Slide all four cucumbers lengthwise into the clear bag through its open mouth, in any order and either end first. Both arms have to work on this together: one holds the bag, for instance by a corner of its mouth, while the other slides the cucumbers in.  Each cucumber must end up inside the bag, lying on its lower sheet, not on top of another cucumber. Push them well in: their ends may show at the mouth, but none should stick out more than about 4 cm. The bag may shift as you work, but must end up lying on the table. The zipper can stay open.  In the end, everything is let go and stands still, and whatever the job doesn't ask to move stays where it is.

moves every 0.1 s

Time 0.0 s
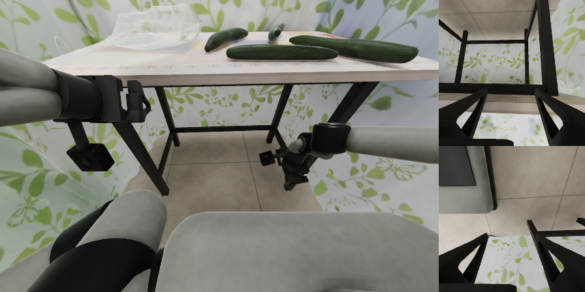C546 R561614319501600499501501600089e616526266 L451540316500560580400501500089e413564233

R504498494500500502475 L500499497501501498460 B500500498
R505497487500499504475 L500499495501502496460
R514493474500499509486 L499497488503504492461
R519491464500498512500 L500495483504507488482e510514481
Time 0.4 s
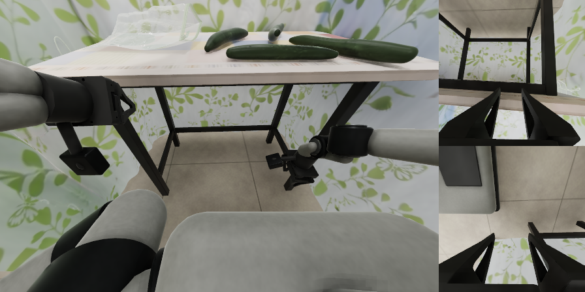C546 R565612313492600500499500600063e616520255 L451538313507557582400507504037e415568231

R529489457500500512500e491451430 L501494479504508485500e512516479
R530488455500500513500 L498496481503507486500
R530480464502500513500 L497493483505506485500
R534479469503501511500 L501488482506507484500
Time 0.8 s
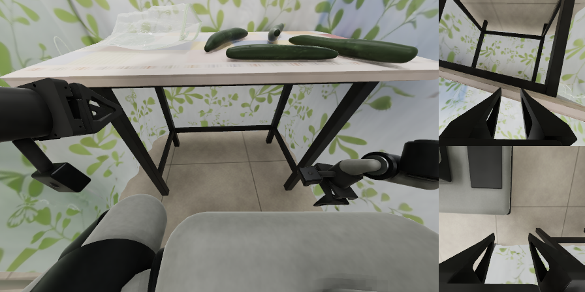C546 R574607295472596498496501600063e610504229 L449536306524548585404524513035e420574225

R526476464500501511500 L500485483506506485500
R521467470500501510500e471490447 L501483484506506485500
R514455479501501509500e471497448 L501487489505505489500
R511449485502501508500 L501491492504504492500
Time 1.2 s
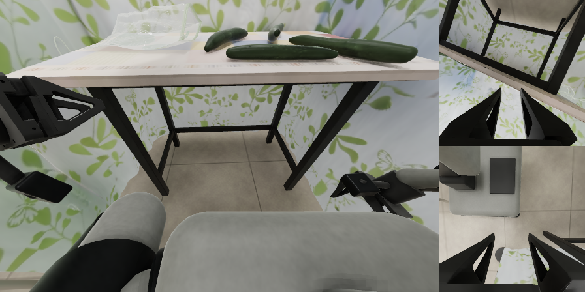C546 R581596282460592496497503600063e600499211 L449531301534537586409537520035e423579223

R509448489503500507500 L503495495502503496500
R509454485501500507500 L503498497500502497500
R508466488501500505500 L504499498
R506477493501500503500e490507483 L503499498
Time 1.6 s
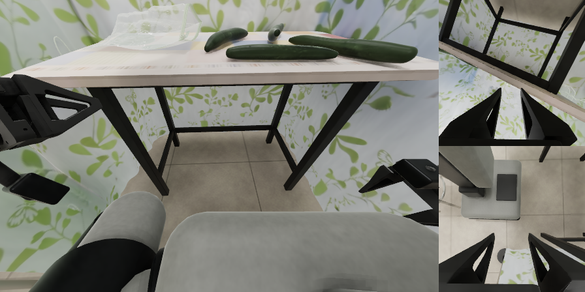C546 R584577277451587497497502600063e590498198 L449530300536535587410539521035e424580224

R502489497e497507491 L503499499
R500495501 L503498499
L502499499
hold
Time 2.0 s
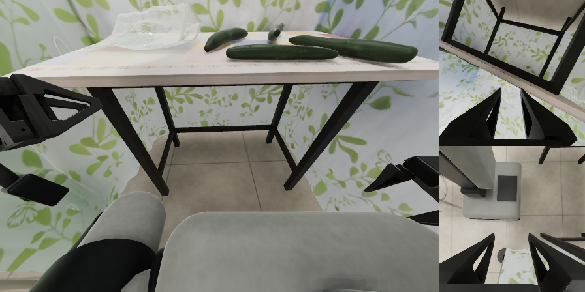C546 R584576277451587497497501600063e590500196 L449530300537535586411540523035e424580224

hold
R499492500e500493500 L500493500e500493501
R500486500e500486500 L500486500e500486501
R500483500e501481500 L501482501e501482501
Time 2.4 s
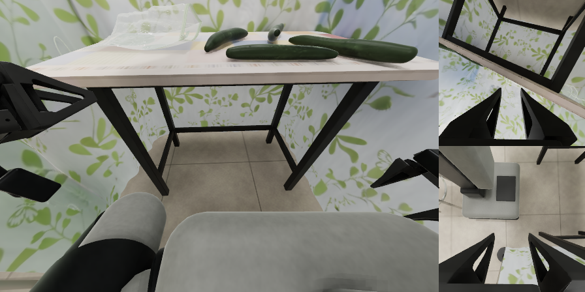C546 R585572277451587499498500600063e588498196 L449526300538534586411541523035e422577224

R496484498e505479499 L502483500e506481500
R497480499e506476499 L501480500e507478500
R499478501e506475500 L501479500e506477500
R499479500e506476499 L501479500e507478501
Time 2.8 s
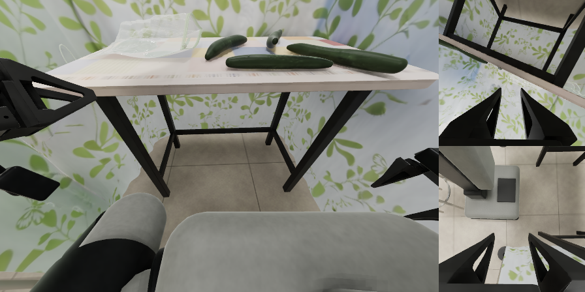C546 R586571278450587497496501600063e591496198 L450525299536534587411541521035e424576223

R498479499e507475499 L501478500e507477500
R500477501e506474499 L501478500e507476500
R501477502e505475499 L500478500e505477500
R500479501e505476499 L500480500e506478501
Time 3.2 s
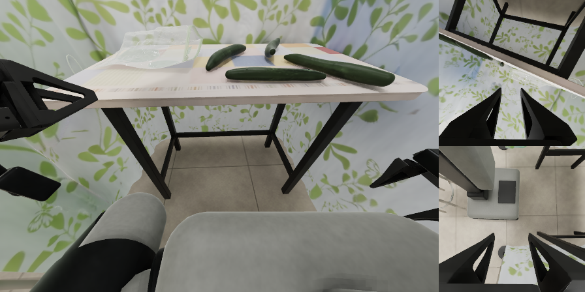C545 R585570278450587498497501600063e588495197 L450524301538534586412541523035e422575225

R498480499e505475499 L500479500e507477500
R500477501e505475499 L501479500e506477500
R500479500e505476499 L501480500e506478501
R498479499e506475499 L500479500e507477500
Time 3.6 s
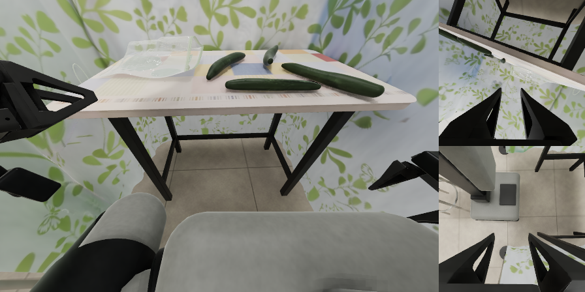C546 R585571278450586498498501600063e589496198 L450525302539534586412541523035e423576227

R500477501e506475500 L500479500e506477500
R500479500e506476499 L500479500e507478501
R498480499e507475499 L501479500e508477500
R500478501e506474500 L501479500e507476500
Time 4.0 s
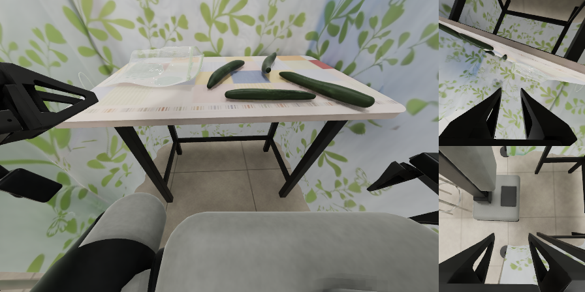C547 R583571276450586498497501600063e587497196 L448525300539534586412542523035e421576224

R501477502e505475499 L500478500e505476501
R500479501e505476499 L500480500e505478501
R498479499e506475499 L501479500e506477501
R500477501e505475499 L501479500e505477500
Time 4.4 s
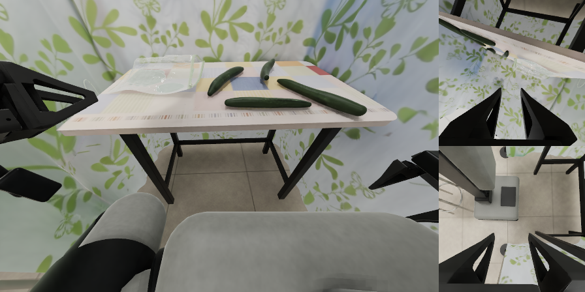C546 R583571277451587498498501600063e587497197 L448526301539534586412541524035e421577225

R500479501e506476499 L501479500e506477501
R498479500e507475499 L500478500e507477501
R500477501e506474500 L501479500e506477500
R502477502e504475499 L501479500e504477500
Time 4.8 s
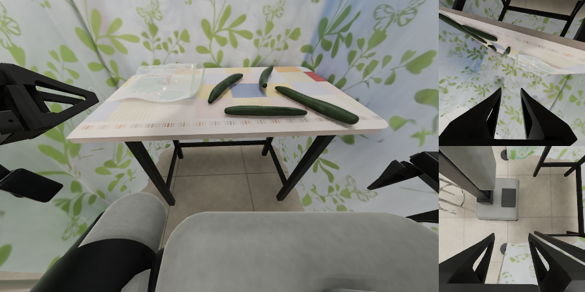C546 R583571279451587497496501600063e588497198 L448525300537534586412541522035e422576224

R501480501e504477499 L501480500e505478500
R498480499e505475499 L500478500e506477500
R501477502e504475499 L500479500e505476500
R501479501e505476499 L500480500e505478501
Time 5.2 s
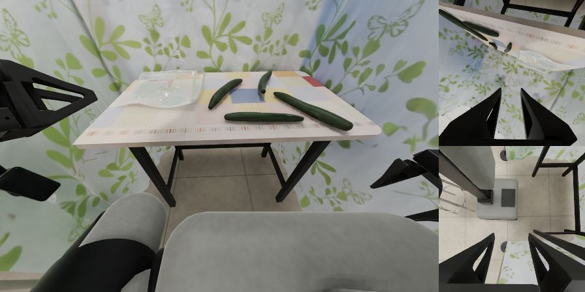C546 R585571279450587498498501600063e589497199 L450526303538534586412541523035e423577227

R498479499e506475499 L500479500e507477500
R500477501e505475499 L501478500e505476500
R500479501e505476499 L501480500e506478501
R498479500e507475499 L501479500e507477500
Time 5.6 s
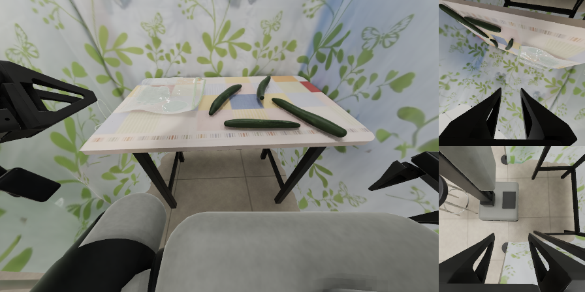C546 R584568279449586497497501600063e588493199 L449522303538534586412541522035e422573227

R499477501e506475500 L501478500e506477500
R502477502e504475499 L501478500e504476501
R501479501e504477499 L500480500e505478501
R498480499e505475499 L500479500e506477500
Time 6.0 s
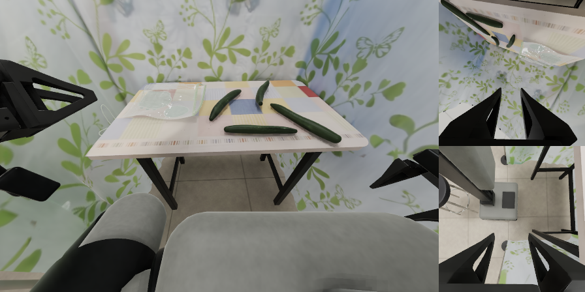C546 R585566279451587499498500600063e588492198 L449521303538534586412541523035e422572227

R499480499e506475499 L501479500e507478500
R498479499e507474499 L501479500e508477500
R500477501e507474499 L500478500e507476500
R501476502e505475499 L500478500e505476501
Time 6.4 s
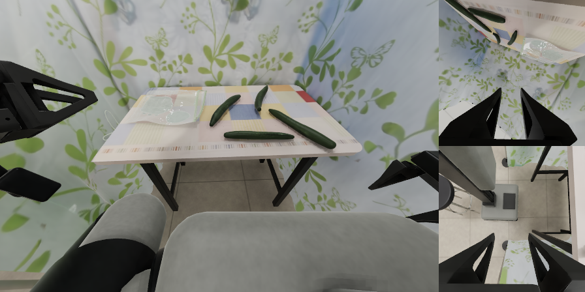C546 R584570278451587498497501600063e588496197 L449524301538534586412541523035e422575225

R500479501e506476499 L501480500e506478501
R498480499e506475499 L501479500e507477500
R500477501e505475499 L501478500e506476500
R500479501e506476499 L500479500e507478501
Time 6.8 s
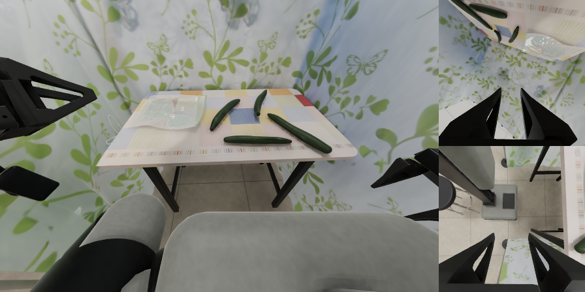C545 R586568275450587498498501600063e589493195 L451522299539534586412541523035e423573223

R498479499e507475499 L500479500e508477501
R500477501e506474499 L501479500e507477500
R502477502e505475499 L501478500e505476500
R500479501e505476499 L501480500e505477501
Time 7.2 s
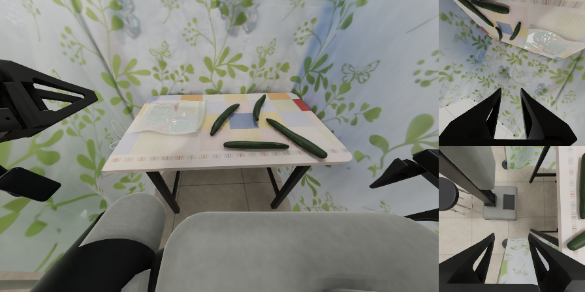C546 R584570279450587499499501600063e587496198 L450524305540534585412541525035e421576230

R498479499e506475499 L500479500e506477501
R501478501e505476500 L500480500e505478500
R501488501e506484499 L501488500e506485500
R498494500e506490499 L500493500e507492500
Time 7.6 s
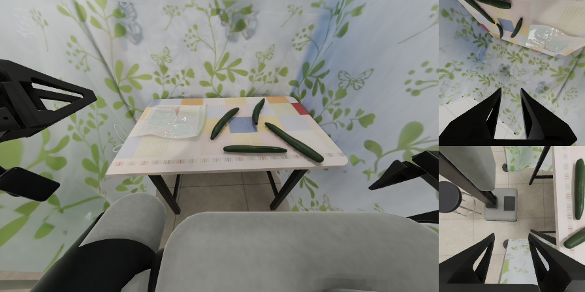C546 R583571278450586498498501600063e586497198 L448525302539534586412541523035e421576227

R499497501e506494499 Le506496501
Re506496499 Le506498501
Re506496500 Le506499500
Re506496500 Le506499500
Re506496499 Le506498500
Re505497499 Le506498500
Re505497499 Le506498501
B504499505
B508498511
B511498516
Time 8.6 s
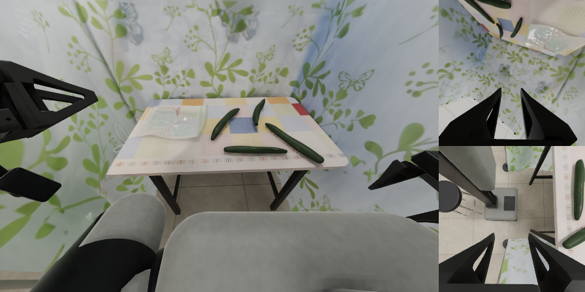C546 R583571279450587498497501600063e587497199 L448526303538534586412541523035e421577227

B514497518
B514496519
B515496519
B515496519
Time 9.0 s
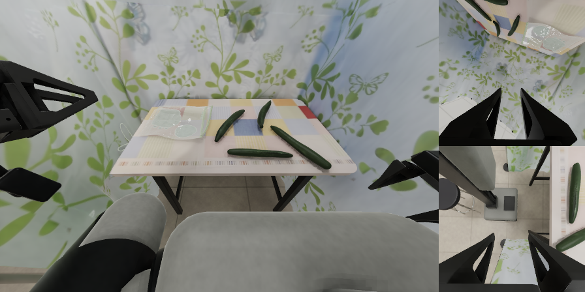C546 R584572277450587498498501600063e587497197 L449526301539534586412541524035e421577226

B515496519
B515496519
B514496519
B514496519
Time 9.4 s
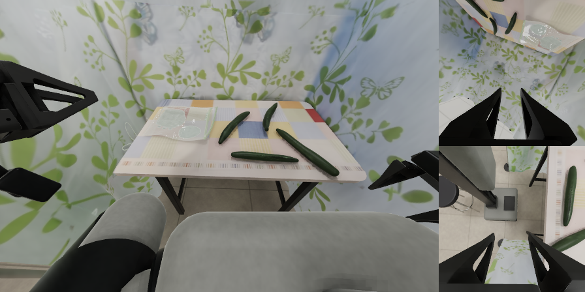C546 R585572276450587498498501600063e588498196 L450526300539534586412541523035e422577224

B514496519
B514496519
B515496519
B515495520
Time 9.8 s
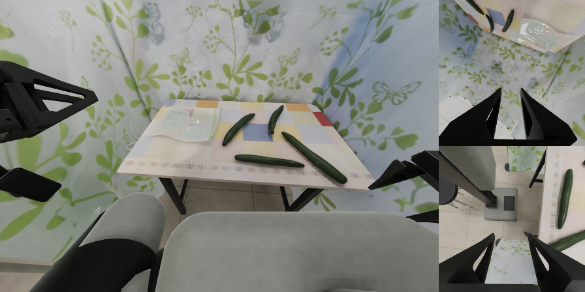C546 R585570279450587497495501600063e590495199 L450524300537534586411541522035e424575224

B515495520
B515495519
B514496519
B514496519
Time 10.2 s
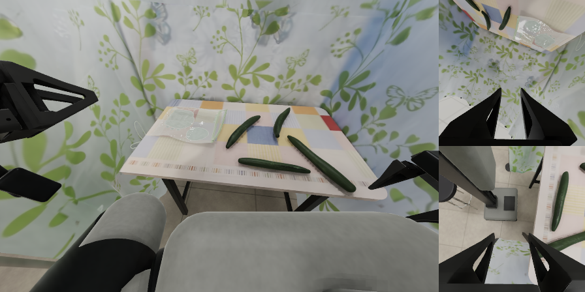C546 R583571277450587498498501600063e587497197 L448526301539534586412541524035e421577226

B514496519
B514496519
B515496519
B515496519
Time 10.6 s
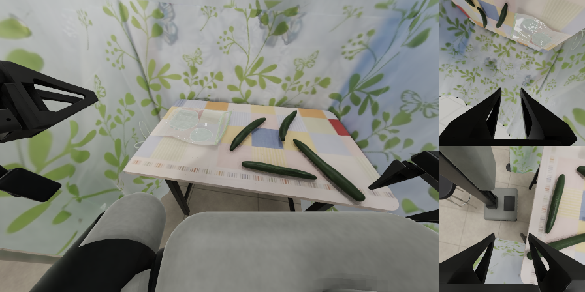C546 R584572276450587497496501600063e588498196 L449526298537534586411541522035e422577222

B515496519
B514496519
B514496519
B514496520
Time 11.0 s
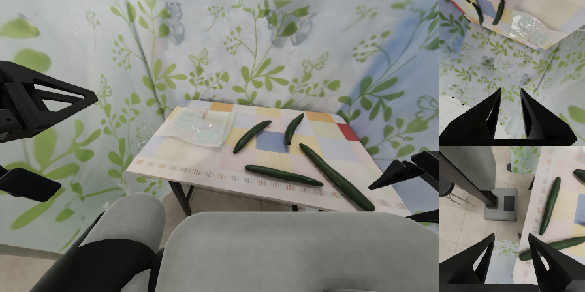C546 R581573277450587498498501600063e585498197 L447527301539534586412541523035e419578226

B514496520
B515496519
B515496519
B515496519
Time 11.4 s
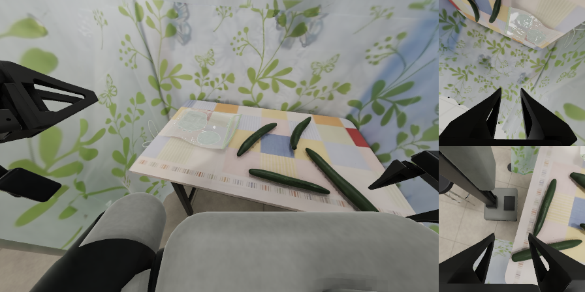C546 R582570276450587498497501600063e587496196 L448524299538534586412541523035e421575223

B515496519
B514496519
B514497519
B514497519
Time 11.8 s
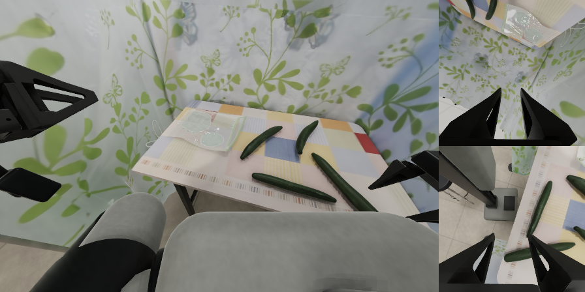C546 R582572277450587498497501600063e586497196 L448526300538534586412541523035e420577224

B511498514
B507499508
hold
hold
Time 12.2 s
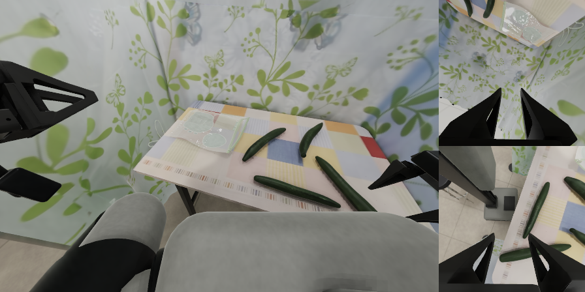C547 R584572276450587497496501600063e589498196 L449526298538534586412541522035e423577222

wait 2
R499501504501499500489 L504499504499503497500
R499502508501499500489 L508499508497506493500
R497504518501496499494 L516499516494512485500
R497506525502495498500 L521498522492517480500
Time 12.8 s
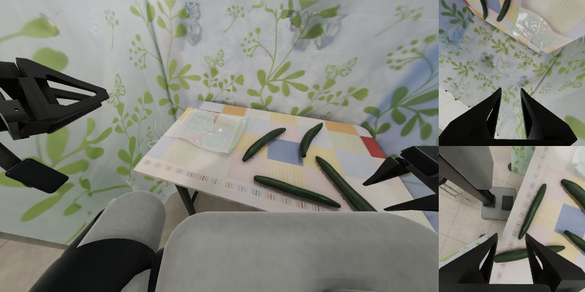C547 R583573281451587498492498600052e593498199 L454527302554532578423556531035e421577225

R496508530502494498500 L524497528490518478500
R495508530501493498500 L525495529490517476500
R496508531501494497500 L527494531488516475500
R494509531501494498500e524507532 L527493532487515475500
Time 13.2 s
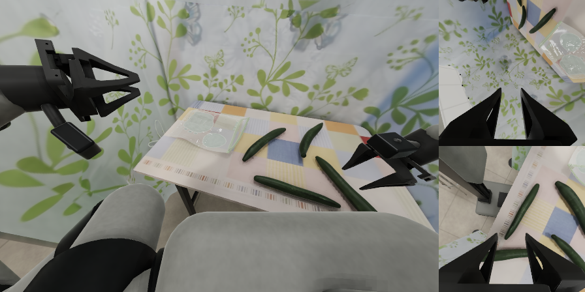C547 R581576293454589496483496599052e603498211 L465526314582517555459584535035e418576234

R495509531501494498500e522508533 L529492535486513476500
R495507533502494498500 L531492537484511476500
R494505534502495498500 L537494540481509477500
R495507533501496498500 L541495543480508479500e482460526
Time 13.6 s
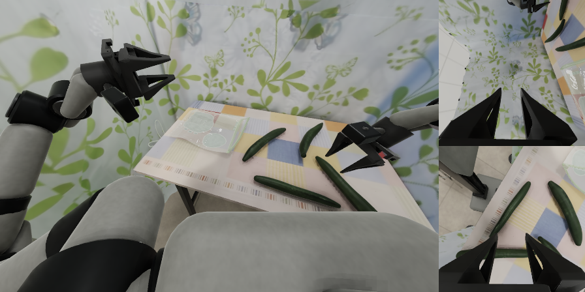C547 R579578307457590496476493597052e610501225 L478523329592494538501599515035e413569243

R495510531501495499500 L549498543479506482500e480443531
R495509531501495499500 L554500544477503485500
R494509531501495499500 L561503539477502490500
R494509531501496498500 L563500537479500495500
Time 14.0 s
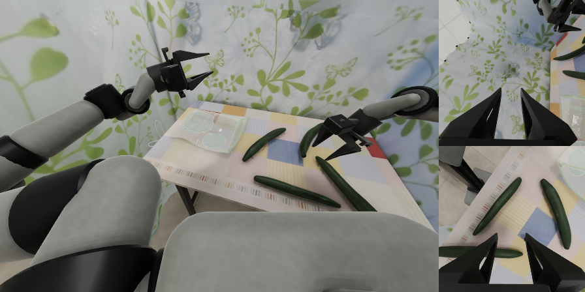C547 R577581319459591495469491595052e614505239 L497526346591485538523595481035e409549258

R494510531501496498500 L573496535477498495500e527523555
R494510531501496499500 L586496531474498496500e538532562
R494511531501495499500 L581500522477494500500e539518556
R495511531500495498500 L567505519480489504500
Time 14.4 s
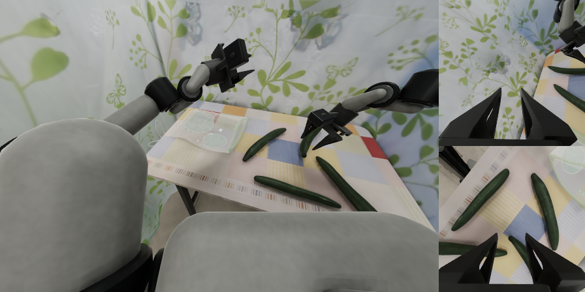C547 R575584333461592496463489592052e615510252 L526531359587499549530581449035e421557278

R494511530500495499500 L548528515485485510500
R492510530501495499500 L536543511491484513500
R493512528501494499500 L513556507498486516500
R492511528500494499500 L500564501503489517500
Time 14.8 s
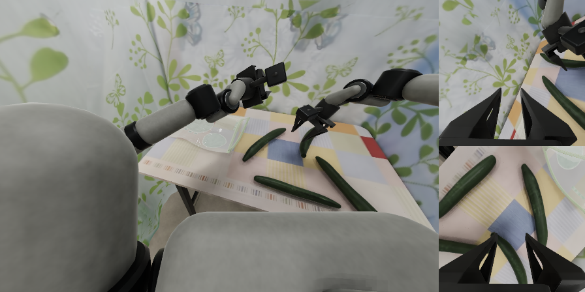C547 R573588346464593496457488590052e614516264 L540550360576520562525579444035e430557287

R493512528500494499500 L484567497506492516500
R492512529501494498500 L476569492506495515500
R492514528501493498500 L468564486505498513500e480491477
R491514528501493499500 L465564480503500511500e479489475
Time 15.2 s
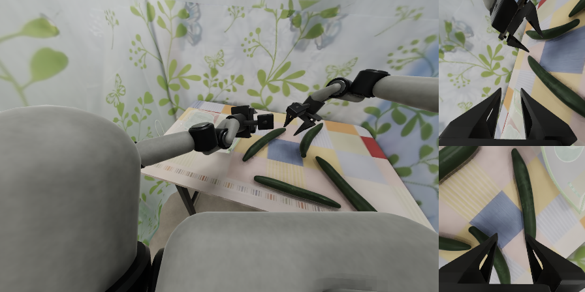C547 R571592359467594496450486586052e611524276 L533577354569529566511586450035e425556280

R492515527501493499500 L459555479502499509500
R492516527501493499500 L456550478501499508500
R492517525500494499500 L458541476499499506500
R492518523500494499500 L460532476499498503500
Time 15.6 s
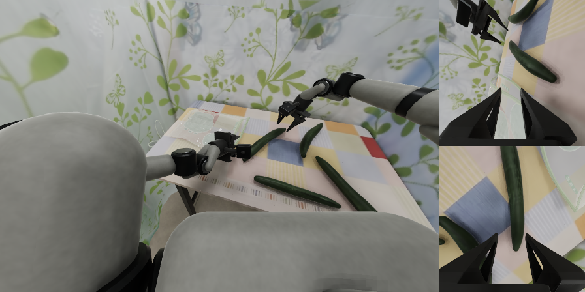C547 R570597370469595496443485581052e605532287 L517595344566535567505586450035e417551269

R493515515500496499500 L463525477499498502500
R494511509 L465526477498499503500
R497505503 L474518483
R501502500 L481512489
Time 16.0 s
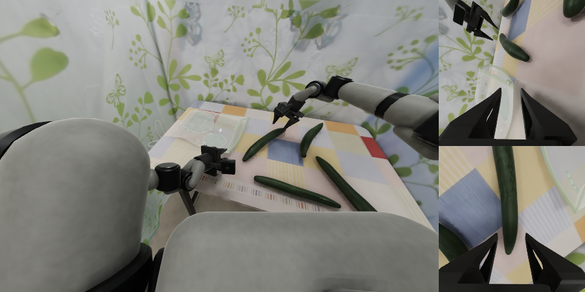C547 R568600374470595496442485580052e601536291 L506604336565538566504585447035e413546262

R501501498 L490505496
R501501498 L495503498
R501501498 L496502500
R501501498 L497502500
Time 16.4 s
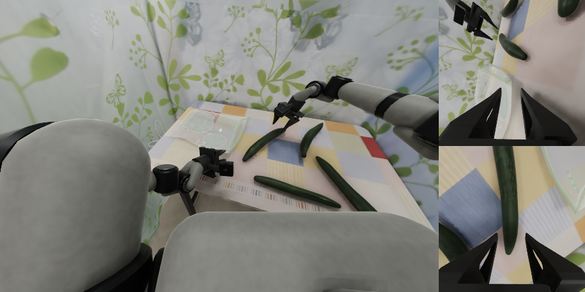C547 R568600374470595495441485580052e601536291 L506604336565538566504585448035e413545261

L497502500
L497502500
L497501500
L498501500
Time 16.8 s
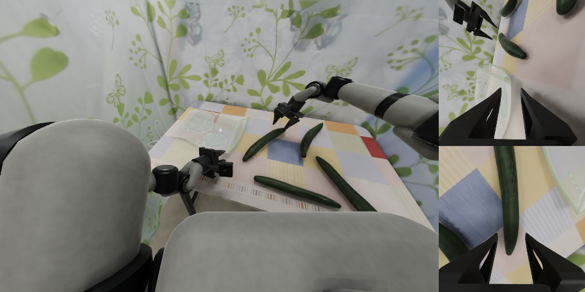C547 R568601374470595495441486580052e601536291 L505604336564538566504585448035e413545261

hold
hold
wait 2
R499503500 L501500503
R498507500 L502501506
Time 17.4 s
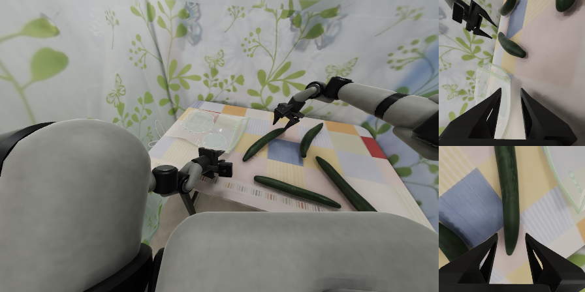C547 R568602374471595494441486580052e600537291 L504605336564538567503585448035e413545261

R496514499 L505502511
R493519499 L508502515499501499500
R492521498 L509503516
R492522497 L509503515498502498500
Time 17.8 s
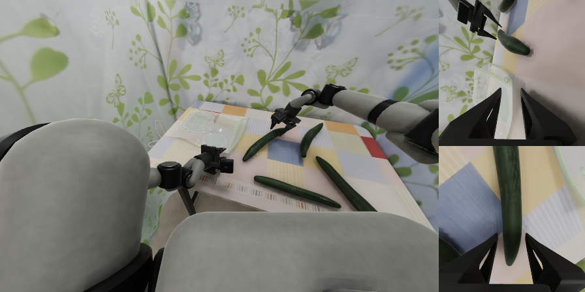C547 R566608373470595495441486579052e600539292 L506607341565538566502586449035e414549264

R494517498 L508502511498502498500
R495512500 L506502509
R497505501 L504501504497500498500
R498502501 L503499502498500498500
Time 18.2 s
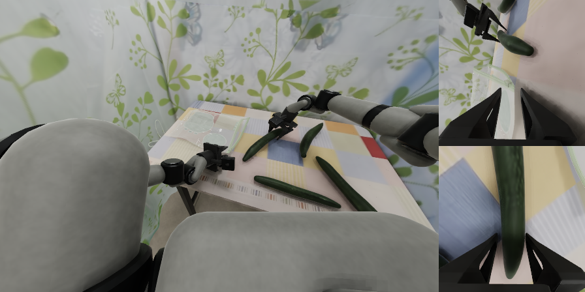C547 R565613373470595494440486579052e599542292 L508608344566537565501586450035e415551266

L501499500497499498500
L502499500497499498500
L501499500497499498500
R499500501500500500460 L503499502498499499464
R499500500500500500460 L504499504499500499464
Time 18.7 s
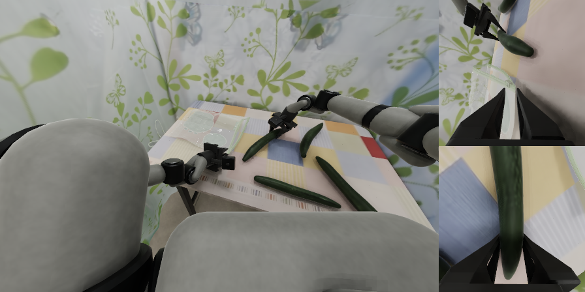C547 R565613373470595495441486579038e599542292 L509607345566537565502586449019e416552266

R500500500500500499463 L504498504498500499479
R500499499500500499464 L502502502496499499483
R500494499500500499464 L501502501496499499484
R501489500 L500503499497499500484
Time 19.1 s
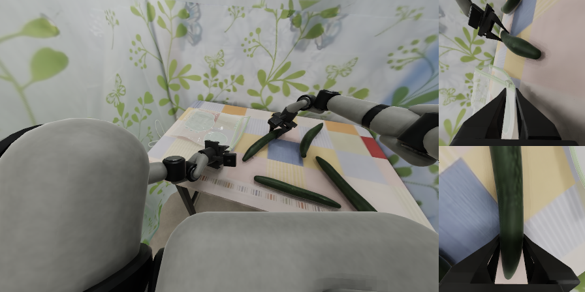C547 R565613373471595495441486580038e600541292 L509606346566536565504586449017e416552267

R501475497500504500490 L500504499497499500490
R503463493499507500490 L500504499497500500490
R509451491500515500490 L500504498497500500490
R514447489501522500490 L499504498
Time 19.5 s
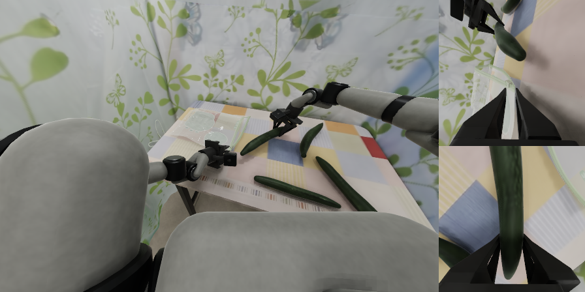C547 R566603368471595495454490588038e605533286 L510606346566537565504585448017e416552267

R517458480500525500490 L499504498
R520468476499526499490 L499504498
R521477472499527499490 L500503498
R520480472499527500490 L499502499
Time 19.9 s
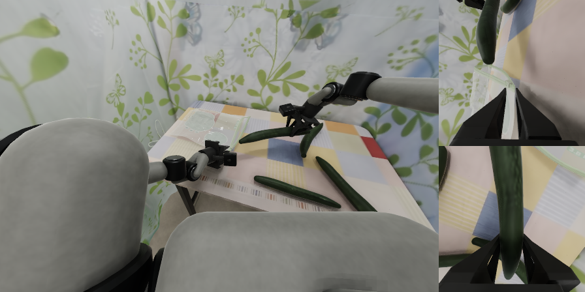C547 R574595356472596502490495599038e612520272 L510606346566537565504585447017e416553267

R519486472499527500490 L499502499e499504497
R518491472500527499490 Le499504497
R514498473499526499490
R511503476499526500490
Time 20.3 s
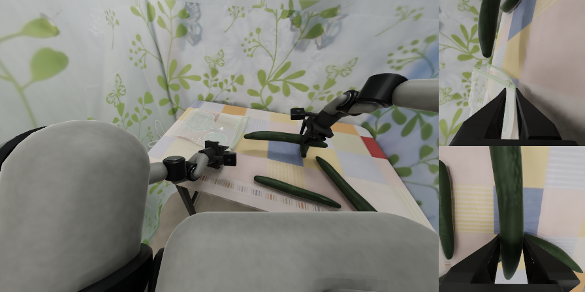C547 R580595345475597508524498597038e614513261 L509607346566538565505584446017e416553267

R506509482499525500490
R501513484499523500490 L501498499
R497512490499516500490
R495511493499510500490 L501498499
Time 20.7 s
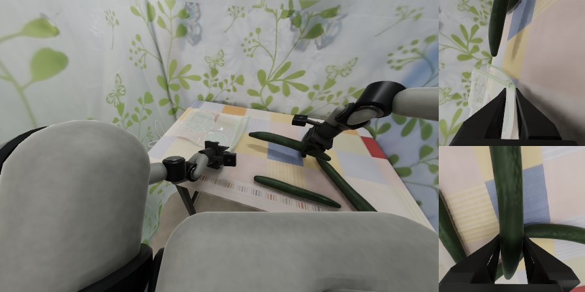C547 R583601339481597515555498583038e615513259 L509607346566538565505584446018e416553266

R496505497500505500490
R494499500
R494496501
R495496501 L501498501
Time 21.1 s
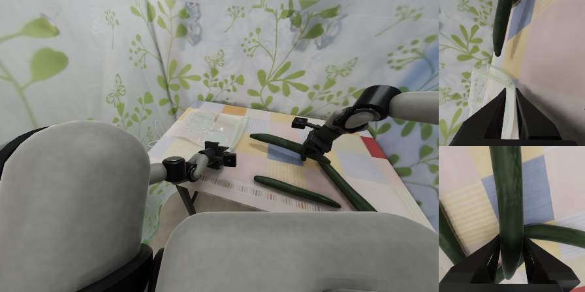C547 R583603338482597515558498582038e615514259 L509607346566538565504584446018e416553266

R495496501 L500498501
R495496501 L501498501
R497497501 L501498501
R498497502 L501498501
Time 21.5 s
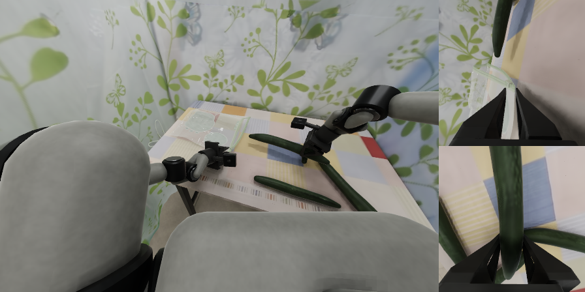C547 R582603337481597514558499582038e615514259 L509607346566538564504584446018e416553266

R499497502
R499498501
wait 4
R498498503501499501490
R495497506
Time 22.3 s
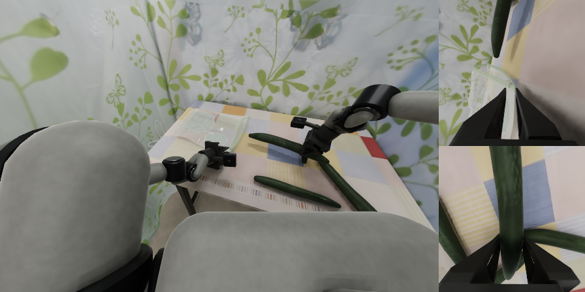C547 R581602338481597515557499582038e615514260 L509607346566538564504584446017e416553266

R488496512
R481497516501498501490
R475500518
R473504517
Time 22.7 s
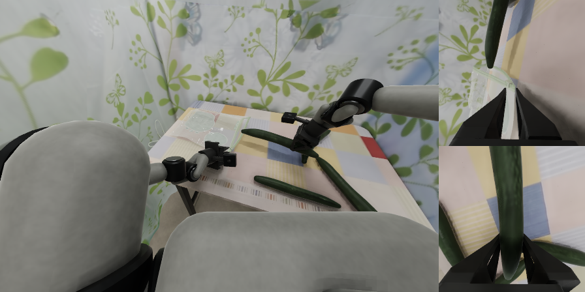C547 R573601344479596516555498583038e613517267 L509607346566538564504584446017e416554266

R468506517
R466508515
R466508515
R467508516
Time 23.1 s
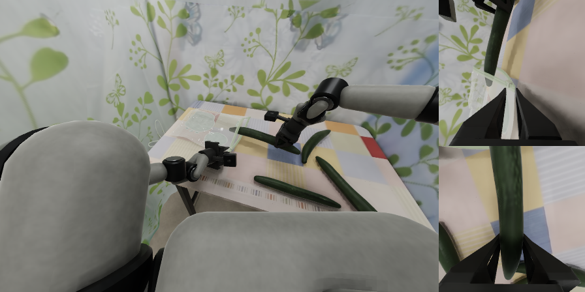C547 R559604350479596516555498583038e608523278 L509607346566538564504584446017e416554266

R467507517500500501490
R466506517
R467505518
R466505518
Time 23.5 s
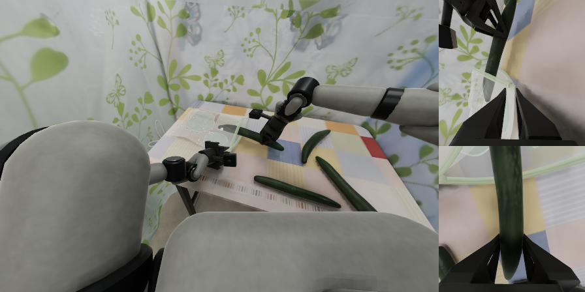C547 R546606357479596517555498583038e601530288 L510607346566538564504584446017e416554266

R467504518499499500490
R467504518499498499490
R472503517
R475502515499498499490
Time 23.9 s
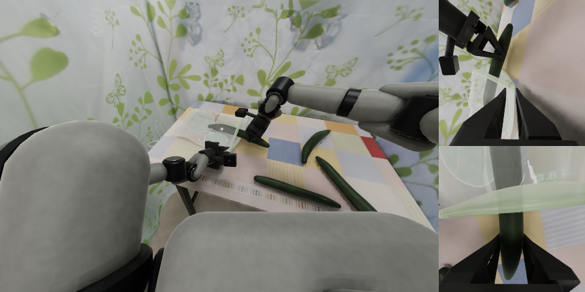C547 R534608363479597514554499584038e592534296 L509607346566538564504584446017e416554266

R484502511
R490500508
R495500503
hold
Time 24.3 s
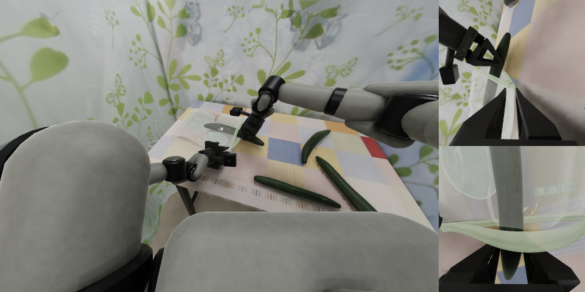C547 R530608366479597514553499585038e587535299 L509607346566538565504584446017e416554266

hold
R502500501
R503500501
R502500501
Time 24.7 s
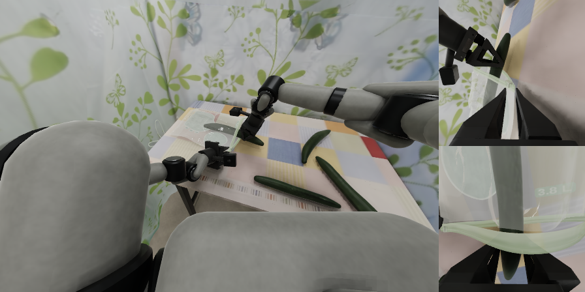C547 R530609366479597514553499585038e587535299 L509607346566538565504584446017e416554266

R502500501
R502500501
R502500501
R502500501
R502499501
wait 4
R501499499500500500514
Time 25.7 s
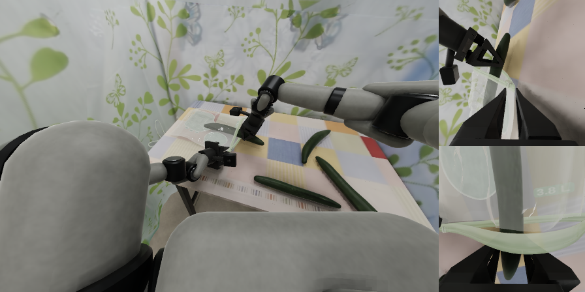C547 R530608366480597514553499585038e587535299 L509607346566538565504584446017e416554266

R502499498500500500513
R512500490500499500512
R522502482
R532502477502499504500
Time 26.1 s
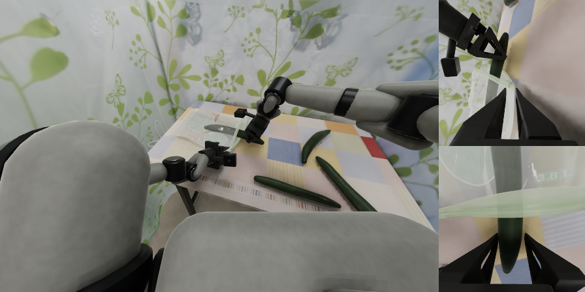C547 R535609363481597514553498585049e591534297 L509607346566538565504584446017e416554266

R536502474504498509500
R541504472506496515500
R543509469507495520500
R535508474506496516500
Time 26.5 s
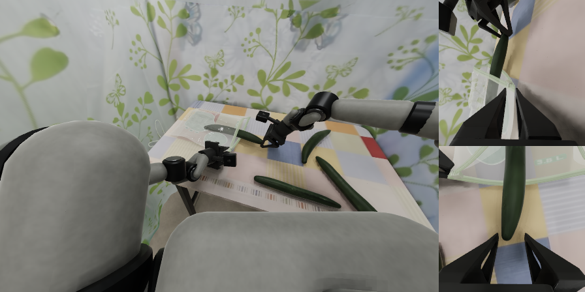C547 R551608354458588524547498588049e610528277 L509607346566538565504584446017e416554266

R526507479504497511500
R505502488502497507500
R498502492499499503500
R495501495
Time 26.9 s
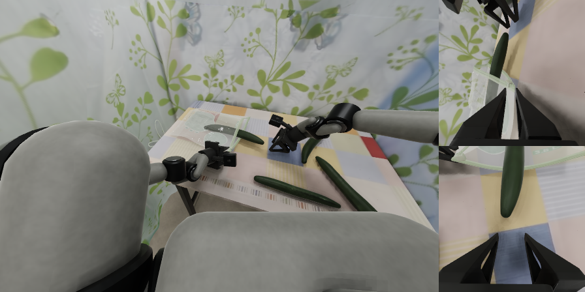C547 R556609352452584526546498589049e614526270 L509607346566538565504584446017e416554266

R494501495
R494501495
R494501495
R496501497
R498501498
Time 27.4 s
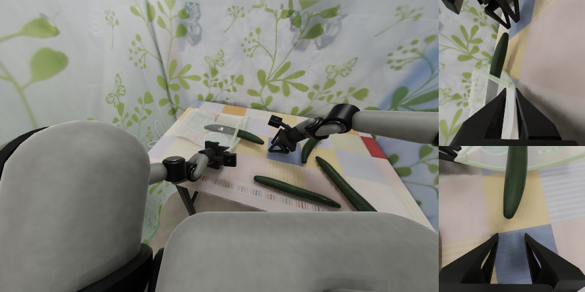C547 R555609351452584526545499589049e615527270 L509607346566538565504584446017e416554266

R498500499
hold
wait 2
R499499500500500500464
R498499500500500500464
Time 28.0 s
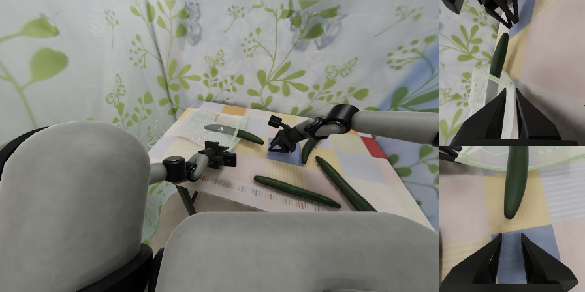C547 R555609350451583525545499589025e614527270 L509607346566538565504584446017e416554266

R492498502500501500478
R488497503
R484497505
R484497508501502500500
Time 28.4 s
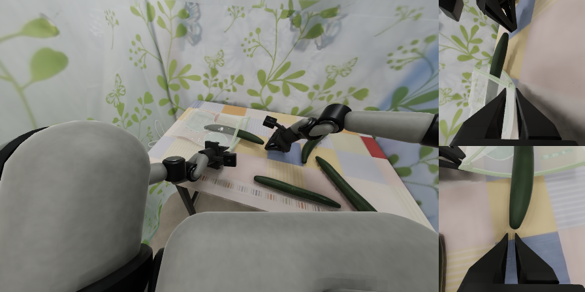C547 R549610351451583525545501589012e613529273 L509607346566538565504584446017e416554266

R483497512
R483498514
R480499517
R479499518
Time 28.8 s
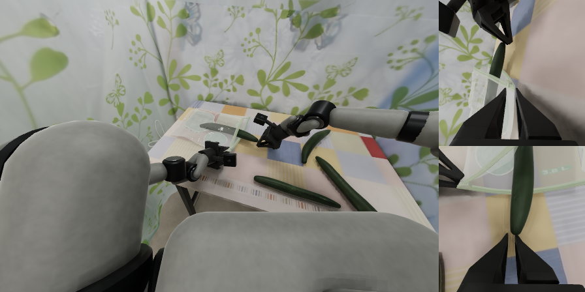C547 R541609355451583526546500589012e610532279 L509607346566538565504584446017e416554266

R478499519501499499500
R477500519
R478500518
R478499518
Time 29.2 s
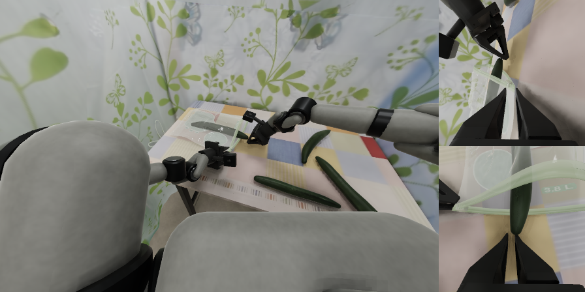C547 R531610361450583524545501589012e604537286 L509607346566538565504584446017e416554266

R485498516
R490498512
R498499508
R502498507
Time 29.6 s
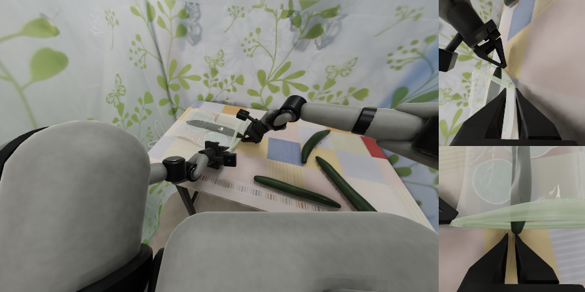C547 R527610363450583524544501590012e601539289 L509607346566538565504584446017e416554266

R505498506
R505498506
R505498505
R505498505
R503498504
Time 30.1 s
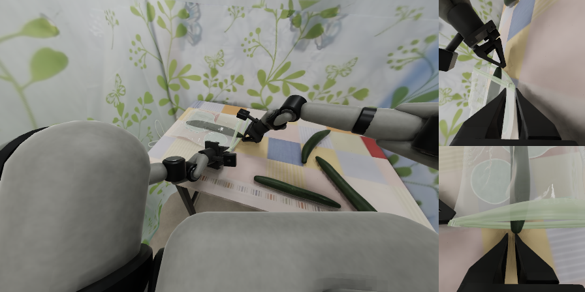C547 R527610364450583525545500589012e601539289 L509607346566538565504584446017e416554266

R502499503
R501499501
hold
hold
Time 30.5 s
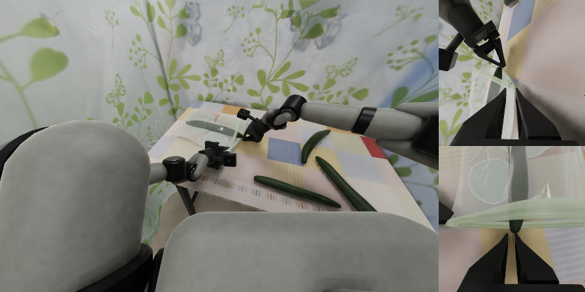C547 R528610365451583525545500589012e601539289 L509607346566538565504584446017e416554266

R505498497499500500540
R510496495499500500540
R523490486500502500538
R532484476500504501519
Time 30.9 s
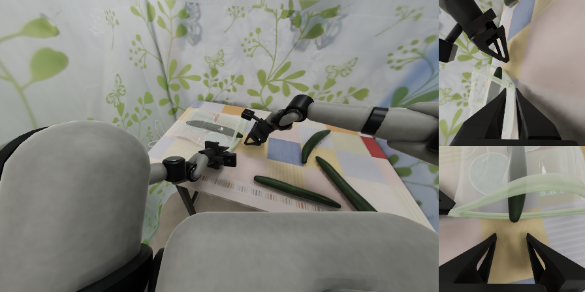C547 R533608361452584526547500588060e605536285 L509607346566538565504584446017e416554266

R543480466500510501508
R551481459500515500500
R555484451500516500500
R556485450500516500500
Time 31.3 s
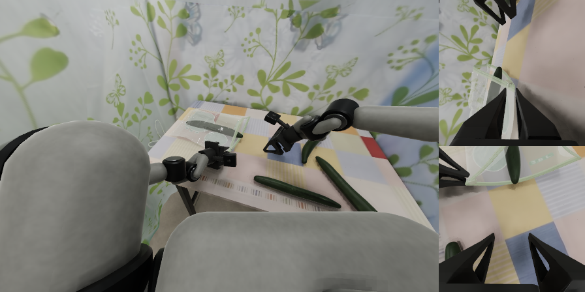C547 R552602344457584534563500578064e615522265 L509607346566538565504584446017e416554266

R556487449500517500500
R555487449501516500500
R554489448501516501500
R554490449501516500500
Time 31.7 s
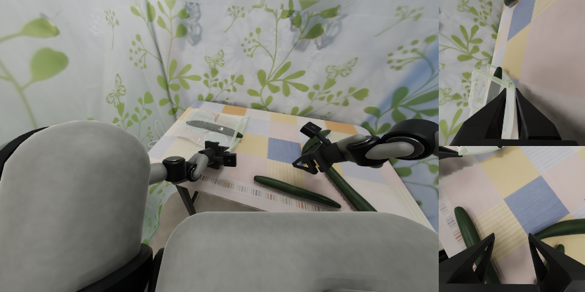C547 R574599323466584543579501562064e614507238 L509607346566538565504584446017e416554266

R553492448501515500500
R551492448501515501500
R551495448501516501500
R551496449501517500500e465491446
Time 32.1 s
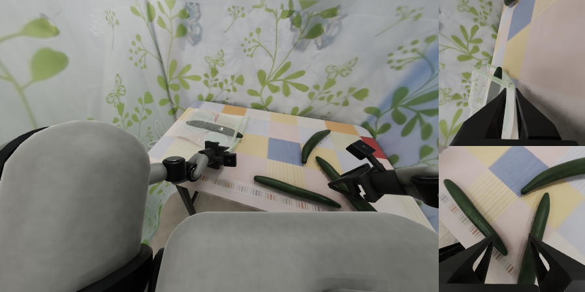C547 R594599301475584548590502544064e603497216 L509607346566538565504584446017e416554266

R549501451501517500500e469498454
R551502456502517499500
R535502470503512500500
R521504477501508501500
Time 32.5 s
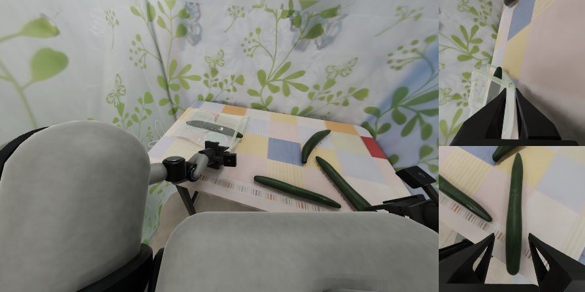C547 R612601284487584553597500524064e594496204 L509607346566538565504584446017e416554266

R508500492501503501500
R501498499
R498497501
R498497501
R498497501
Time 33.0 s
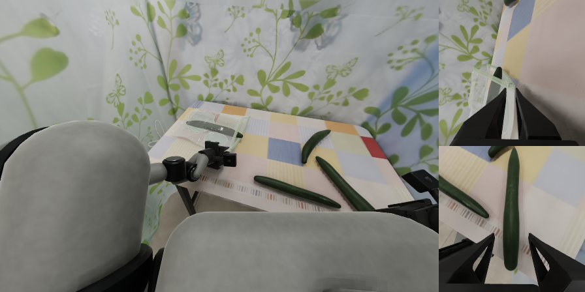C547 R613602283487584553597501523064e593496203 L509607346566538565504584446017e416554266

R498498501
R498498502
R499498501
hold
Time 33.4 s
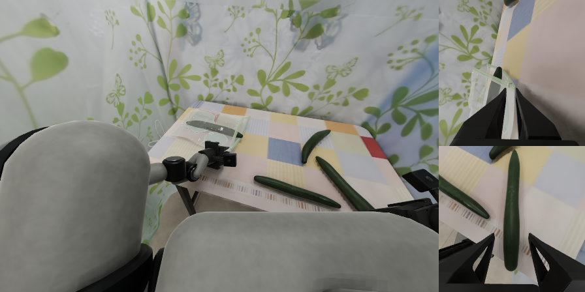C547 R613601283487584553597501523064e593496203 L509607346566538565504584446017e416554266

hold
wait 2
R499503501
R499507502
R499514504500501499500
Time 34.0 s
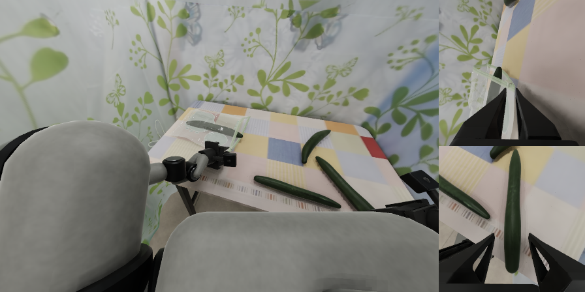C547 R613603284487583554597501523064e595497204 L509607346566538565504584446017e416554266

R499519506
R497522506
R498521506
R498518504500501500500
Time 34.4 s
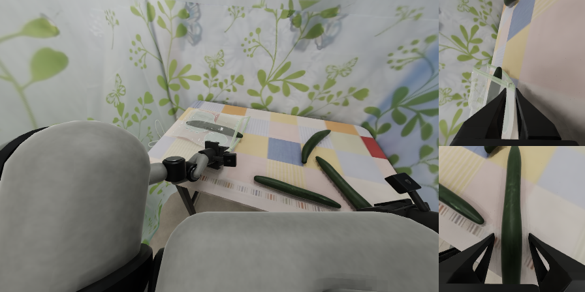C547 R612610287488582555597499522064e601499210 L509607346566538565504584446017e416554266

R498514502
R500507500
R502503499
R502502498
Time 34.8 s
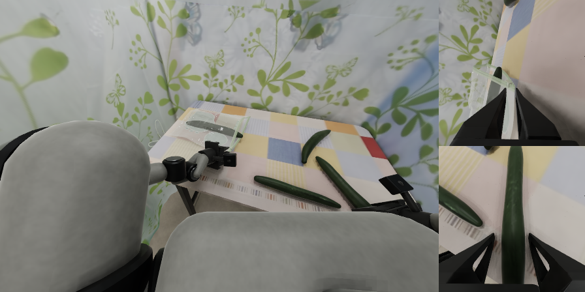C547 R611612287488582556598500522064e603501213 L509607346566538565504584446017e416554266

R502502498
R501502498
R501502498
hold
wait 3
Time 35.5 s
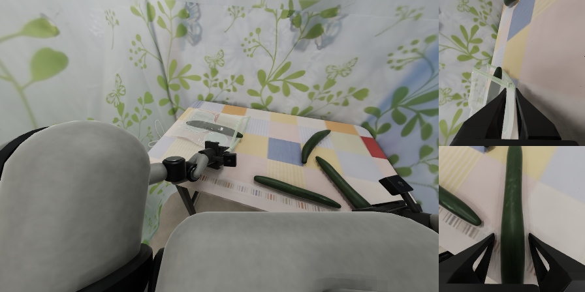C547 R612613287488583555598500522064e603501213 L509607346566538565504584446017e416554266

R500500500500500500460
R500499500500500500460
R500499500500500500460
R500499500500500500464
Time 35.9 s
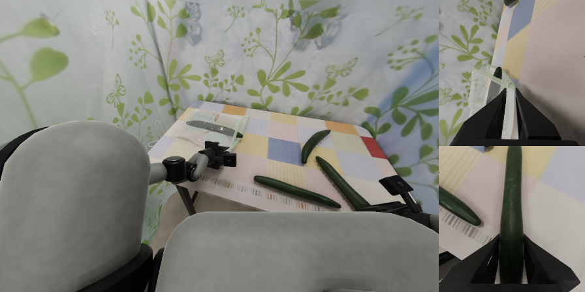C547 R612613287488583555598499522037e603501214 L509607346566538565504584446017e416554266

R500499500500500500464
R500499500500500500464
R500494500
R499489500
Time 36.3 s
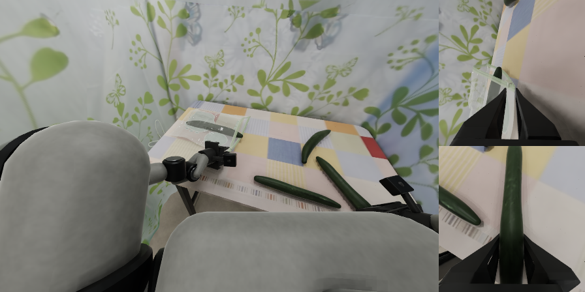C547 R612613286488583555598500521037e603500213 L509607346566538565504584446017e416554266

R498477507500496499490
R495467516500492499490
R491463536501485499490
R487468546500479499490
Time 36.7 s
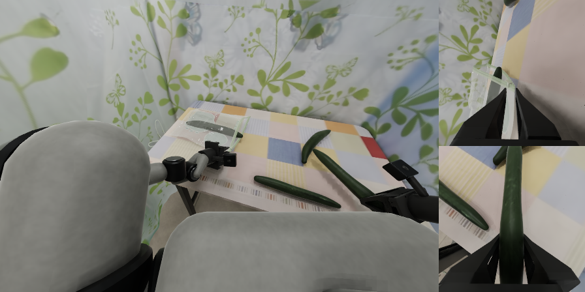C547 R611602294482584551594500534037e601499211 L509607346566538565504584446017e416554266

R482477555500476498490
R478484560499475499490
R478490561498476499490
R480494560499478498490
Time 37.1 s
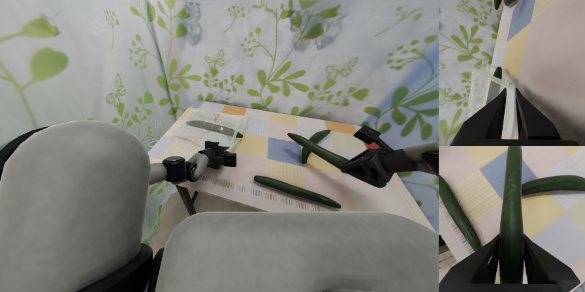C547 R603595318468585542578499563037e610502226 L509607346566538565504584446017e416554266

R475500558498477498490
R474503557498477498490
R472504555498478499490
R470506550498480499490
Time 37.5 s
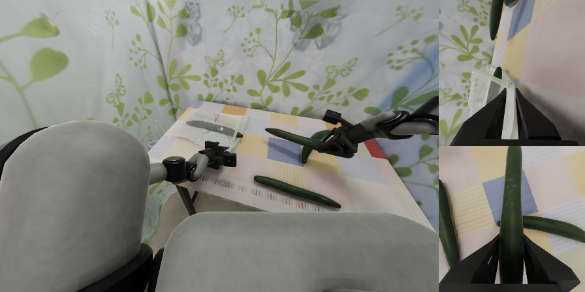C547 R595596338460587530558499581037e616509245 L509607346566538565504584446017e416554266

R476505536499486499490
R482503524499491500490
R493501511499496500490
R501497506
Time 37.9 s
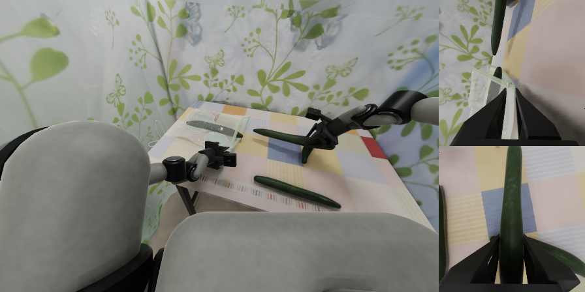C547 R587600347456587521545502589037e616515258 L509607346566538565504584446017e416554266

R502496502
R502496502
R502496502
R502496502
R501496502
R501496502
R500496502
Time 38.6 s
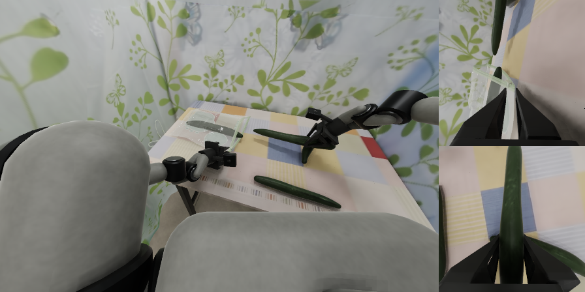C547 R587599348456587521545501589037e616515258 L509607346566538565504584446017e416554266

R500497501
R500497501
hold
hold
R497498502
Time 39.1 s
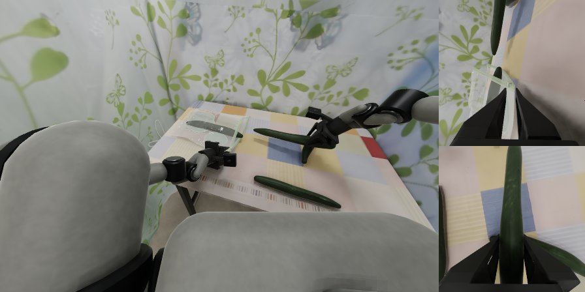C547 R587599348456587521545501589037e616515258 L509607346566538565504584446017e416554266

R494498504501499501490
R486498509
R478498512501498502490
R471500516501498502490
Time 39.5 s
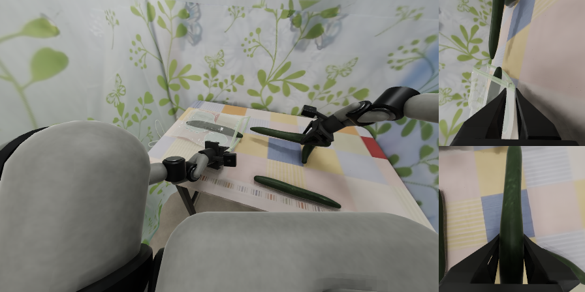C547 R582598351455587521544501590037e616517261 L509607346566538565504584446017e416554266

R469501517
R467502518
R465503518
R465502519
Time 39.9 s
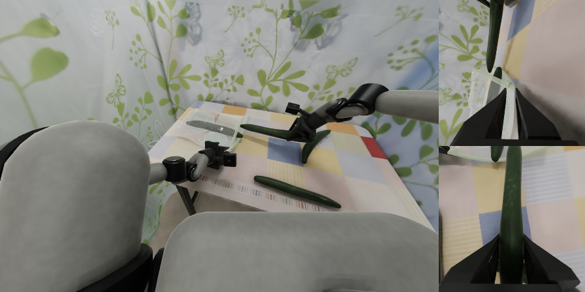C547 R571600358455587521544500590037e613521269 L509607346566538565504584446017e416554266

R465502518
R465502517
R465502518
R466503518
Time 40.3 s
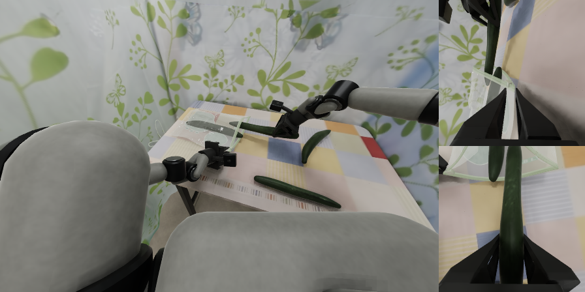C547 R558601364455587522544500590037e609525278 L509607346566538565504584446017e416554266

R465504518
R465506517
R465508516
R467510515
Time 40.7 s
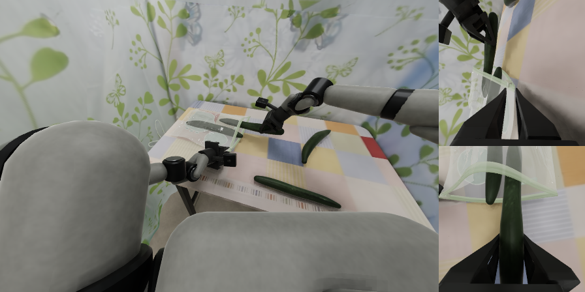C547 R546602372455586522544500590037e603530287 L509607346566538565504584446017e416554266

R468511514
R472510512
R475509510
R483507507
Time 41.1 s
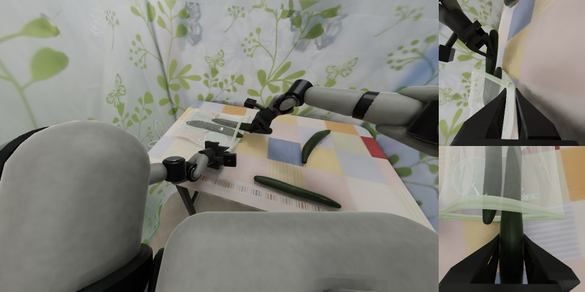C547 R536605376454586521543501590037e597534293 L509607346566538565504584446017e416554266

R489505505e495510506
R495504502e499508502
R497504499
R496504497
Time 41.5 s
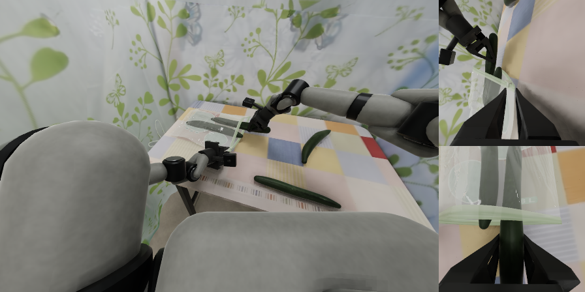C547 R536605378455586523545500590037e596536294 L509607346566538565504584446017e416554266

R496503497
R496502498
R497502498
R497501498
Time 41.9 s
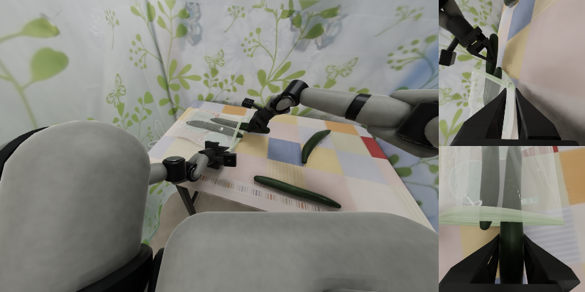C547 R535606378455586522544500590037e596536294 L509607346566538565504584446017e416554266

R499501499
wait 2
R500500499500499501514
R501499498500499501513
R512497492501500500512
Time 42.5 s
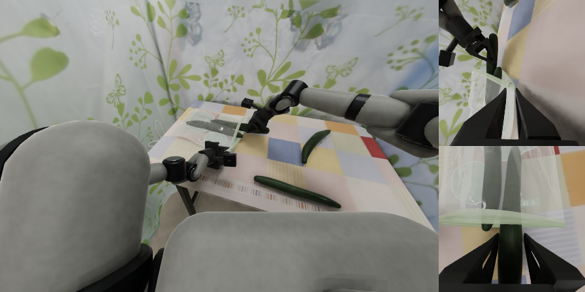C547 R534605377454586522543500590047e597536293 L509607346566538565504584446017e416554266

R524497486
R540498482500501500500
R547498480500501501500
R547496479501501503500
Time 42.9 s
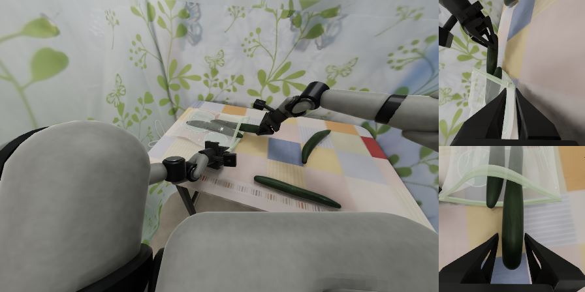C547 R545603371453585523542499591048e604532286 L509607346566538564504584446017e416554266

R547497480501501503500
R537501483500501503500
R527502487
R512502492
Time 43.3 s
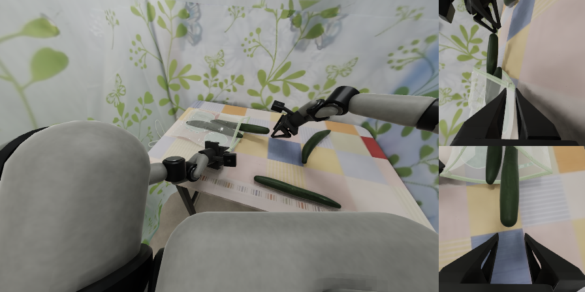C547 R560602365451583525543498590048e611527276 L509607346566538564504584446016e416554266

R502501495
R500501497
R500502498
R500502498
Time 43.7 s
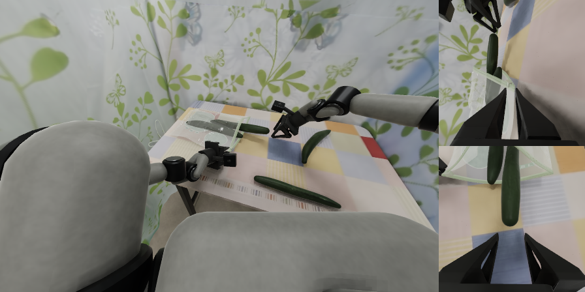C547 R560602365451583525543498590048e612527276 L509607346566538564504584446016e416554266

R501502498
R502502498
hold
hold
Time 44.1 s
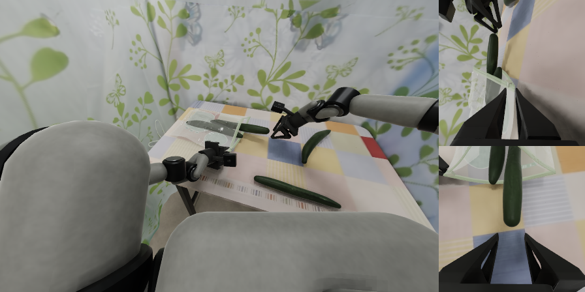C547 R560602364450583524543499591048e612527275 L509607346566538564504584446016e416554266

hold
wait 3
R500499500500499500467
R499500500500499500467
R499503501500500500480
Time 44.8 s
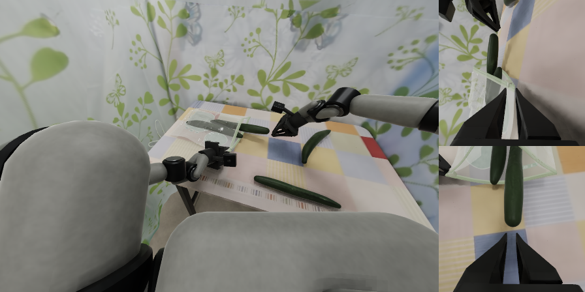C547 R559602364449583524542500591015e612528276 L509607346566538564504584446016e416554266

R497506502
R495507503
R492507504
R487505507
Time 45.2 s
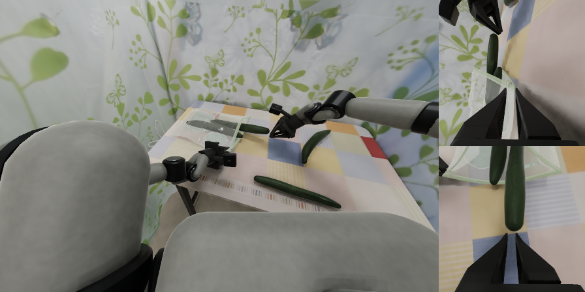C547 R558605364449583523542501591014e611529277 L509607346566538564504584446016e416554266

R485504509
R480503511
R477502512
R474501513
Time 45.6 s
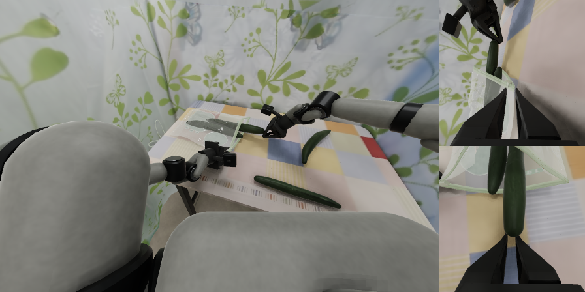C547 R550607368449583523542501591014e608533282 L509607346566538565504584446016e416554266

R474501513
R475501514
R474501514
R475501513
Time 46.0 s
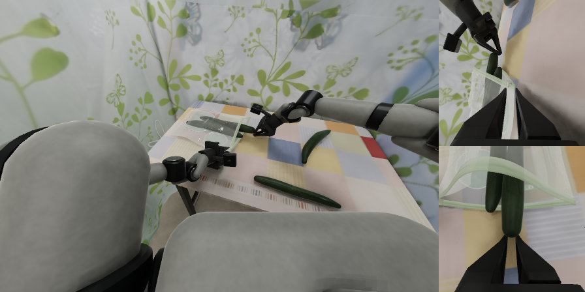C547 R540609372449583523542501591015e603536288 L509607346566538565504584446016e416554266

R475501512
R481500510
R485498508
R493497506
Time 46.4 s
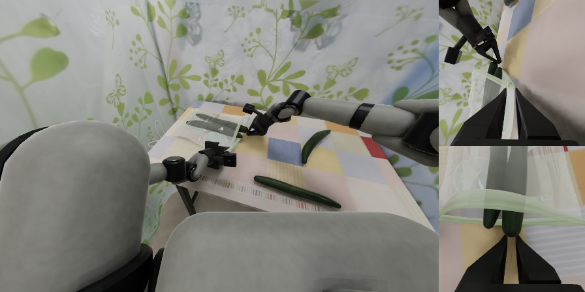C547 R534610374449583523542501591015e599539292 L509607346566538565504584446016e416554266

R497496505
R499497504
R500496504
R499496504
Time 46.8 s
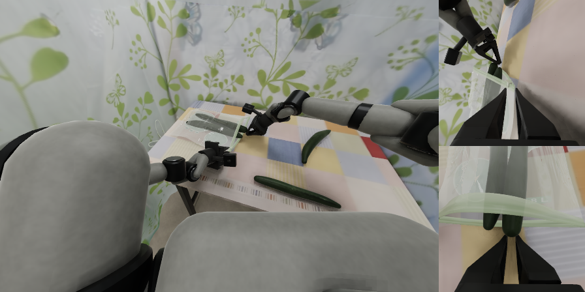C547 R533610374449583523542501591015e598539292 L509607346566538565504584446016e416554266

R499496503
R500497503
R500498502
R500498501
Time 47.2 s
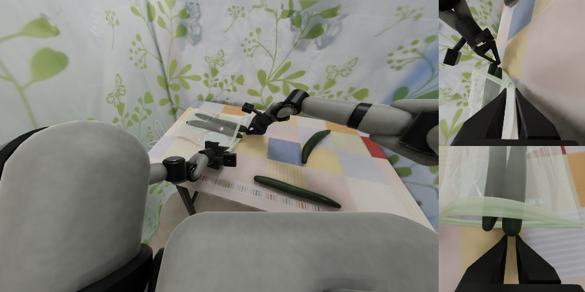C547 R533610375449583523542500591015e598539292 L509607346566538565504584446016e416554266

hold
hold
hold
R504498498500501499540
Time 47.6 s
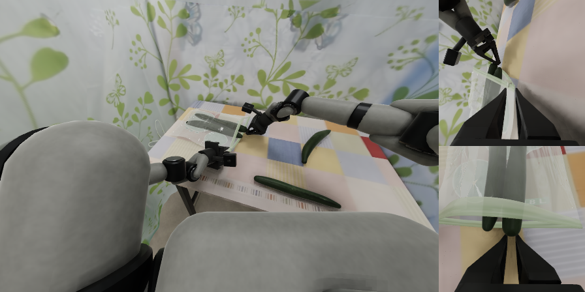C547 R533610375449583524542500591022e599539292 L509607346566538565504584446016e416554266

R508496496500501499540
R517491486499500500536
R527488478499500500516
R535483466499499499506
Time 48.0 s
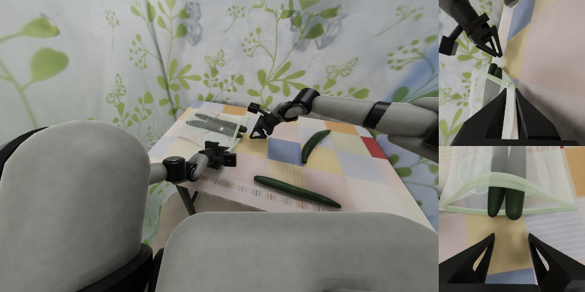C547 R540606369450584524543500590063e604535286 L509607346566538565504584446016e416554266

R536481455
R536482446
R537485443500499500500
R537489440
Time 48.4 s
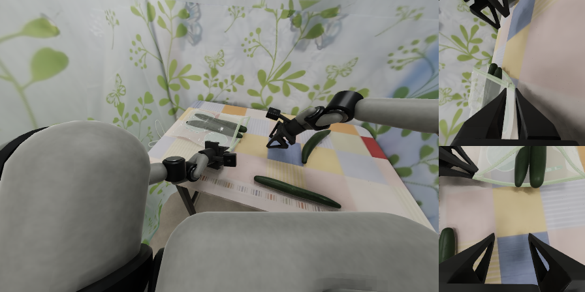C547 R553601348450584522540500592063e614522267 L509607346566538565504584446016e416554266

R535491439
R534493439500499500500
R534494439
R534497438
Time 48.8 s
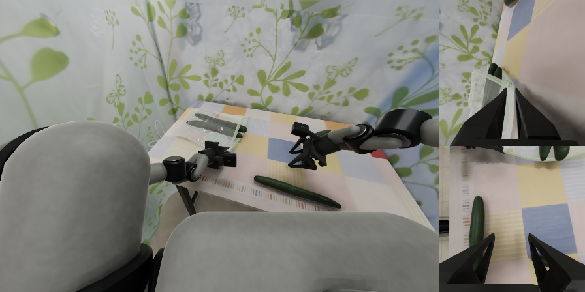C547 R566599323449584521539500592063e615509243 L509607346566538565504584446016e416554266

R532500438500500500500
R530504442500499500500
R527506446
R519506461
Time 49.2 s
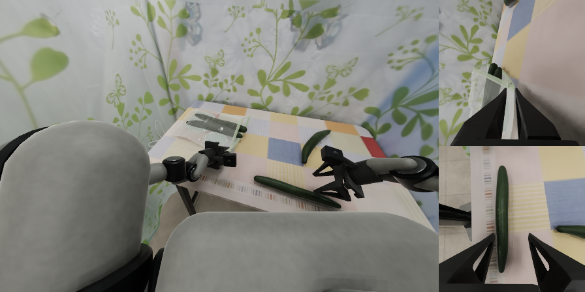C547 R578602301450584521538500592063e609501225 L509607346566538565504584446016e416554266

R511505474
R503502488
R501501493
R501500496
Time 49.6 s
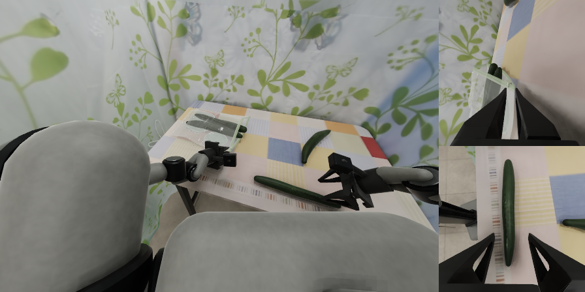C547 R579602298449583522538499593063e607500222 L509607346566538565504584446016e416554266

R501500496
R500500497
R500500497
R500501497
R500500497
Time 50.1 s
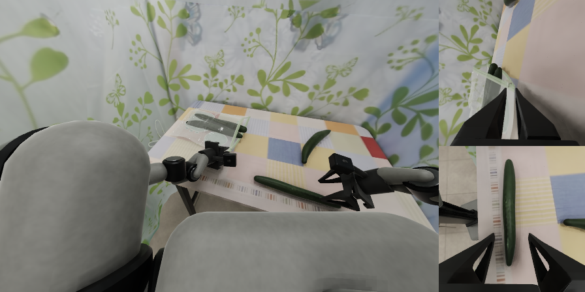C547 R579602297449583521538499593063e607500222 L509607346566538565504584446016e416554266

hold
hold
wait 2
R498503500
R497506500500499500500
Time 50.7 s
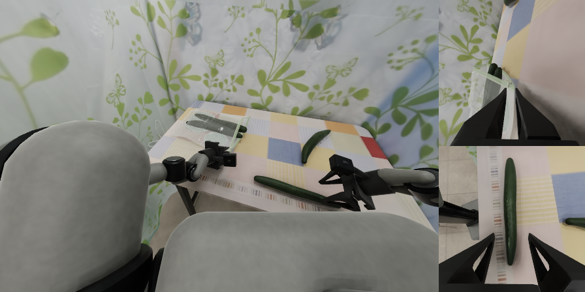C547 R579603297449583521538500593063e607500222 L509607346566538565504584446016e416554266

R496513501
R494517502
R492520501500499501500
R493520501
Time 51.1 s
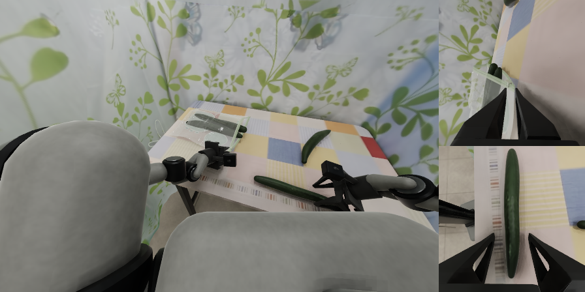C547 R577610297448583520537500593063e610503227 L509607346566538565504584446016e416554266

R495516501
R495511501
R497504502
R499501502
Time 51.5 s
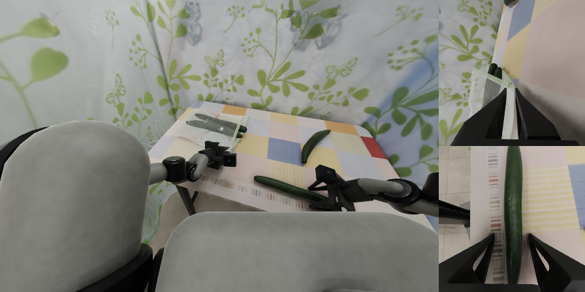C547 R575613297448583520536501593063e612505231 L509607346566538565504584446016e416554266

hold
hold
R501500501501500500460
R501500501501500500460
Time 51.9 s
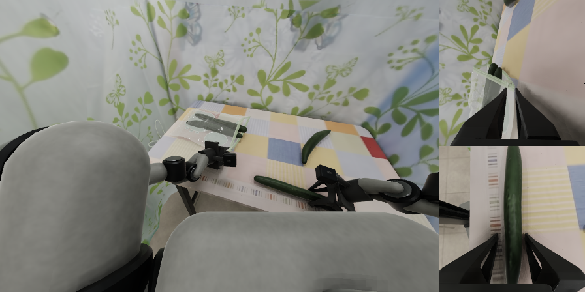C547 R576613297448583520536500593039e612505231 L509607346566538565504584446016e416554266

R500500501500500500460
R499500500500500500472
R500499500500500500473
R500499500500500500473
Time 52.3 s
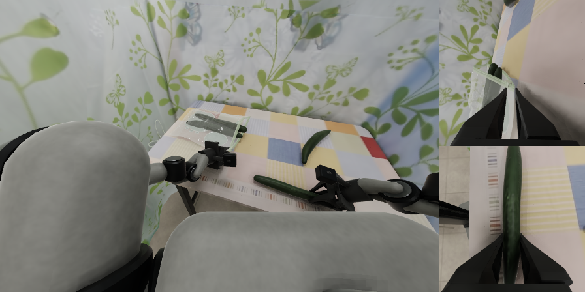C547 R576613297448583520536500593028e612505230 L509607346566538565504584446016e416554266

R501499500500500499473
R500494500
R500489500
R502479506
R503468514
R506463534501502499490
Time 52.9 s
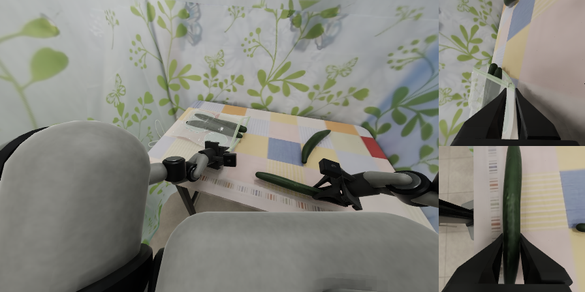C547 R577607300449584519537501593028e611503228 L509607346566538565504584446016e416554266

R509467544501503498490
R510475553501501497490
R511483556499501498490
R511488559499502498490
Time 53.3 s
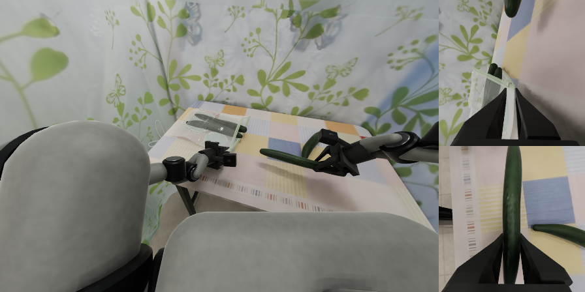C547 R583598321454586521540500592028e614506237 L509607346566538565504584446016e416554266

R507491559499501499490
R504496559499501499490
R502499560499502498490
R496504554
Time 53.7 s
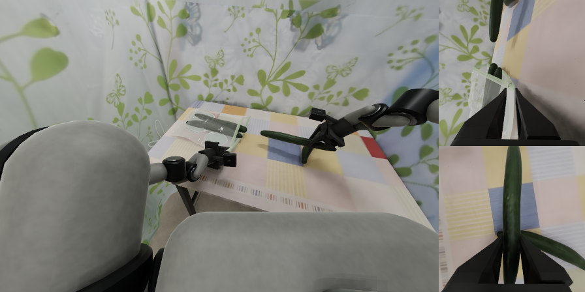C547 R587596345458588522543498590028e616513254 L509607346566538565504584446016e416554266

R491504552499501499490
R491504538
R491502526
R495500511
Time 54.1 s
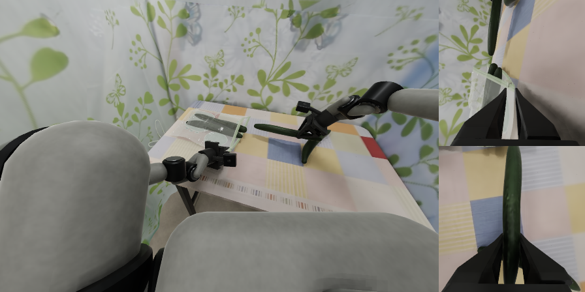C547 R583599359458588521544499590028e615520266 L509607346566538565504584446016e416554266

R501498505
R501496501
R501496501
R501496501
R501496501
R501496501
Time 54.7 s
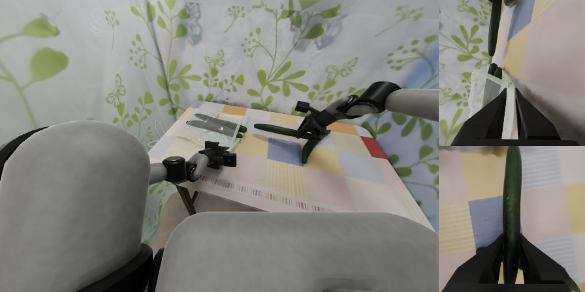C547 R583599359458588521544499590028e615521267 L509607346566538565504584446016e416554266

R500497501
hold
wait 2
R497498501
R493498502500499501490
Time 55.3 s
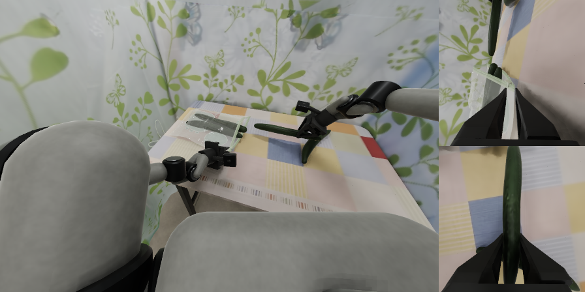C547 R583599359459589521544499590028e615521267 L509607346566538565504584446016e416554266

R483498506500499502490
R473498510500498503490
R465500515500498503490
R464501518
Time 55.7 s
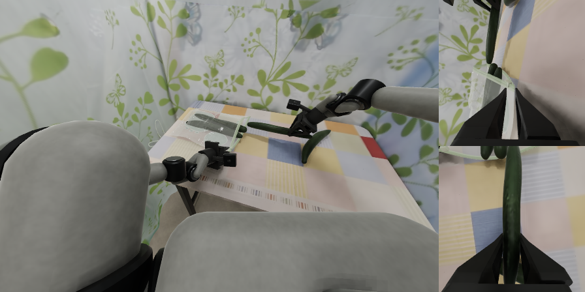C547 R574599363456588519543501590028e613524272 L509607346566538565504584446016e416554266

R464501520
R463501520
R463500521
R463500521
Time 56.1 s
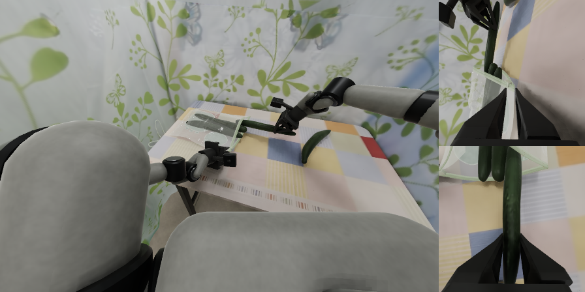C547 R561601370455587519543503590028e608529281 L509607346566538565504584446016e416554266

R463500521
R463500521
R463503520
R463505519
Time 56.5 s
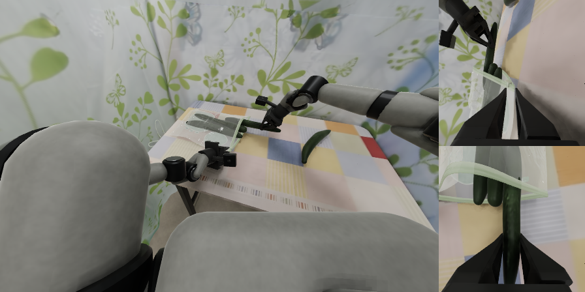C547 R548603378456588519543502590028e600534290 L509607346566538565504584446016e416554266

R467507515
R471508513
R480506509
R486505505501500501490
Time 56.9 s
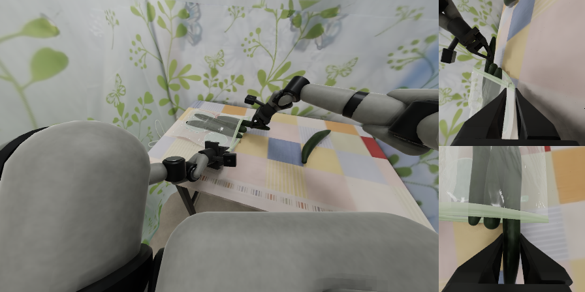C547 R539604383456587520543500590028e594537296 L509607346566538565504584446016e416554266

R493502502
R496501501
R497501500
R497500500
R498500500
hold
R498500500
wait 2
R499500500500500500514
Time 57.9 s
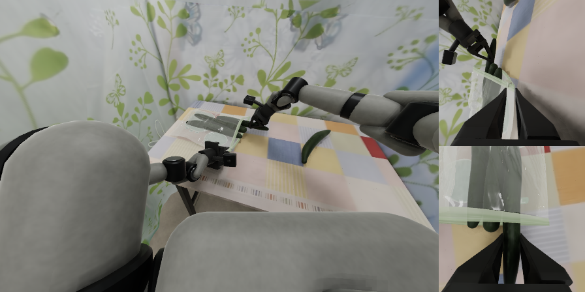C547 R538605383455587521543500590029e594538296 L509607346566538565504584446016e416554266

R500500499500500500513
R510497493500500500512
R523495488
R537493483500501501500
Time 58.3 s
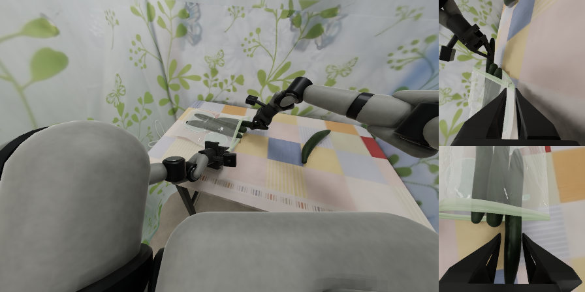C547 R541604380454586521543500590040e597536293 L509607346566538565504584446016e416554266

R544493480
R544494478501500502500
R542497478502500504500
R533499481501500503500
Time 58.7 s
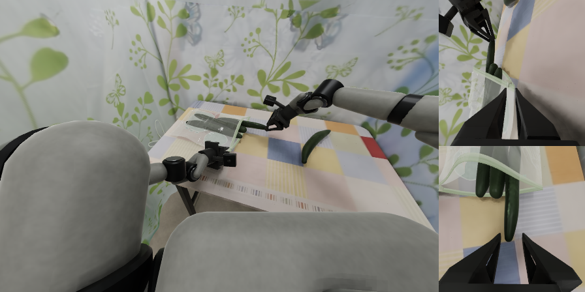C547 R557601374452584525543498590040e607532283 L509607346566538565504584446016e416554266

R526501485500501502500
R511499491
R502499495
R499500497
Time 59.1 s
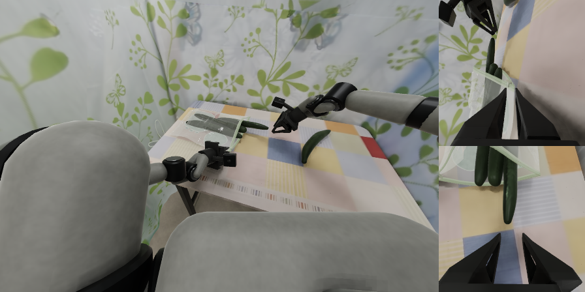C547 R562601371451583526544498590040e610530279 L509607346566538565504584446016e416554266

R498499497
R499499497
R499499497
R499500498
hold
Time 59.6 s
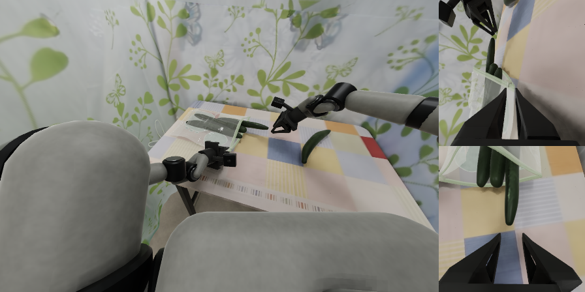C547 R561601371450583525543499590040e610530279 L509607346566538565504584446016e416554266

hold
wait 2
R500500499499500500471
R499500499499500500471
R497502500500500499484
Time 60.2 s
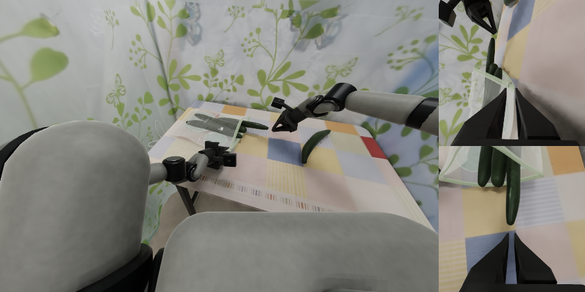C547 R561601370450583524543500590009e610530279 L509607346566538565504584446016e416554266

R494505500
R490505501
R486505503
R482505506
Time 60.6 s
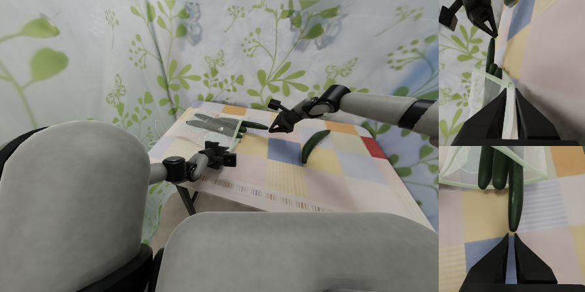C547 R557603371450583524543500590010e609532281 L509607346566538565504584446016e416554266

R481504510
R477504513
R477504515
R476504516
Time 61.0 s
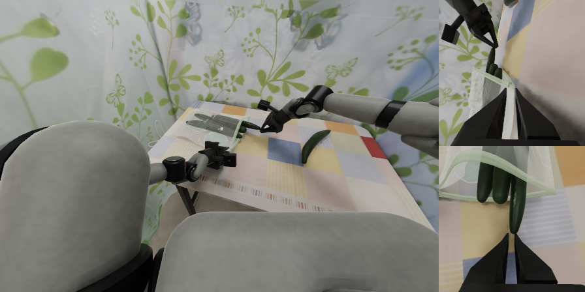C547 R547606374450583523542501591010e604536286 L509607346566538565504584446016e416554266

R475504516
R475504516
R476504515
R481503512
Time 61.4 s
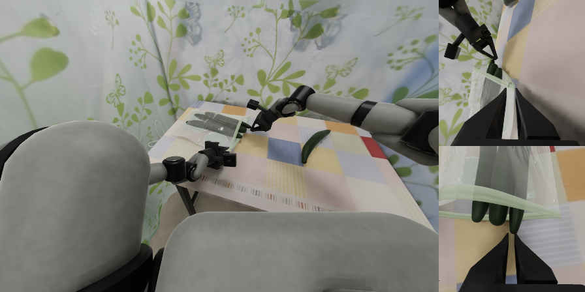C547 R538608379449583523542501591010e598539292 L509607346566538565504584446016e416554266

R487502510
R496500507
R501499505
R504499504
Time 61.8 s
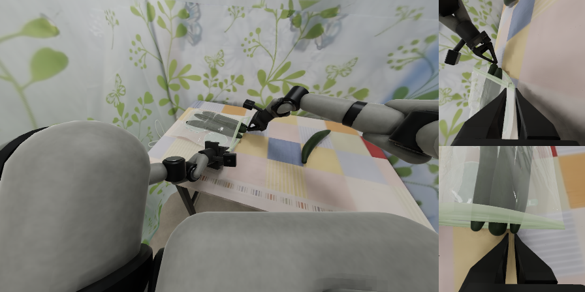C547 R535608380449583523541501591010e596541294 L509607346566538565504584446016e416554266

R504498504
R503498504
R503498504
R502499503
R502499501
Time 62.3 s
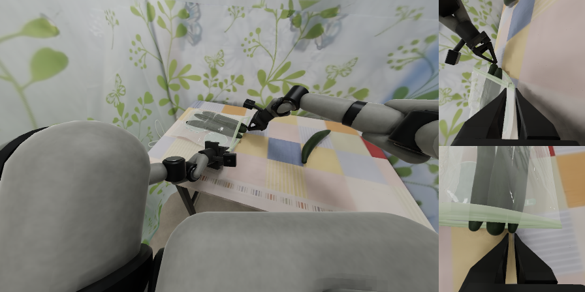C547 R535608381450583523542500591010e596541294 L509607346566538565504584446016e416554266

hold
hold
R505497498499500500540
R509495496499500500540
R519491490500497499540
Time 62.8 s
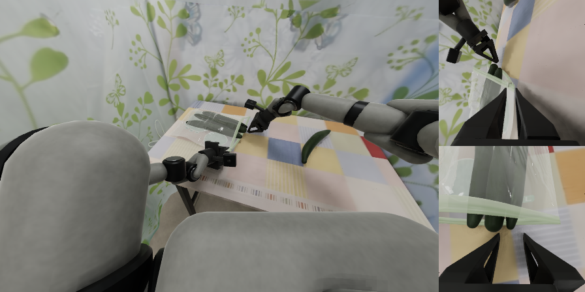C547 R538608380451584523543500590049e597540293 L509607346566538565504584446016e416554266

R528487485500493498521
R535481482501485495509
R540478481503478492500
R542479479503474491500
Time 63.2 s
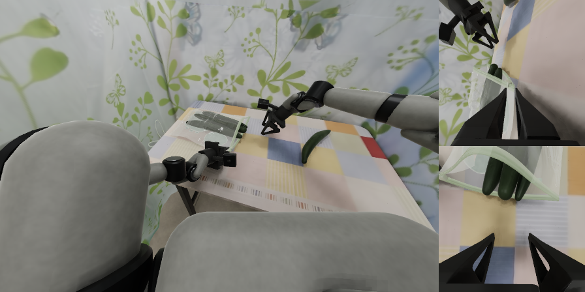C547 R552602373453587513521496598064e604532286 L509607346566538565504584446016e416554266

R544483478502472490500
R546488476502472489500
R549492476502473489500
R551495476501473489500
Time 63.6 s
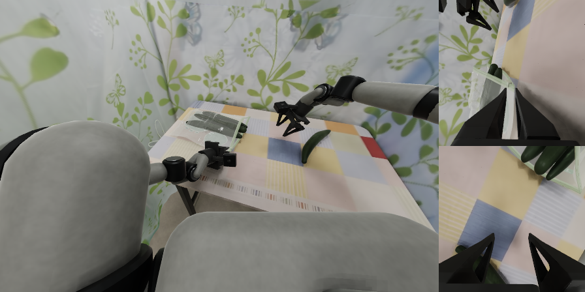C547 R570598364464593499479493597064e609526280 L509607346566538565504584446016e416554266

R550497476501473489500
R546499478502472490500
R544503478501472490500
R540510478500474490500
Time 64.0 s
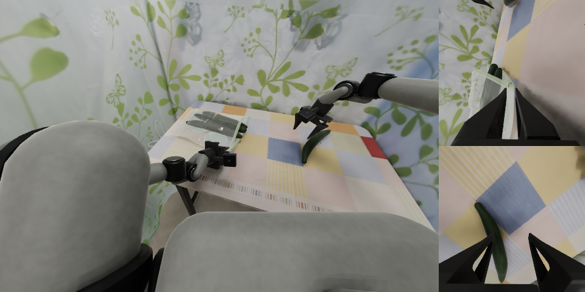C547 R588597357480598492442495581064e611525277 L509607346566538565504584446016e416554266

R536514479500476490500
R526512485500482493500
R518509489500488496500
R508505494500494498500
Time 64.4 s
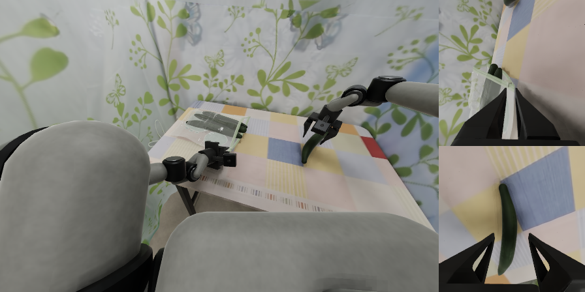C547 R597601353492599490425500566064e611526276 L509607346566538565504584446016e416554266

R502502496
R501501497
R501501497
R501500497
R500500497
R500500498
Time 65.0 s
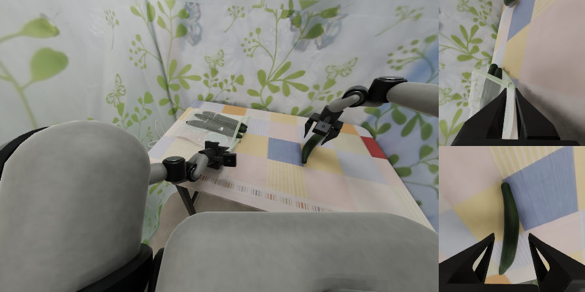C547 R598601352492599490425501566064e612526276 L509607346566538565504584446016e416554266

hold
hold
hold
hold
R502501502499501501500
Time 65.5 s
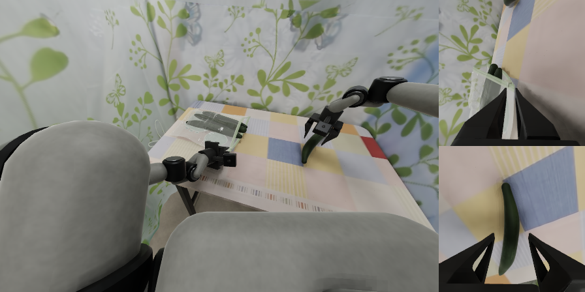C547 R598601352492599490424501565064e612527276 L509607346566538565504584446016e416554266

R505503504499502501500
R506508504499503500500
R502512503499502501500
R498516501
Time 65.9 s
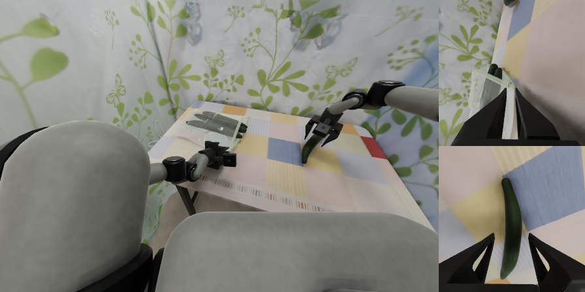C547 R600605353491599489426501568064e611529278 L509607346566538565504584446016e416554266

R498518499
R496518498
R495518498
R495514499
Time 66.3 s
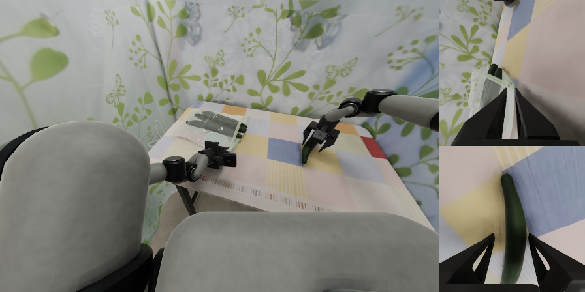C547 R600611351491599489427501568064e611531278 L509607346566538565504584446016e416554266

R495509500
R496503502
R497501502
R498501502
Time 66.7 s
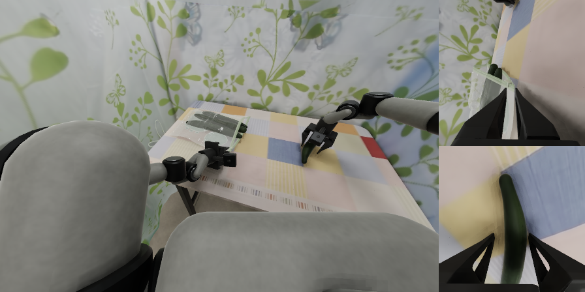C547 R600613351490599489427501568064e611532278 L509607346566538565504584446016e416554266

R498500502
R498500501
hold
hold
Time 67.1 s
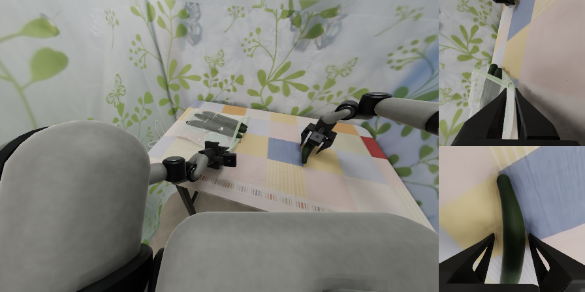C547 R599613352490599489427501568064e611532278 L509607346566538565504584446016e416554266

hold
hold
R498499502501500500460
R497499503500500500460
R497499502500500500460
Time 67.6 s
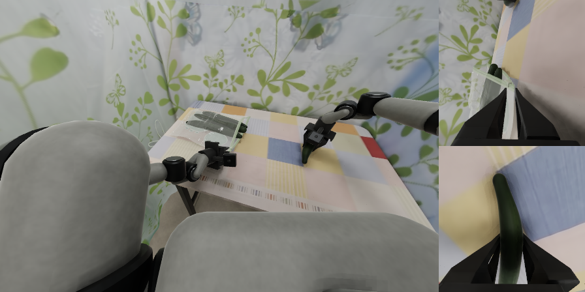C547 R598613352491599489427500568037e611532278 L509607346566538565504584446015e416554266

R498499501500500500465
R499493500500500500465
R500488500500500500465
R500480500500505500490
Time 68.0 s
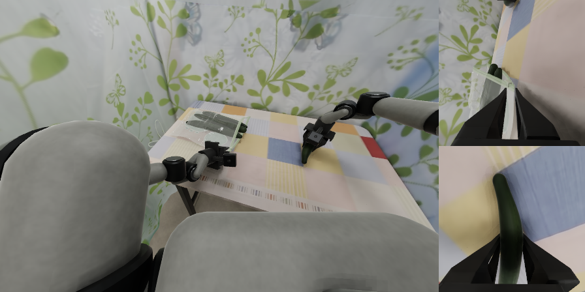C547 R597613352490599488427501569037e611532278 L509607346566538565504584446015e416554266

R499473501500509500490
R504472503501517499490
R505475505502524499490
R504483503501527499490
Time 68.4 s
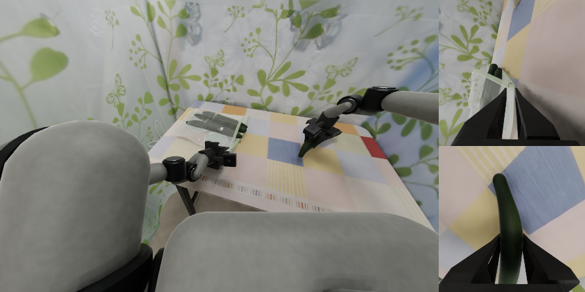C547 R597607352488599490448502586037e613526274 L509607346566538565504584446015e416554266

R502488503501528500490
R502489504502528500490
R502489504502528499490
R502491504502528499490
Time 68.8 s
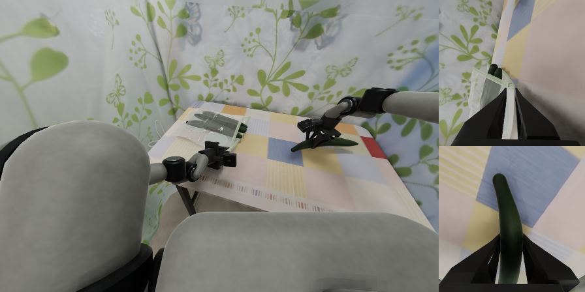C547 R597606351486599495487503599037e613522270 L509607346566538565504584446015e416554266

R501493504502527500490
R501495504502527500490
R501497504502528500490
R500501504501524500490
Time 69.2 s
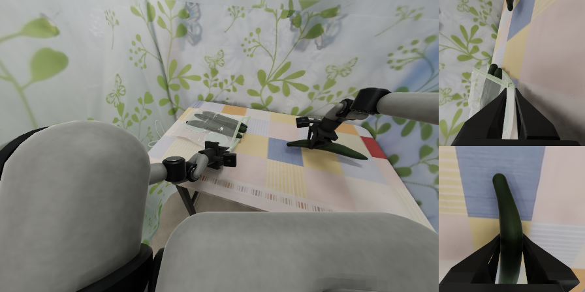C547 R598608352487599502527502596037e613521269 L509607346566538565504584446015e416554266

R499504504501521500490
R497509504501513501490
R497513502501506501490
R500511502500503501490
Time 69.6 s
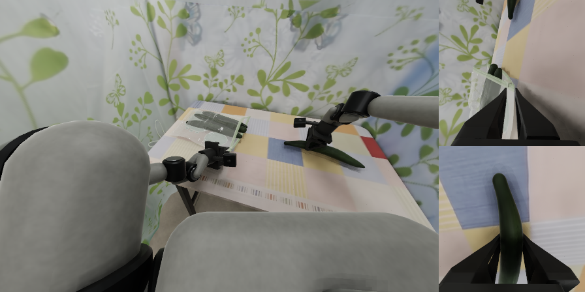C547 R596612353487599505541500591037e613523271 L509607346566538565504584446015e416554266

R501507501
R502500503
R502498503
R502498503
R502498503
R502498503
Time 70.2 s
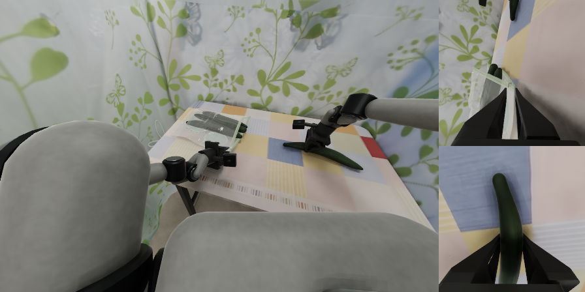C547 R596613353487599505541501591037e613524272 L509607346566538565504584446015e416554266

R502498503
R502498502
R501498501
R501498501
hold
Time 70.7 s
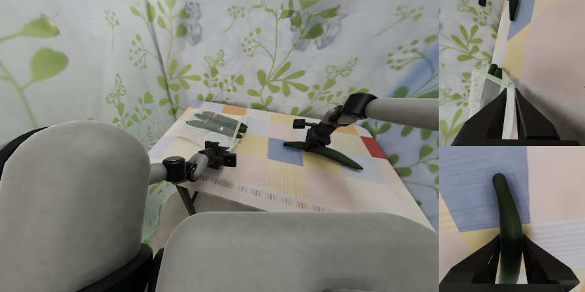C547 R597613353487599506542500591037e613524272 L509607346566538565504584446015e416554266

hold
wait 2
R500498500501500500529
R501498500501500500529
R508498494502502503525
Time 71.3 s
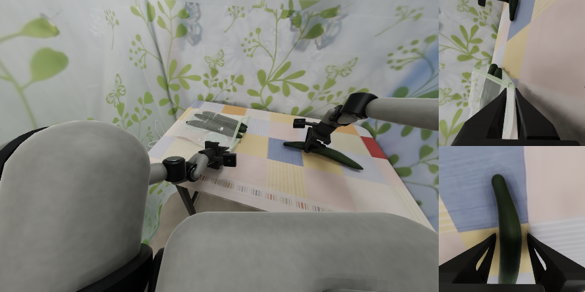C547 R597613354486599507543500590060e613524271 L509607346566538565504584446015e416554266

R516499488503505506507
R529499481505508509500
R533500477507509512500
R535501475507509512500
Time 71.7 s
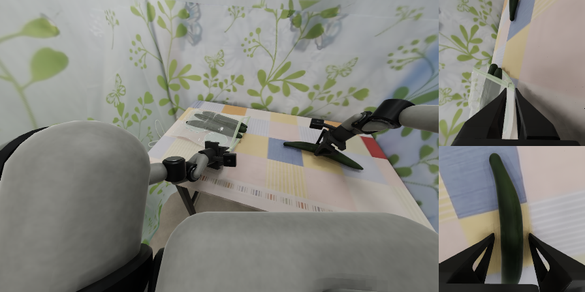C547 R607611348473595518552499586064e617520262 L509607346566538565504584446015e416554266

R535502475507507512500
R531503476508505512500
R532505475507505512500
R526505479505504509500
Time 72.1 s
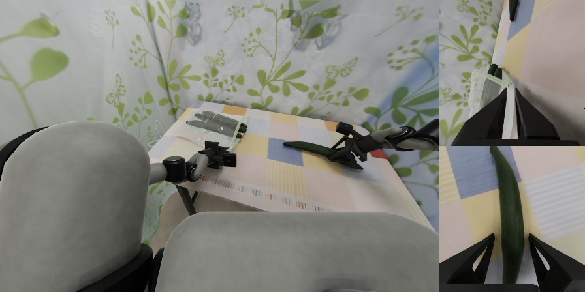C547 R618611341459586531557498582064e618518254 L509607346566538565504584446015e416554266

R518506483502502506500
R505504490501500503500
R500503494
R498502497
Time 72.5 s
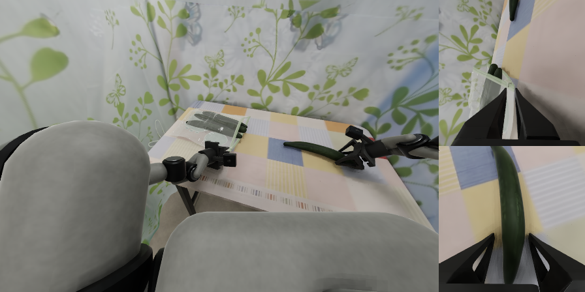C547 R622612338456583533558498581064e619518253 L509607346566538565504584446015e416554266

R499502497
R499502497
R499502497
R499501497
hold
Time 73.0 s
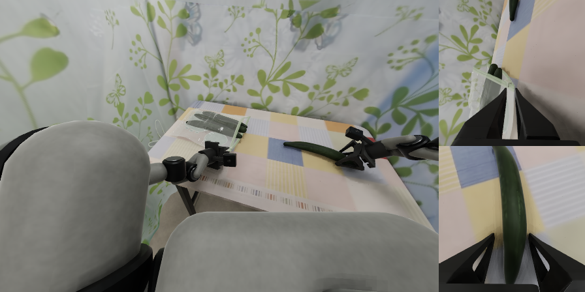C547 R622613337456584533558499581064e619518253 L509607346566538565504584446015e416554266

hold
hold
hold
hold
hold
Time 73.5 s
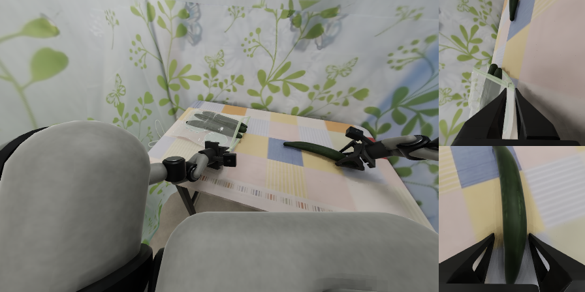C547 R621613337456583533558499581064e619518253 L509607346566538565504584446015e416554266

hold
hold
R500499500500500500460
R500499500500500500460
R500499500500500500460
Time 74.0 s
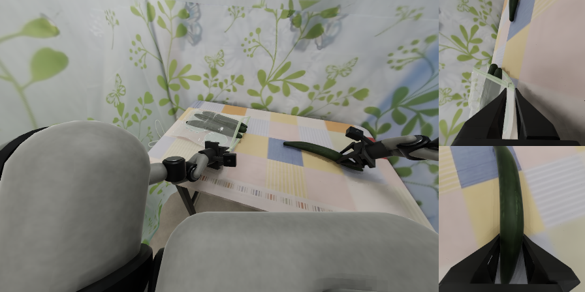C547 R622613337456583533559499581037e619518252 L509607346566538565504584446015e416554266

R500499500500500500464
R500499500500500500464
R500499500500500500464
R500495500
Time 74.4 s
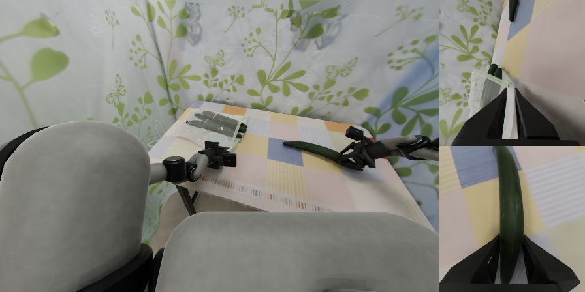C547 R621613337456583533559499581037e619518252 L509607346566538565504584446015e416554266

R500490500
R495478499
R491467499499501499490
R478460499500503497490
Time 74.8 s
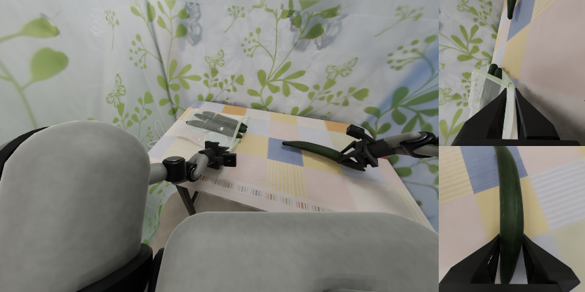C547 R618609335455584530558502581037e618515249 L509607346566538565504584446015e416554266

R467461496500504496490
R454473491499504496490
R451480491499505496490
R448488491499505496490
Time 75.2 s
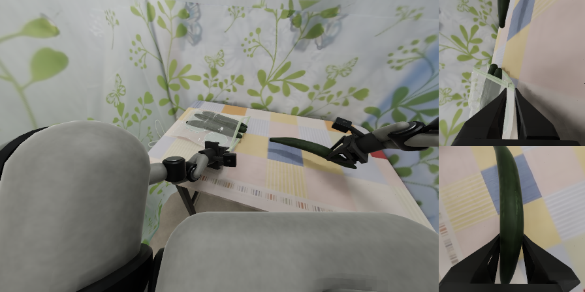C547 R598599330462587530564501577037e615507241 L509607346566538565504584446015e416554266

R447493493499505496490
R449498497499504496490
R449501500499502496490
R461501503
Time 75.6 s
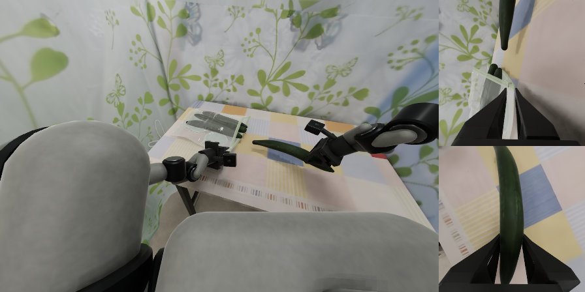C547 R578600327468590530568500573037e616508243 L509607346566538565504584446015e416554266

R474501504501500499490
R491499504
R498498502
R500498501
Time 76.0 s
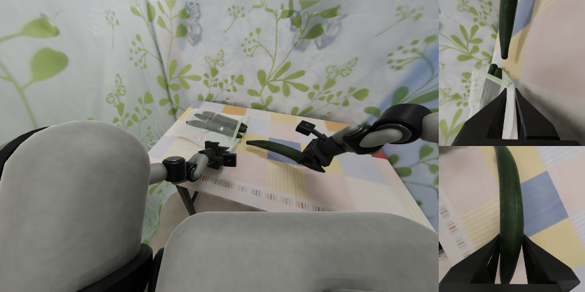C547 R574600327469590531569499573037e616510246 L509607346566538565504584446015e416554266

R500497502
R500497502
R500497502
R500497502
R500497502
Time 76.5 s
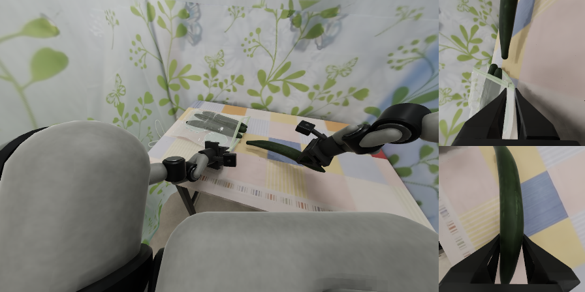C547 R574600328469590531569499573037e616510246 L509607346566538565504584446015e416554266

R500498501
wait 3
R497501502501500502490
R494502504503500504490
R486505507506499506490
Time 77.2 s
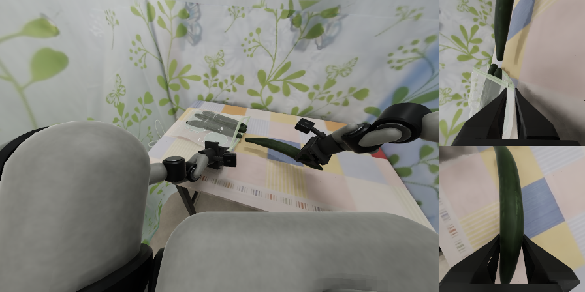C547 R572599330467588535568497573037e616510247 L509607346566538565504584446015e416554266

R480509509506499507490
R473511509503499505490
R468508511
R466505512
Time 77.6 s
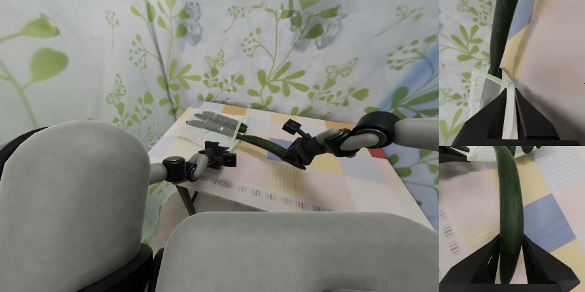C547 R560602334461584538567498574037e616515254 L509607346566538565504584446015e416554266

R467504513
R467506513499500499490
R467506513
R467506515
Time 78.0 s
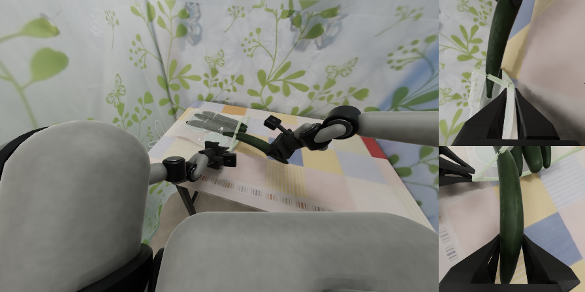C547 R547602339463584539568496574037e614522266 L509607346566538565504584446015e416554266

R467506516
R468505519499499500490e483514535
R468506520498498499490e480512534
R471504523499496498490
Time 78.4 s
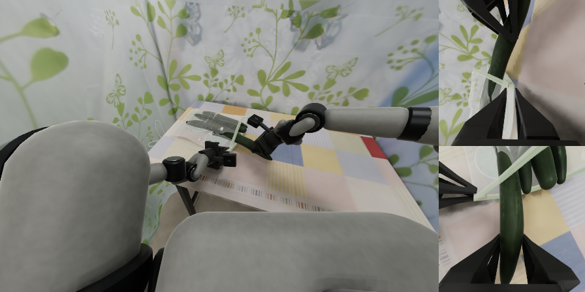C547 R535605346463586536566497575037e608528279 L509607346566538565504584446015e416554266

R472502525500495499490
R476502522499495500490
R480503518499495499490
R487503513499497499490
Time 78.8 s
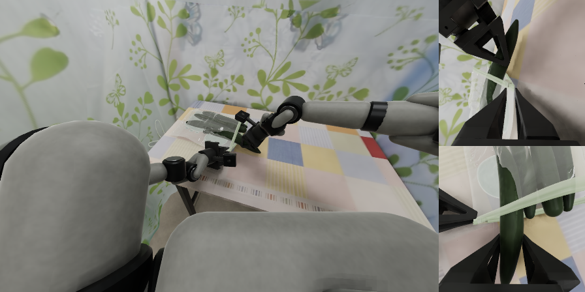C547 R526606354462587532562498579037e601532288 L509607346566538565504584446015e416554266

R492501509
R498501506
R501501503
R502500502
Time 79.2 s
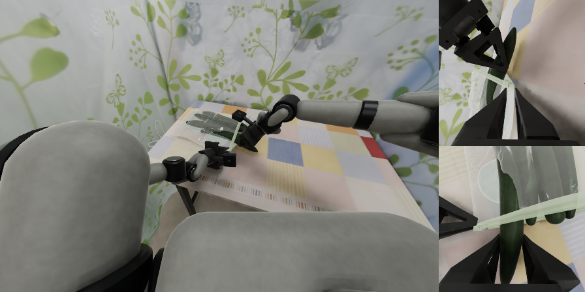C547 R524607355461587532561498579037e599533290 L509607346566538565504584446015e416554266

R503500502
R503501502
R503500502
R503500502
R503500502
R502500502
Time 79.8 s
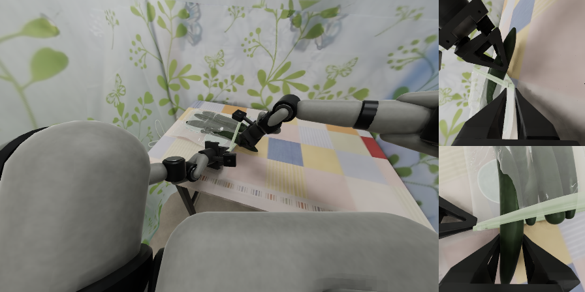C547 R524607355461587531561498579037e599533290 L509607346566538565504584446015e416554266

R502500502
hold
hold
R502500500500500500516
R502500499500500500516
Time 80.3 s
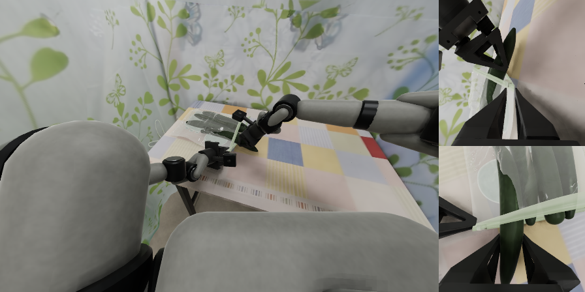C547 R524607356461587531561498579043e600533289 L509607346566538565504584446015e416554266

R509500490500500500514
R516500479
R525501470500496501500
R529502467500493503500
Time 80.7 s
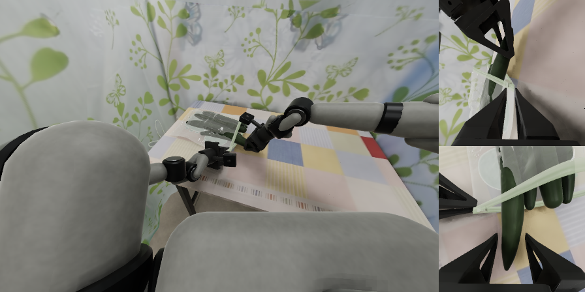C547 R532607349460586532558497581051e606529282 L509607346566538565504584446015e416554266

R534502467500490504500
R534502469500487505500
R525501475500489504500
R517500481499493503500
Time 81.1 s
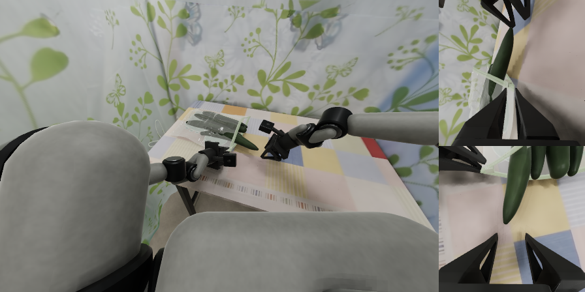C547 R546608341453584527547498588051e613523269 L509607346566538565504584446015e416554266

R502499487499495503500
R495499491499497502500
R492500492
R492500492
R493500493
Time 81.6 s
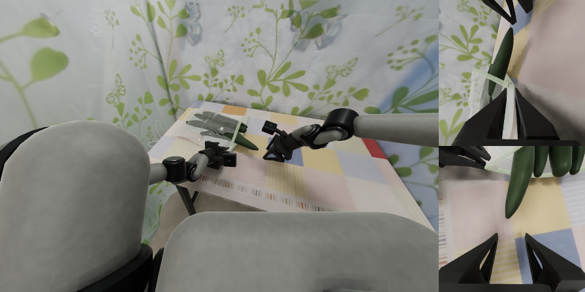C547 R547607339452584526545498589051e614522267 L509607346566538565504584446015e416554266

R493500493
R495499495
R497499497
R498499499
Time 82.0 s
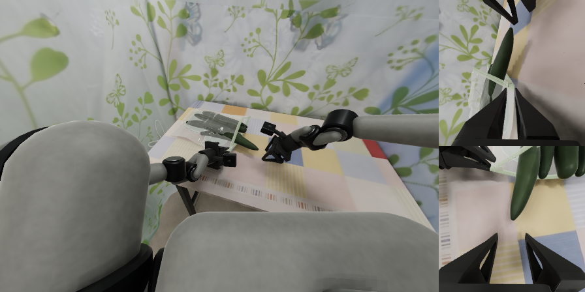C547 R546607338451584524544500590051e614522267 L509607346566538565504584446015e416554266

hold
hold
R499500500500501500460
R499500500500502500460
R495500502500509500473
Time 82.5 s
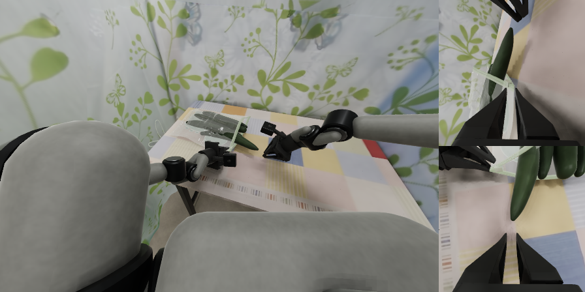C547 R546607339451583526547499588012e614522267 L509607346566538565504584446015e416554266

R491501503499516500493
R486502504499516500500
R484502506499513501500
R484503508499507500500
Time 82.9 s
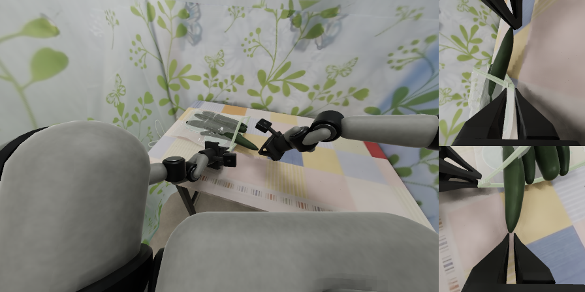C547 R540607341456583536563500578008e612525271 L509607346566538565504584446015e416554266

R483503511
R480502515500498499500
R479502516500496500500
R477503515499495500500
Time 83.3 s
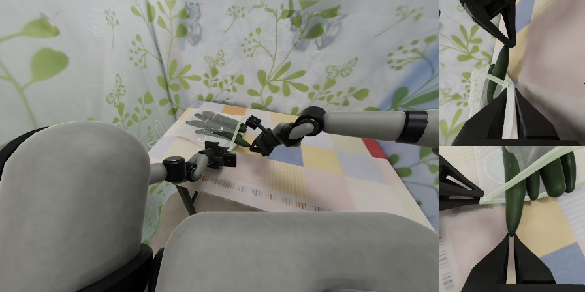C547 R532607346455583534560500580008e608529279 L509607346566538565504584446015e416554266

R477504515499496500500
R476503515500496500500
R476502515500495500500
R483501512500496499500
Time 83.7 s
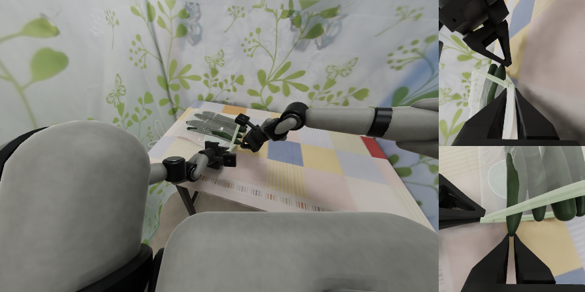C547 R524608352454583531555500583008e603533286 L509607346566538565504584446015e416554266

R488500509
R492499506
R493497505
R495496504
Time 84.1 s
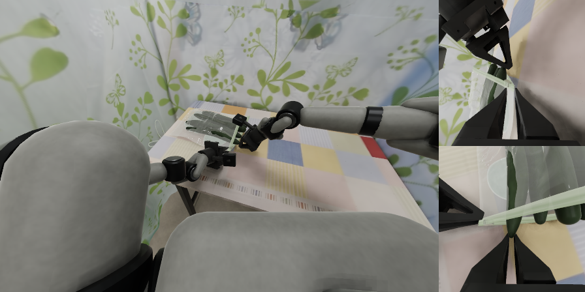C547 R522609352454584530555500584009e602534288 L509607346566538565504584446015e416554266

R495496504
R496497504
R497498502
R498498502
R498498502
R498498501
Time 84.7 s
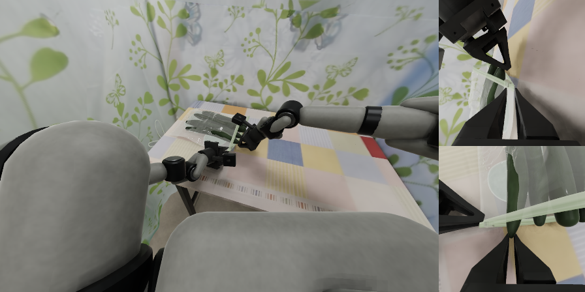C547 R522609353454584530555500584009e601534288 L509607346566538565504584446015e416554266

R502497500500500501540 L500500499500500500522
R506496498500500501540 L500500499500500500522
R516493493500500500528 L499499499500500500518
R524489489500500499509 L498498499
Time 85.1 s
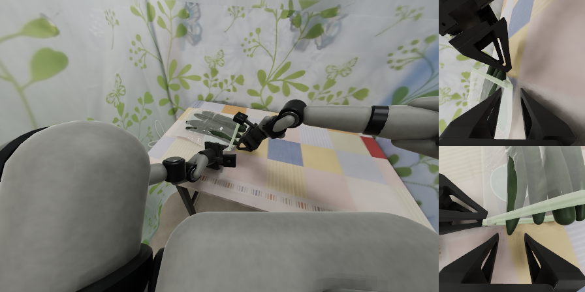C547 R523607351452583530554501584049e603532286 L509608346566538565504584446035e416553266

R526482489 L495495492
R524473492 L491494484
R520468492 L487491479
R520468492 L485488478
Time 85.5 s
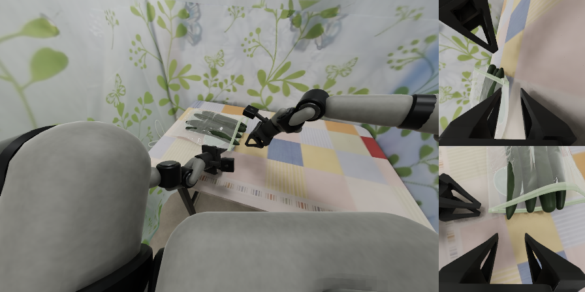C547 R530598349452582530554500584050e608525279 L507606340566539564504583445035e414549263

R517475494 L485481479
R514483495 L485475481
R508494495 L489476487
R506498496 L491482492
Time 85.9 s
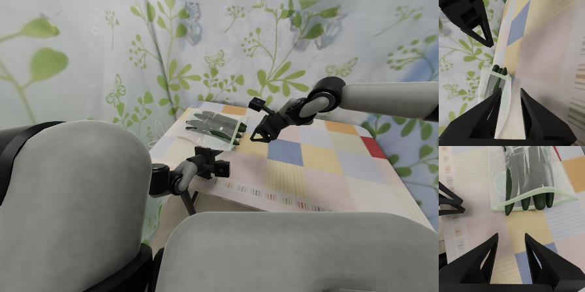C547 R533590348452582531554499584050e609520275 L503599331566539564504583445035e411538257

R505500497 L494491497
R505500497 L497494500
R504500497 L499496501
R504501497 L499496501
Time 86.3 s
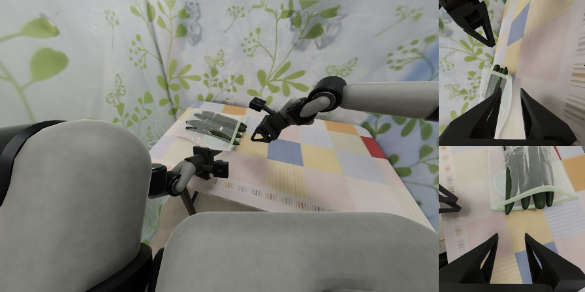C547 R534590348453583531554499584050e609519275 L502598329566540564503583445035e411535255

R503501498 L499496502
R501500498 L499497502
L499497501
L499498501
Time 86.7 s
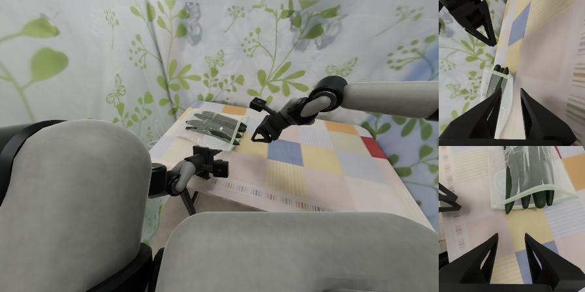C547 R534590347453583530554500584050e609519274 L502597330566539564504584445035e411535255

hold
hold
hold
hold
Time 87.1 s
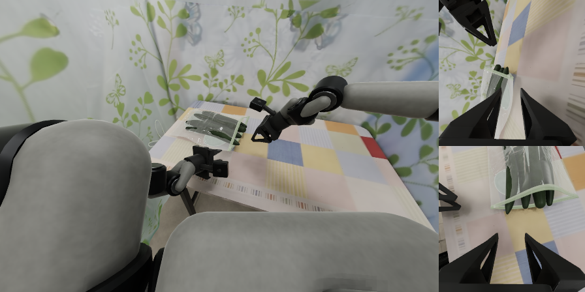C547 R534590347453583530554500584050e609519274 L502597330566539564504584446035e411535255

hold
hold
hold
hold
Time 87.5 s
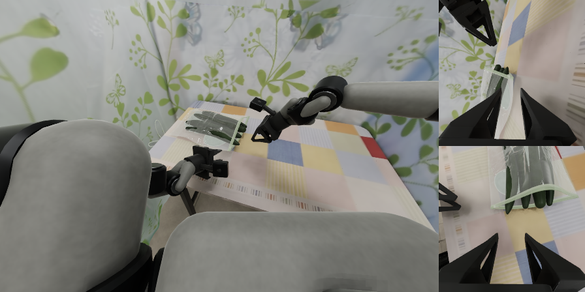C547 R534590347453583530554500584050e609519274 L502597330566539564504584446035e411535255

hold
hold
hold
hold
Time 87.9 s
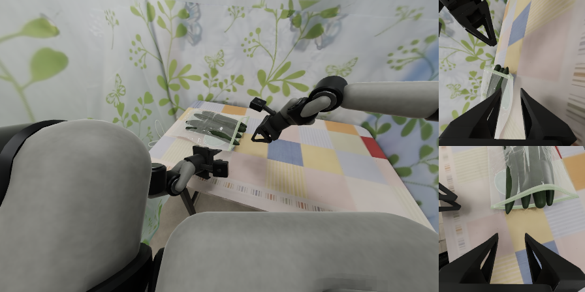C547 R534590347453583530554500584050e609519274 L502597330566539564504584446035e411535255

done
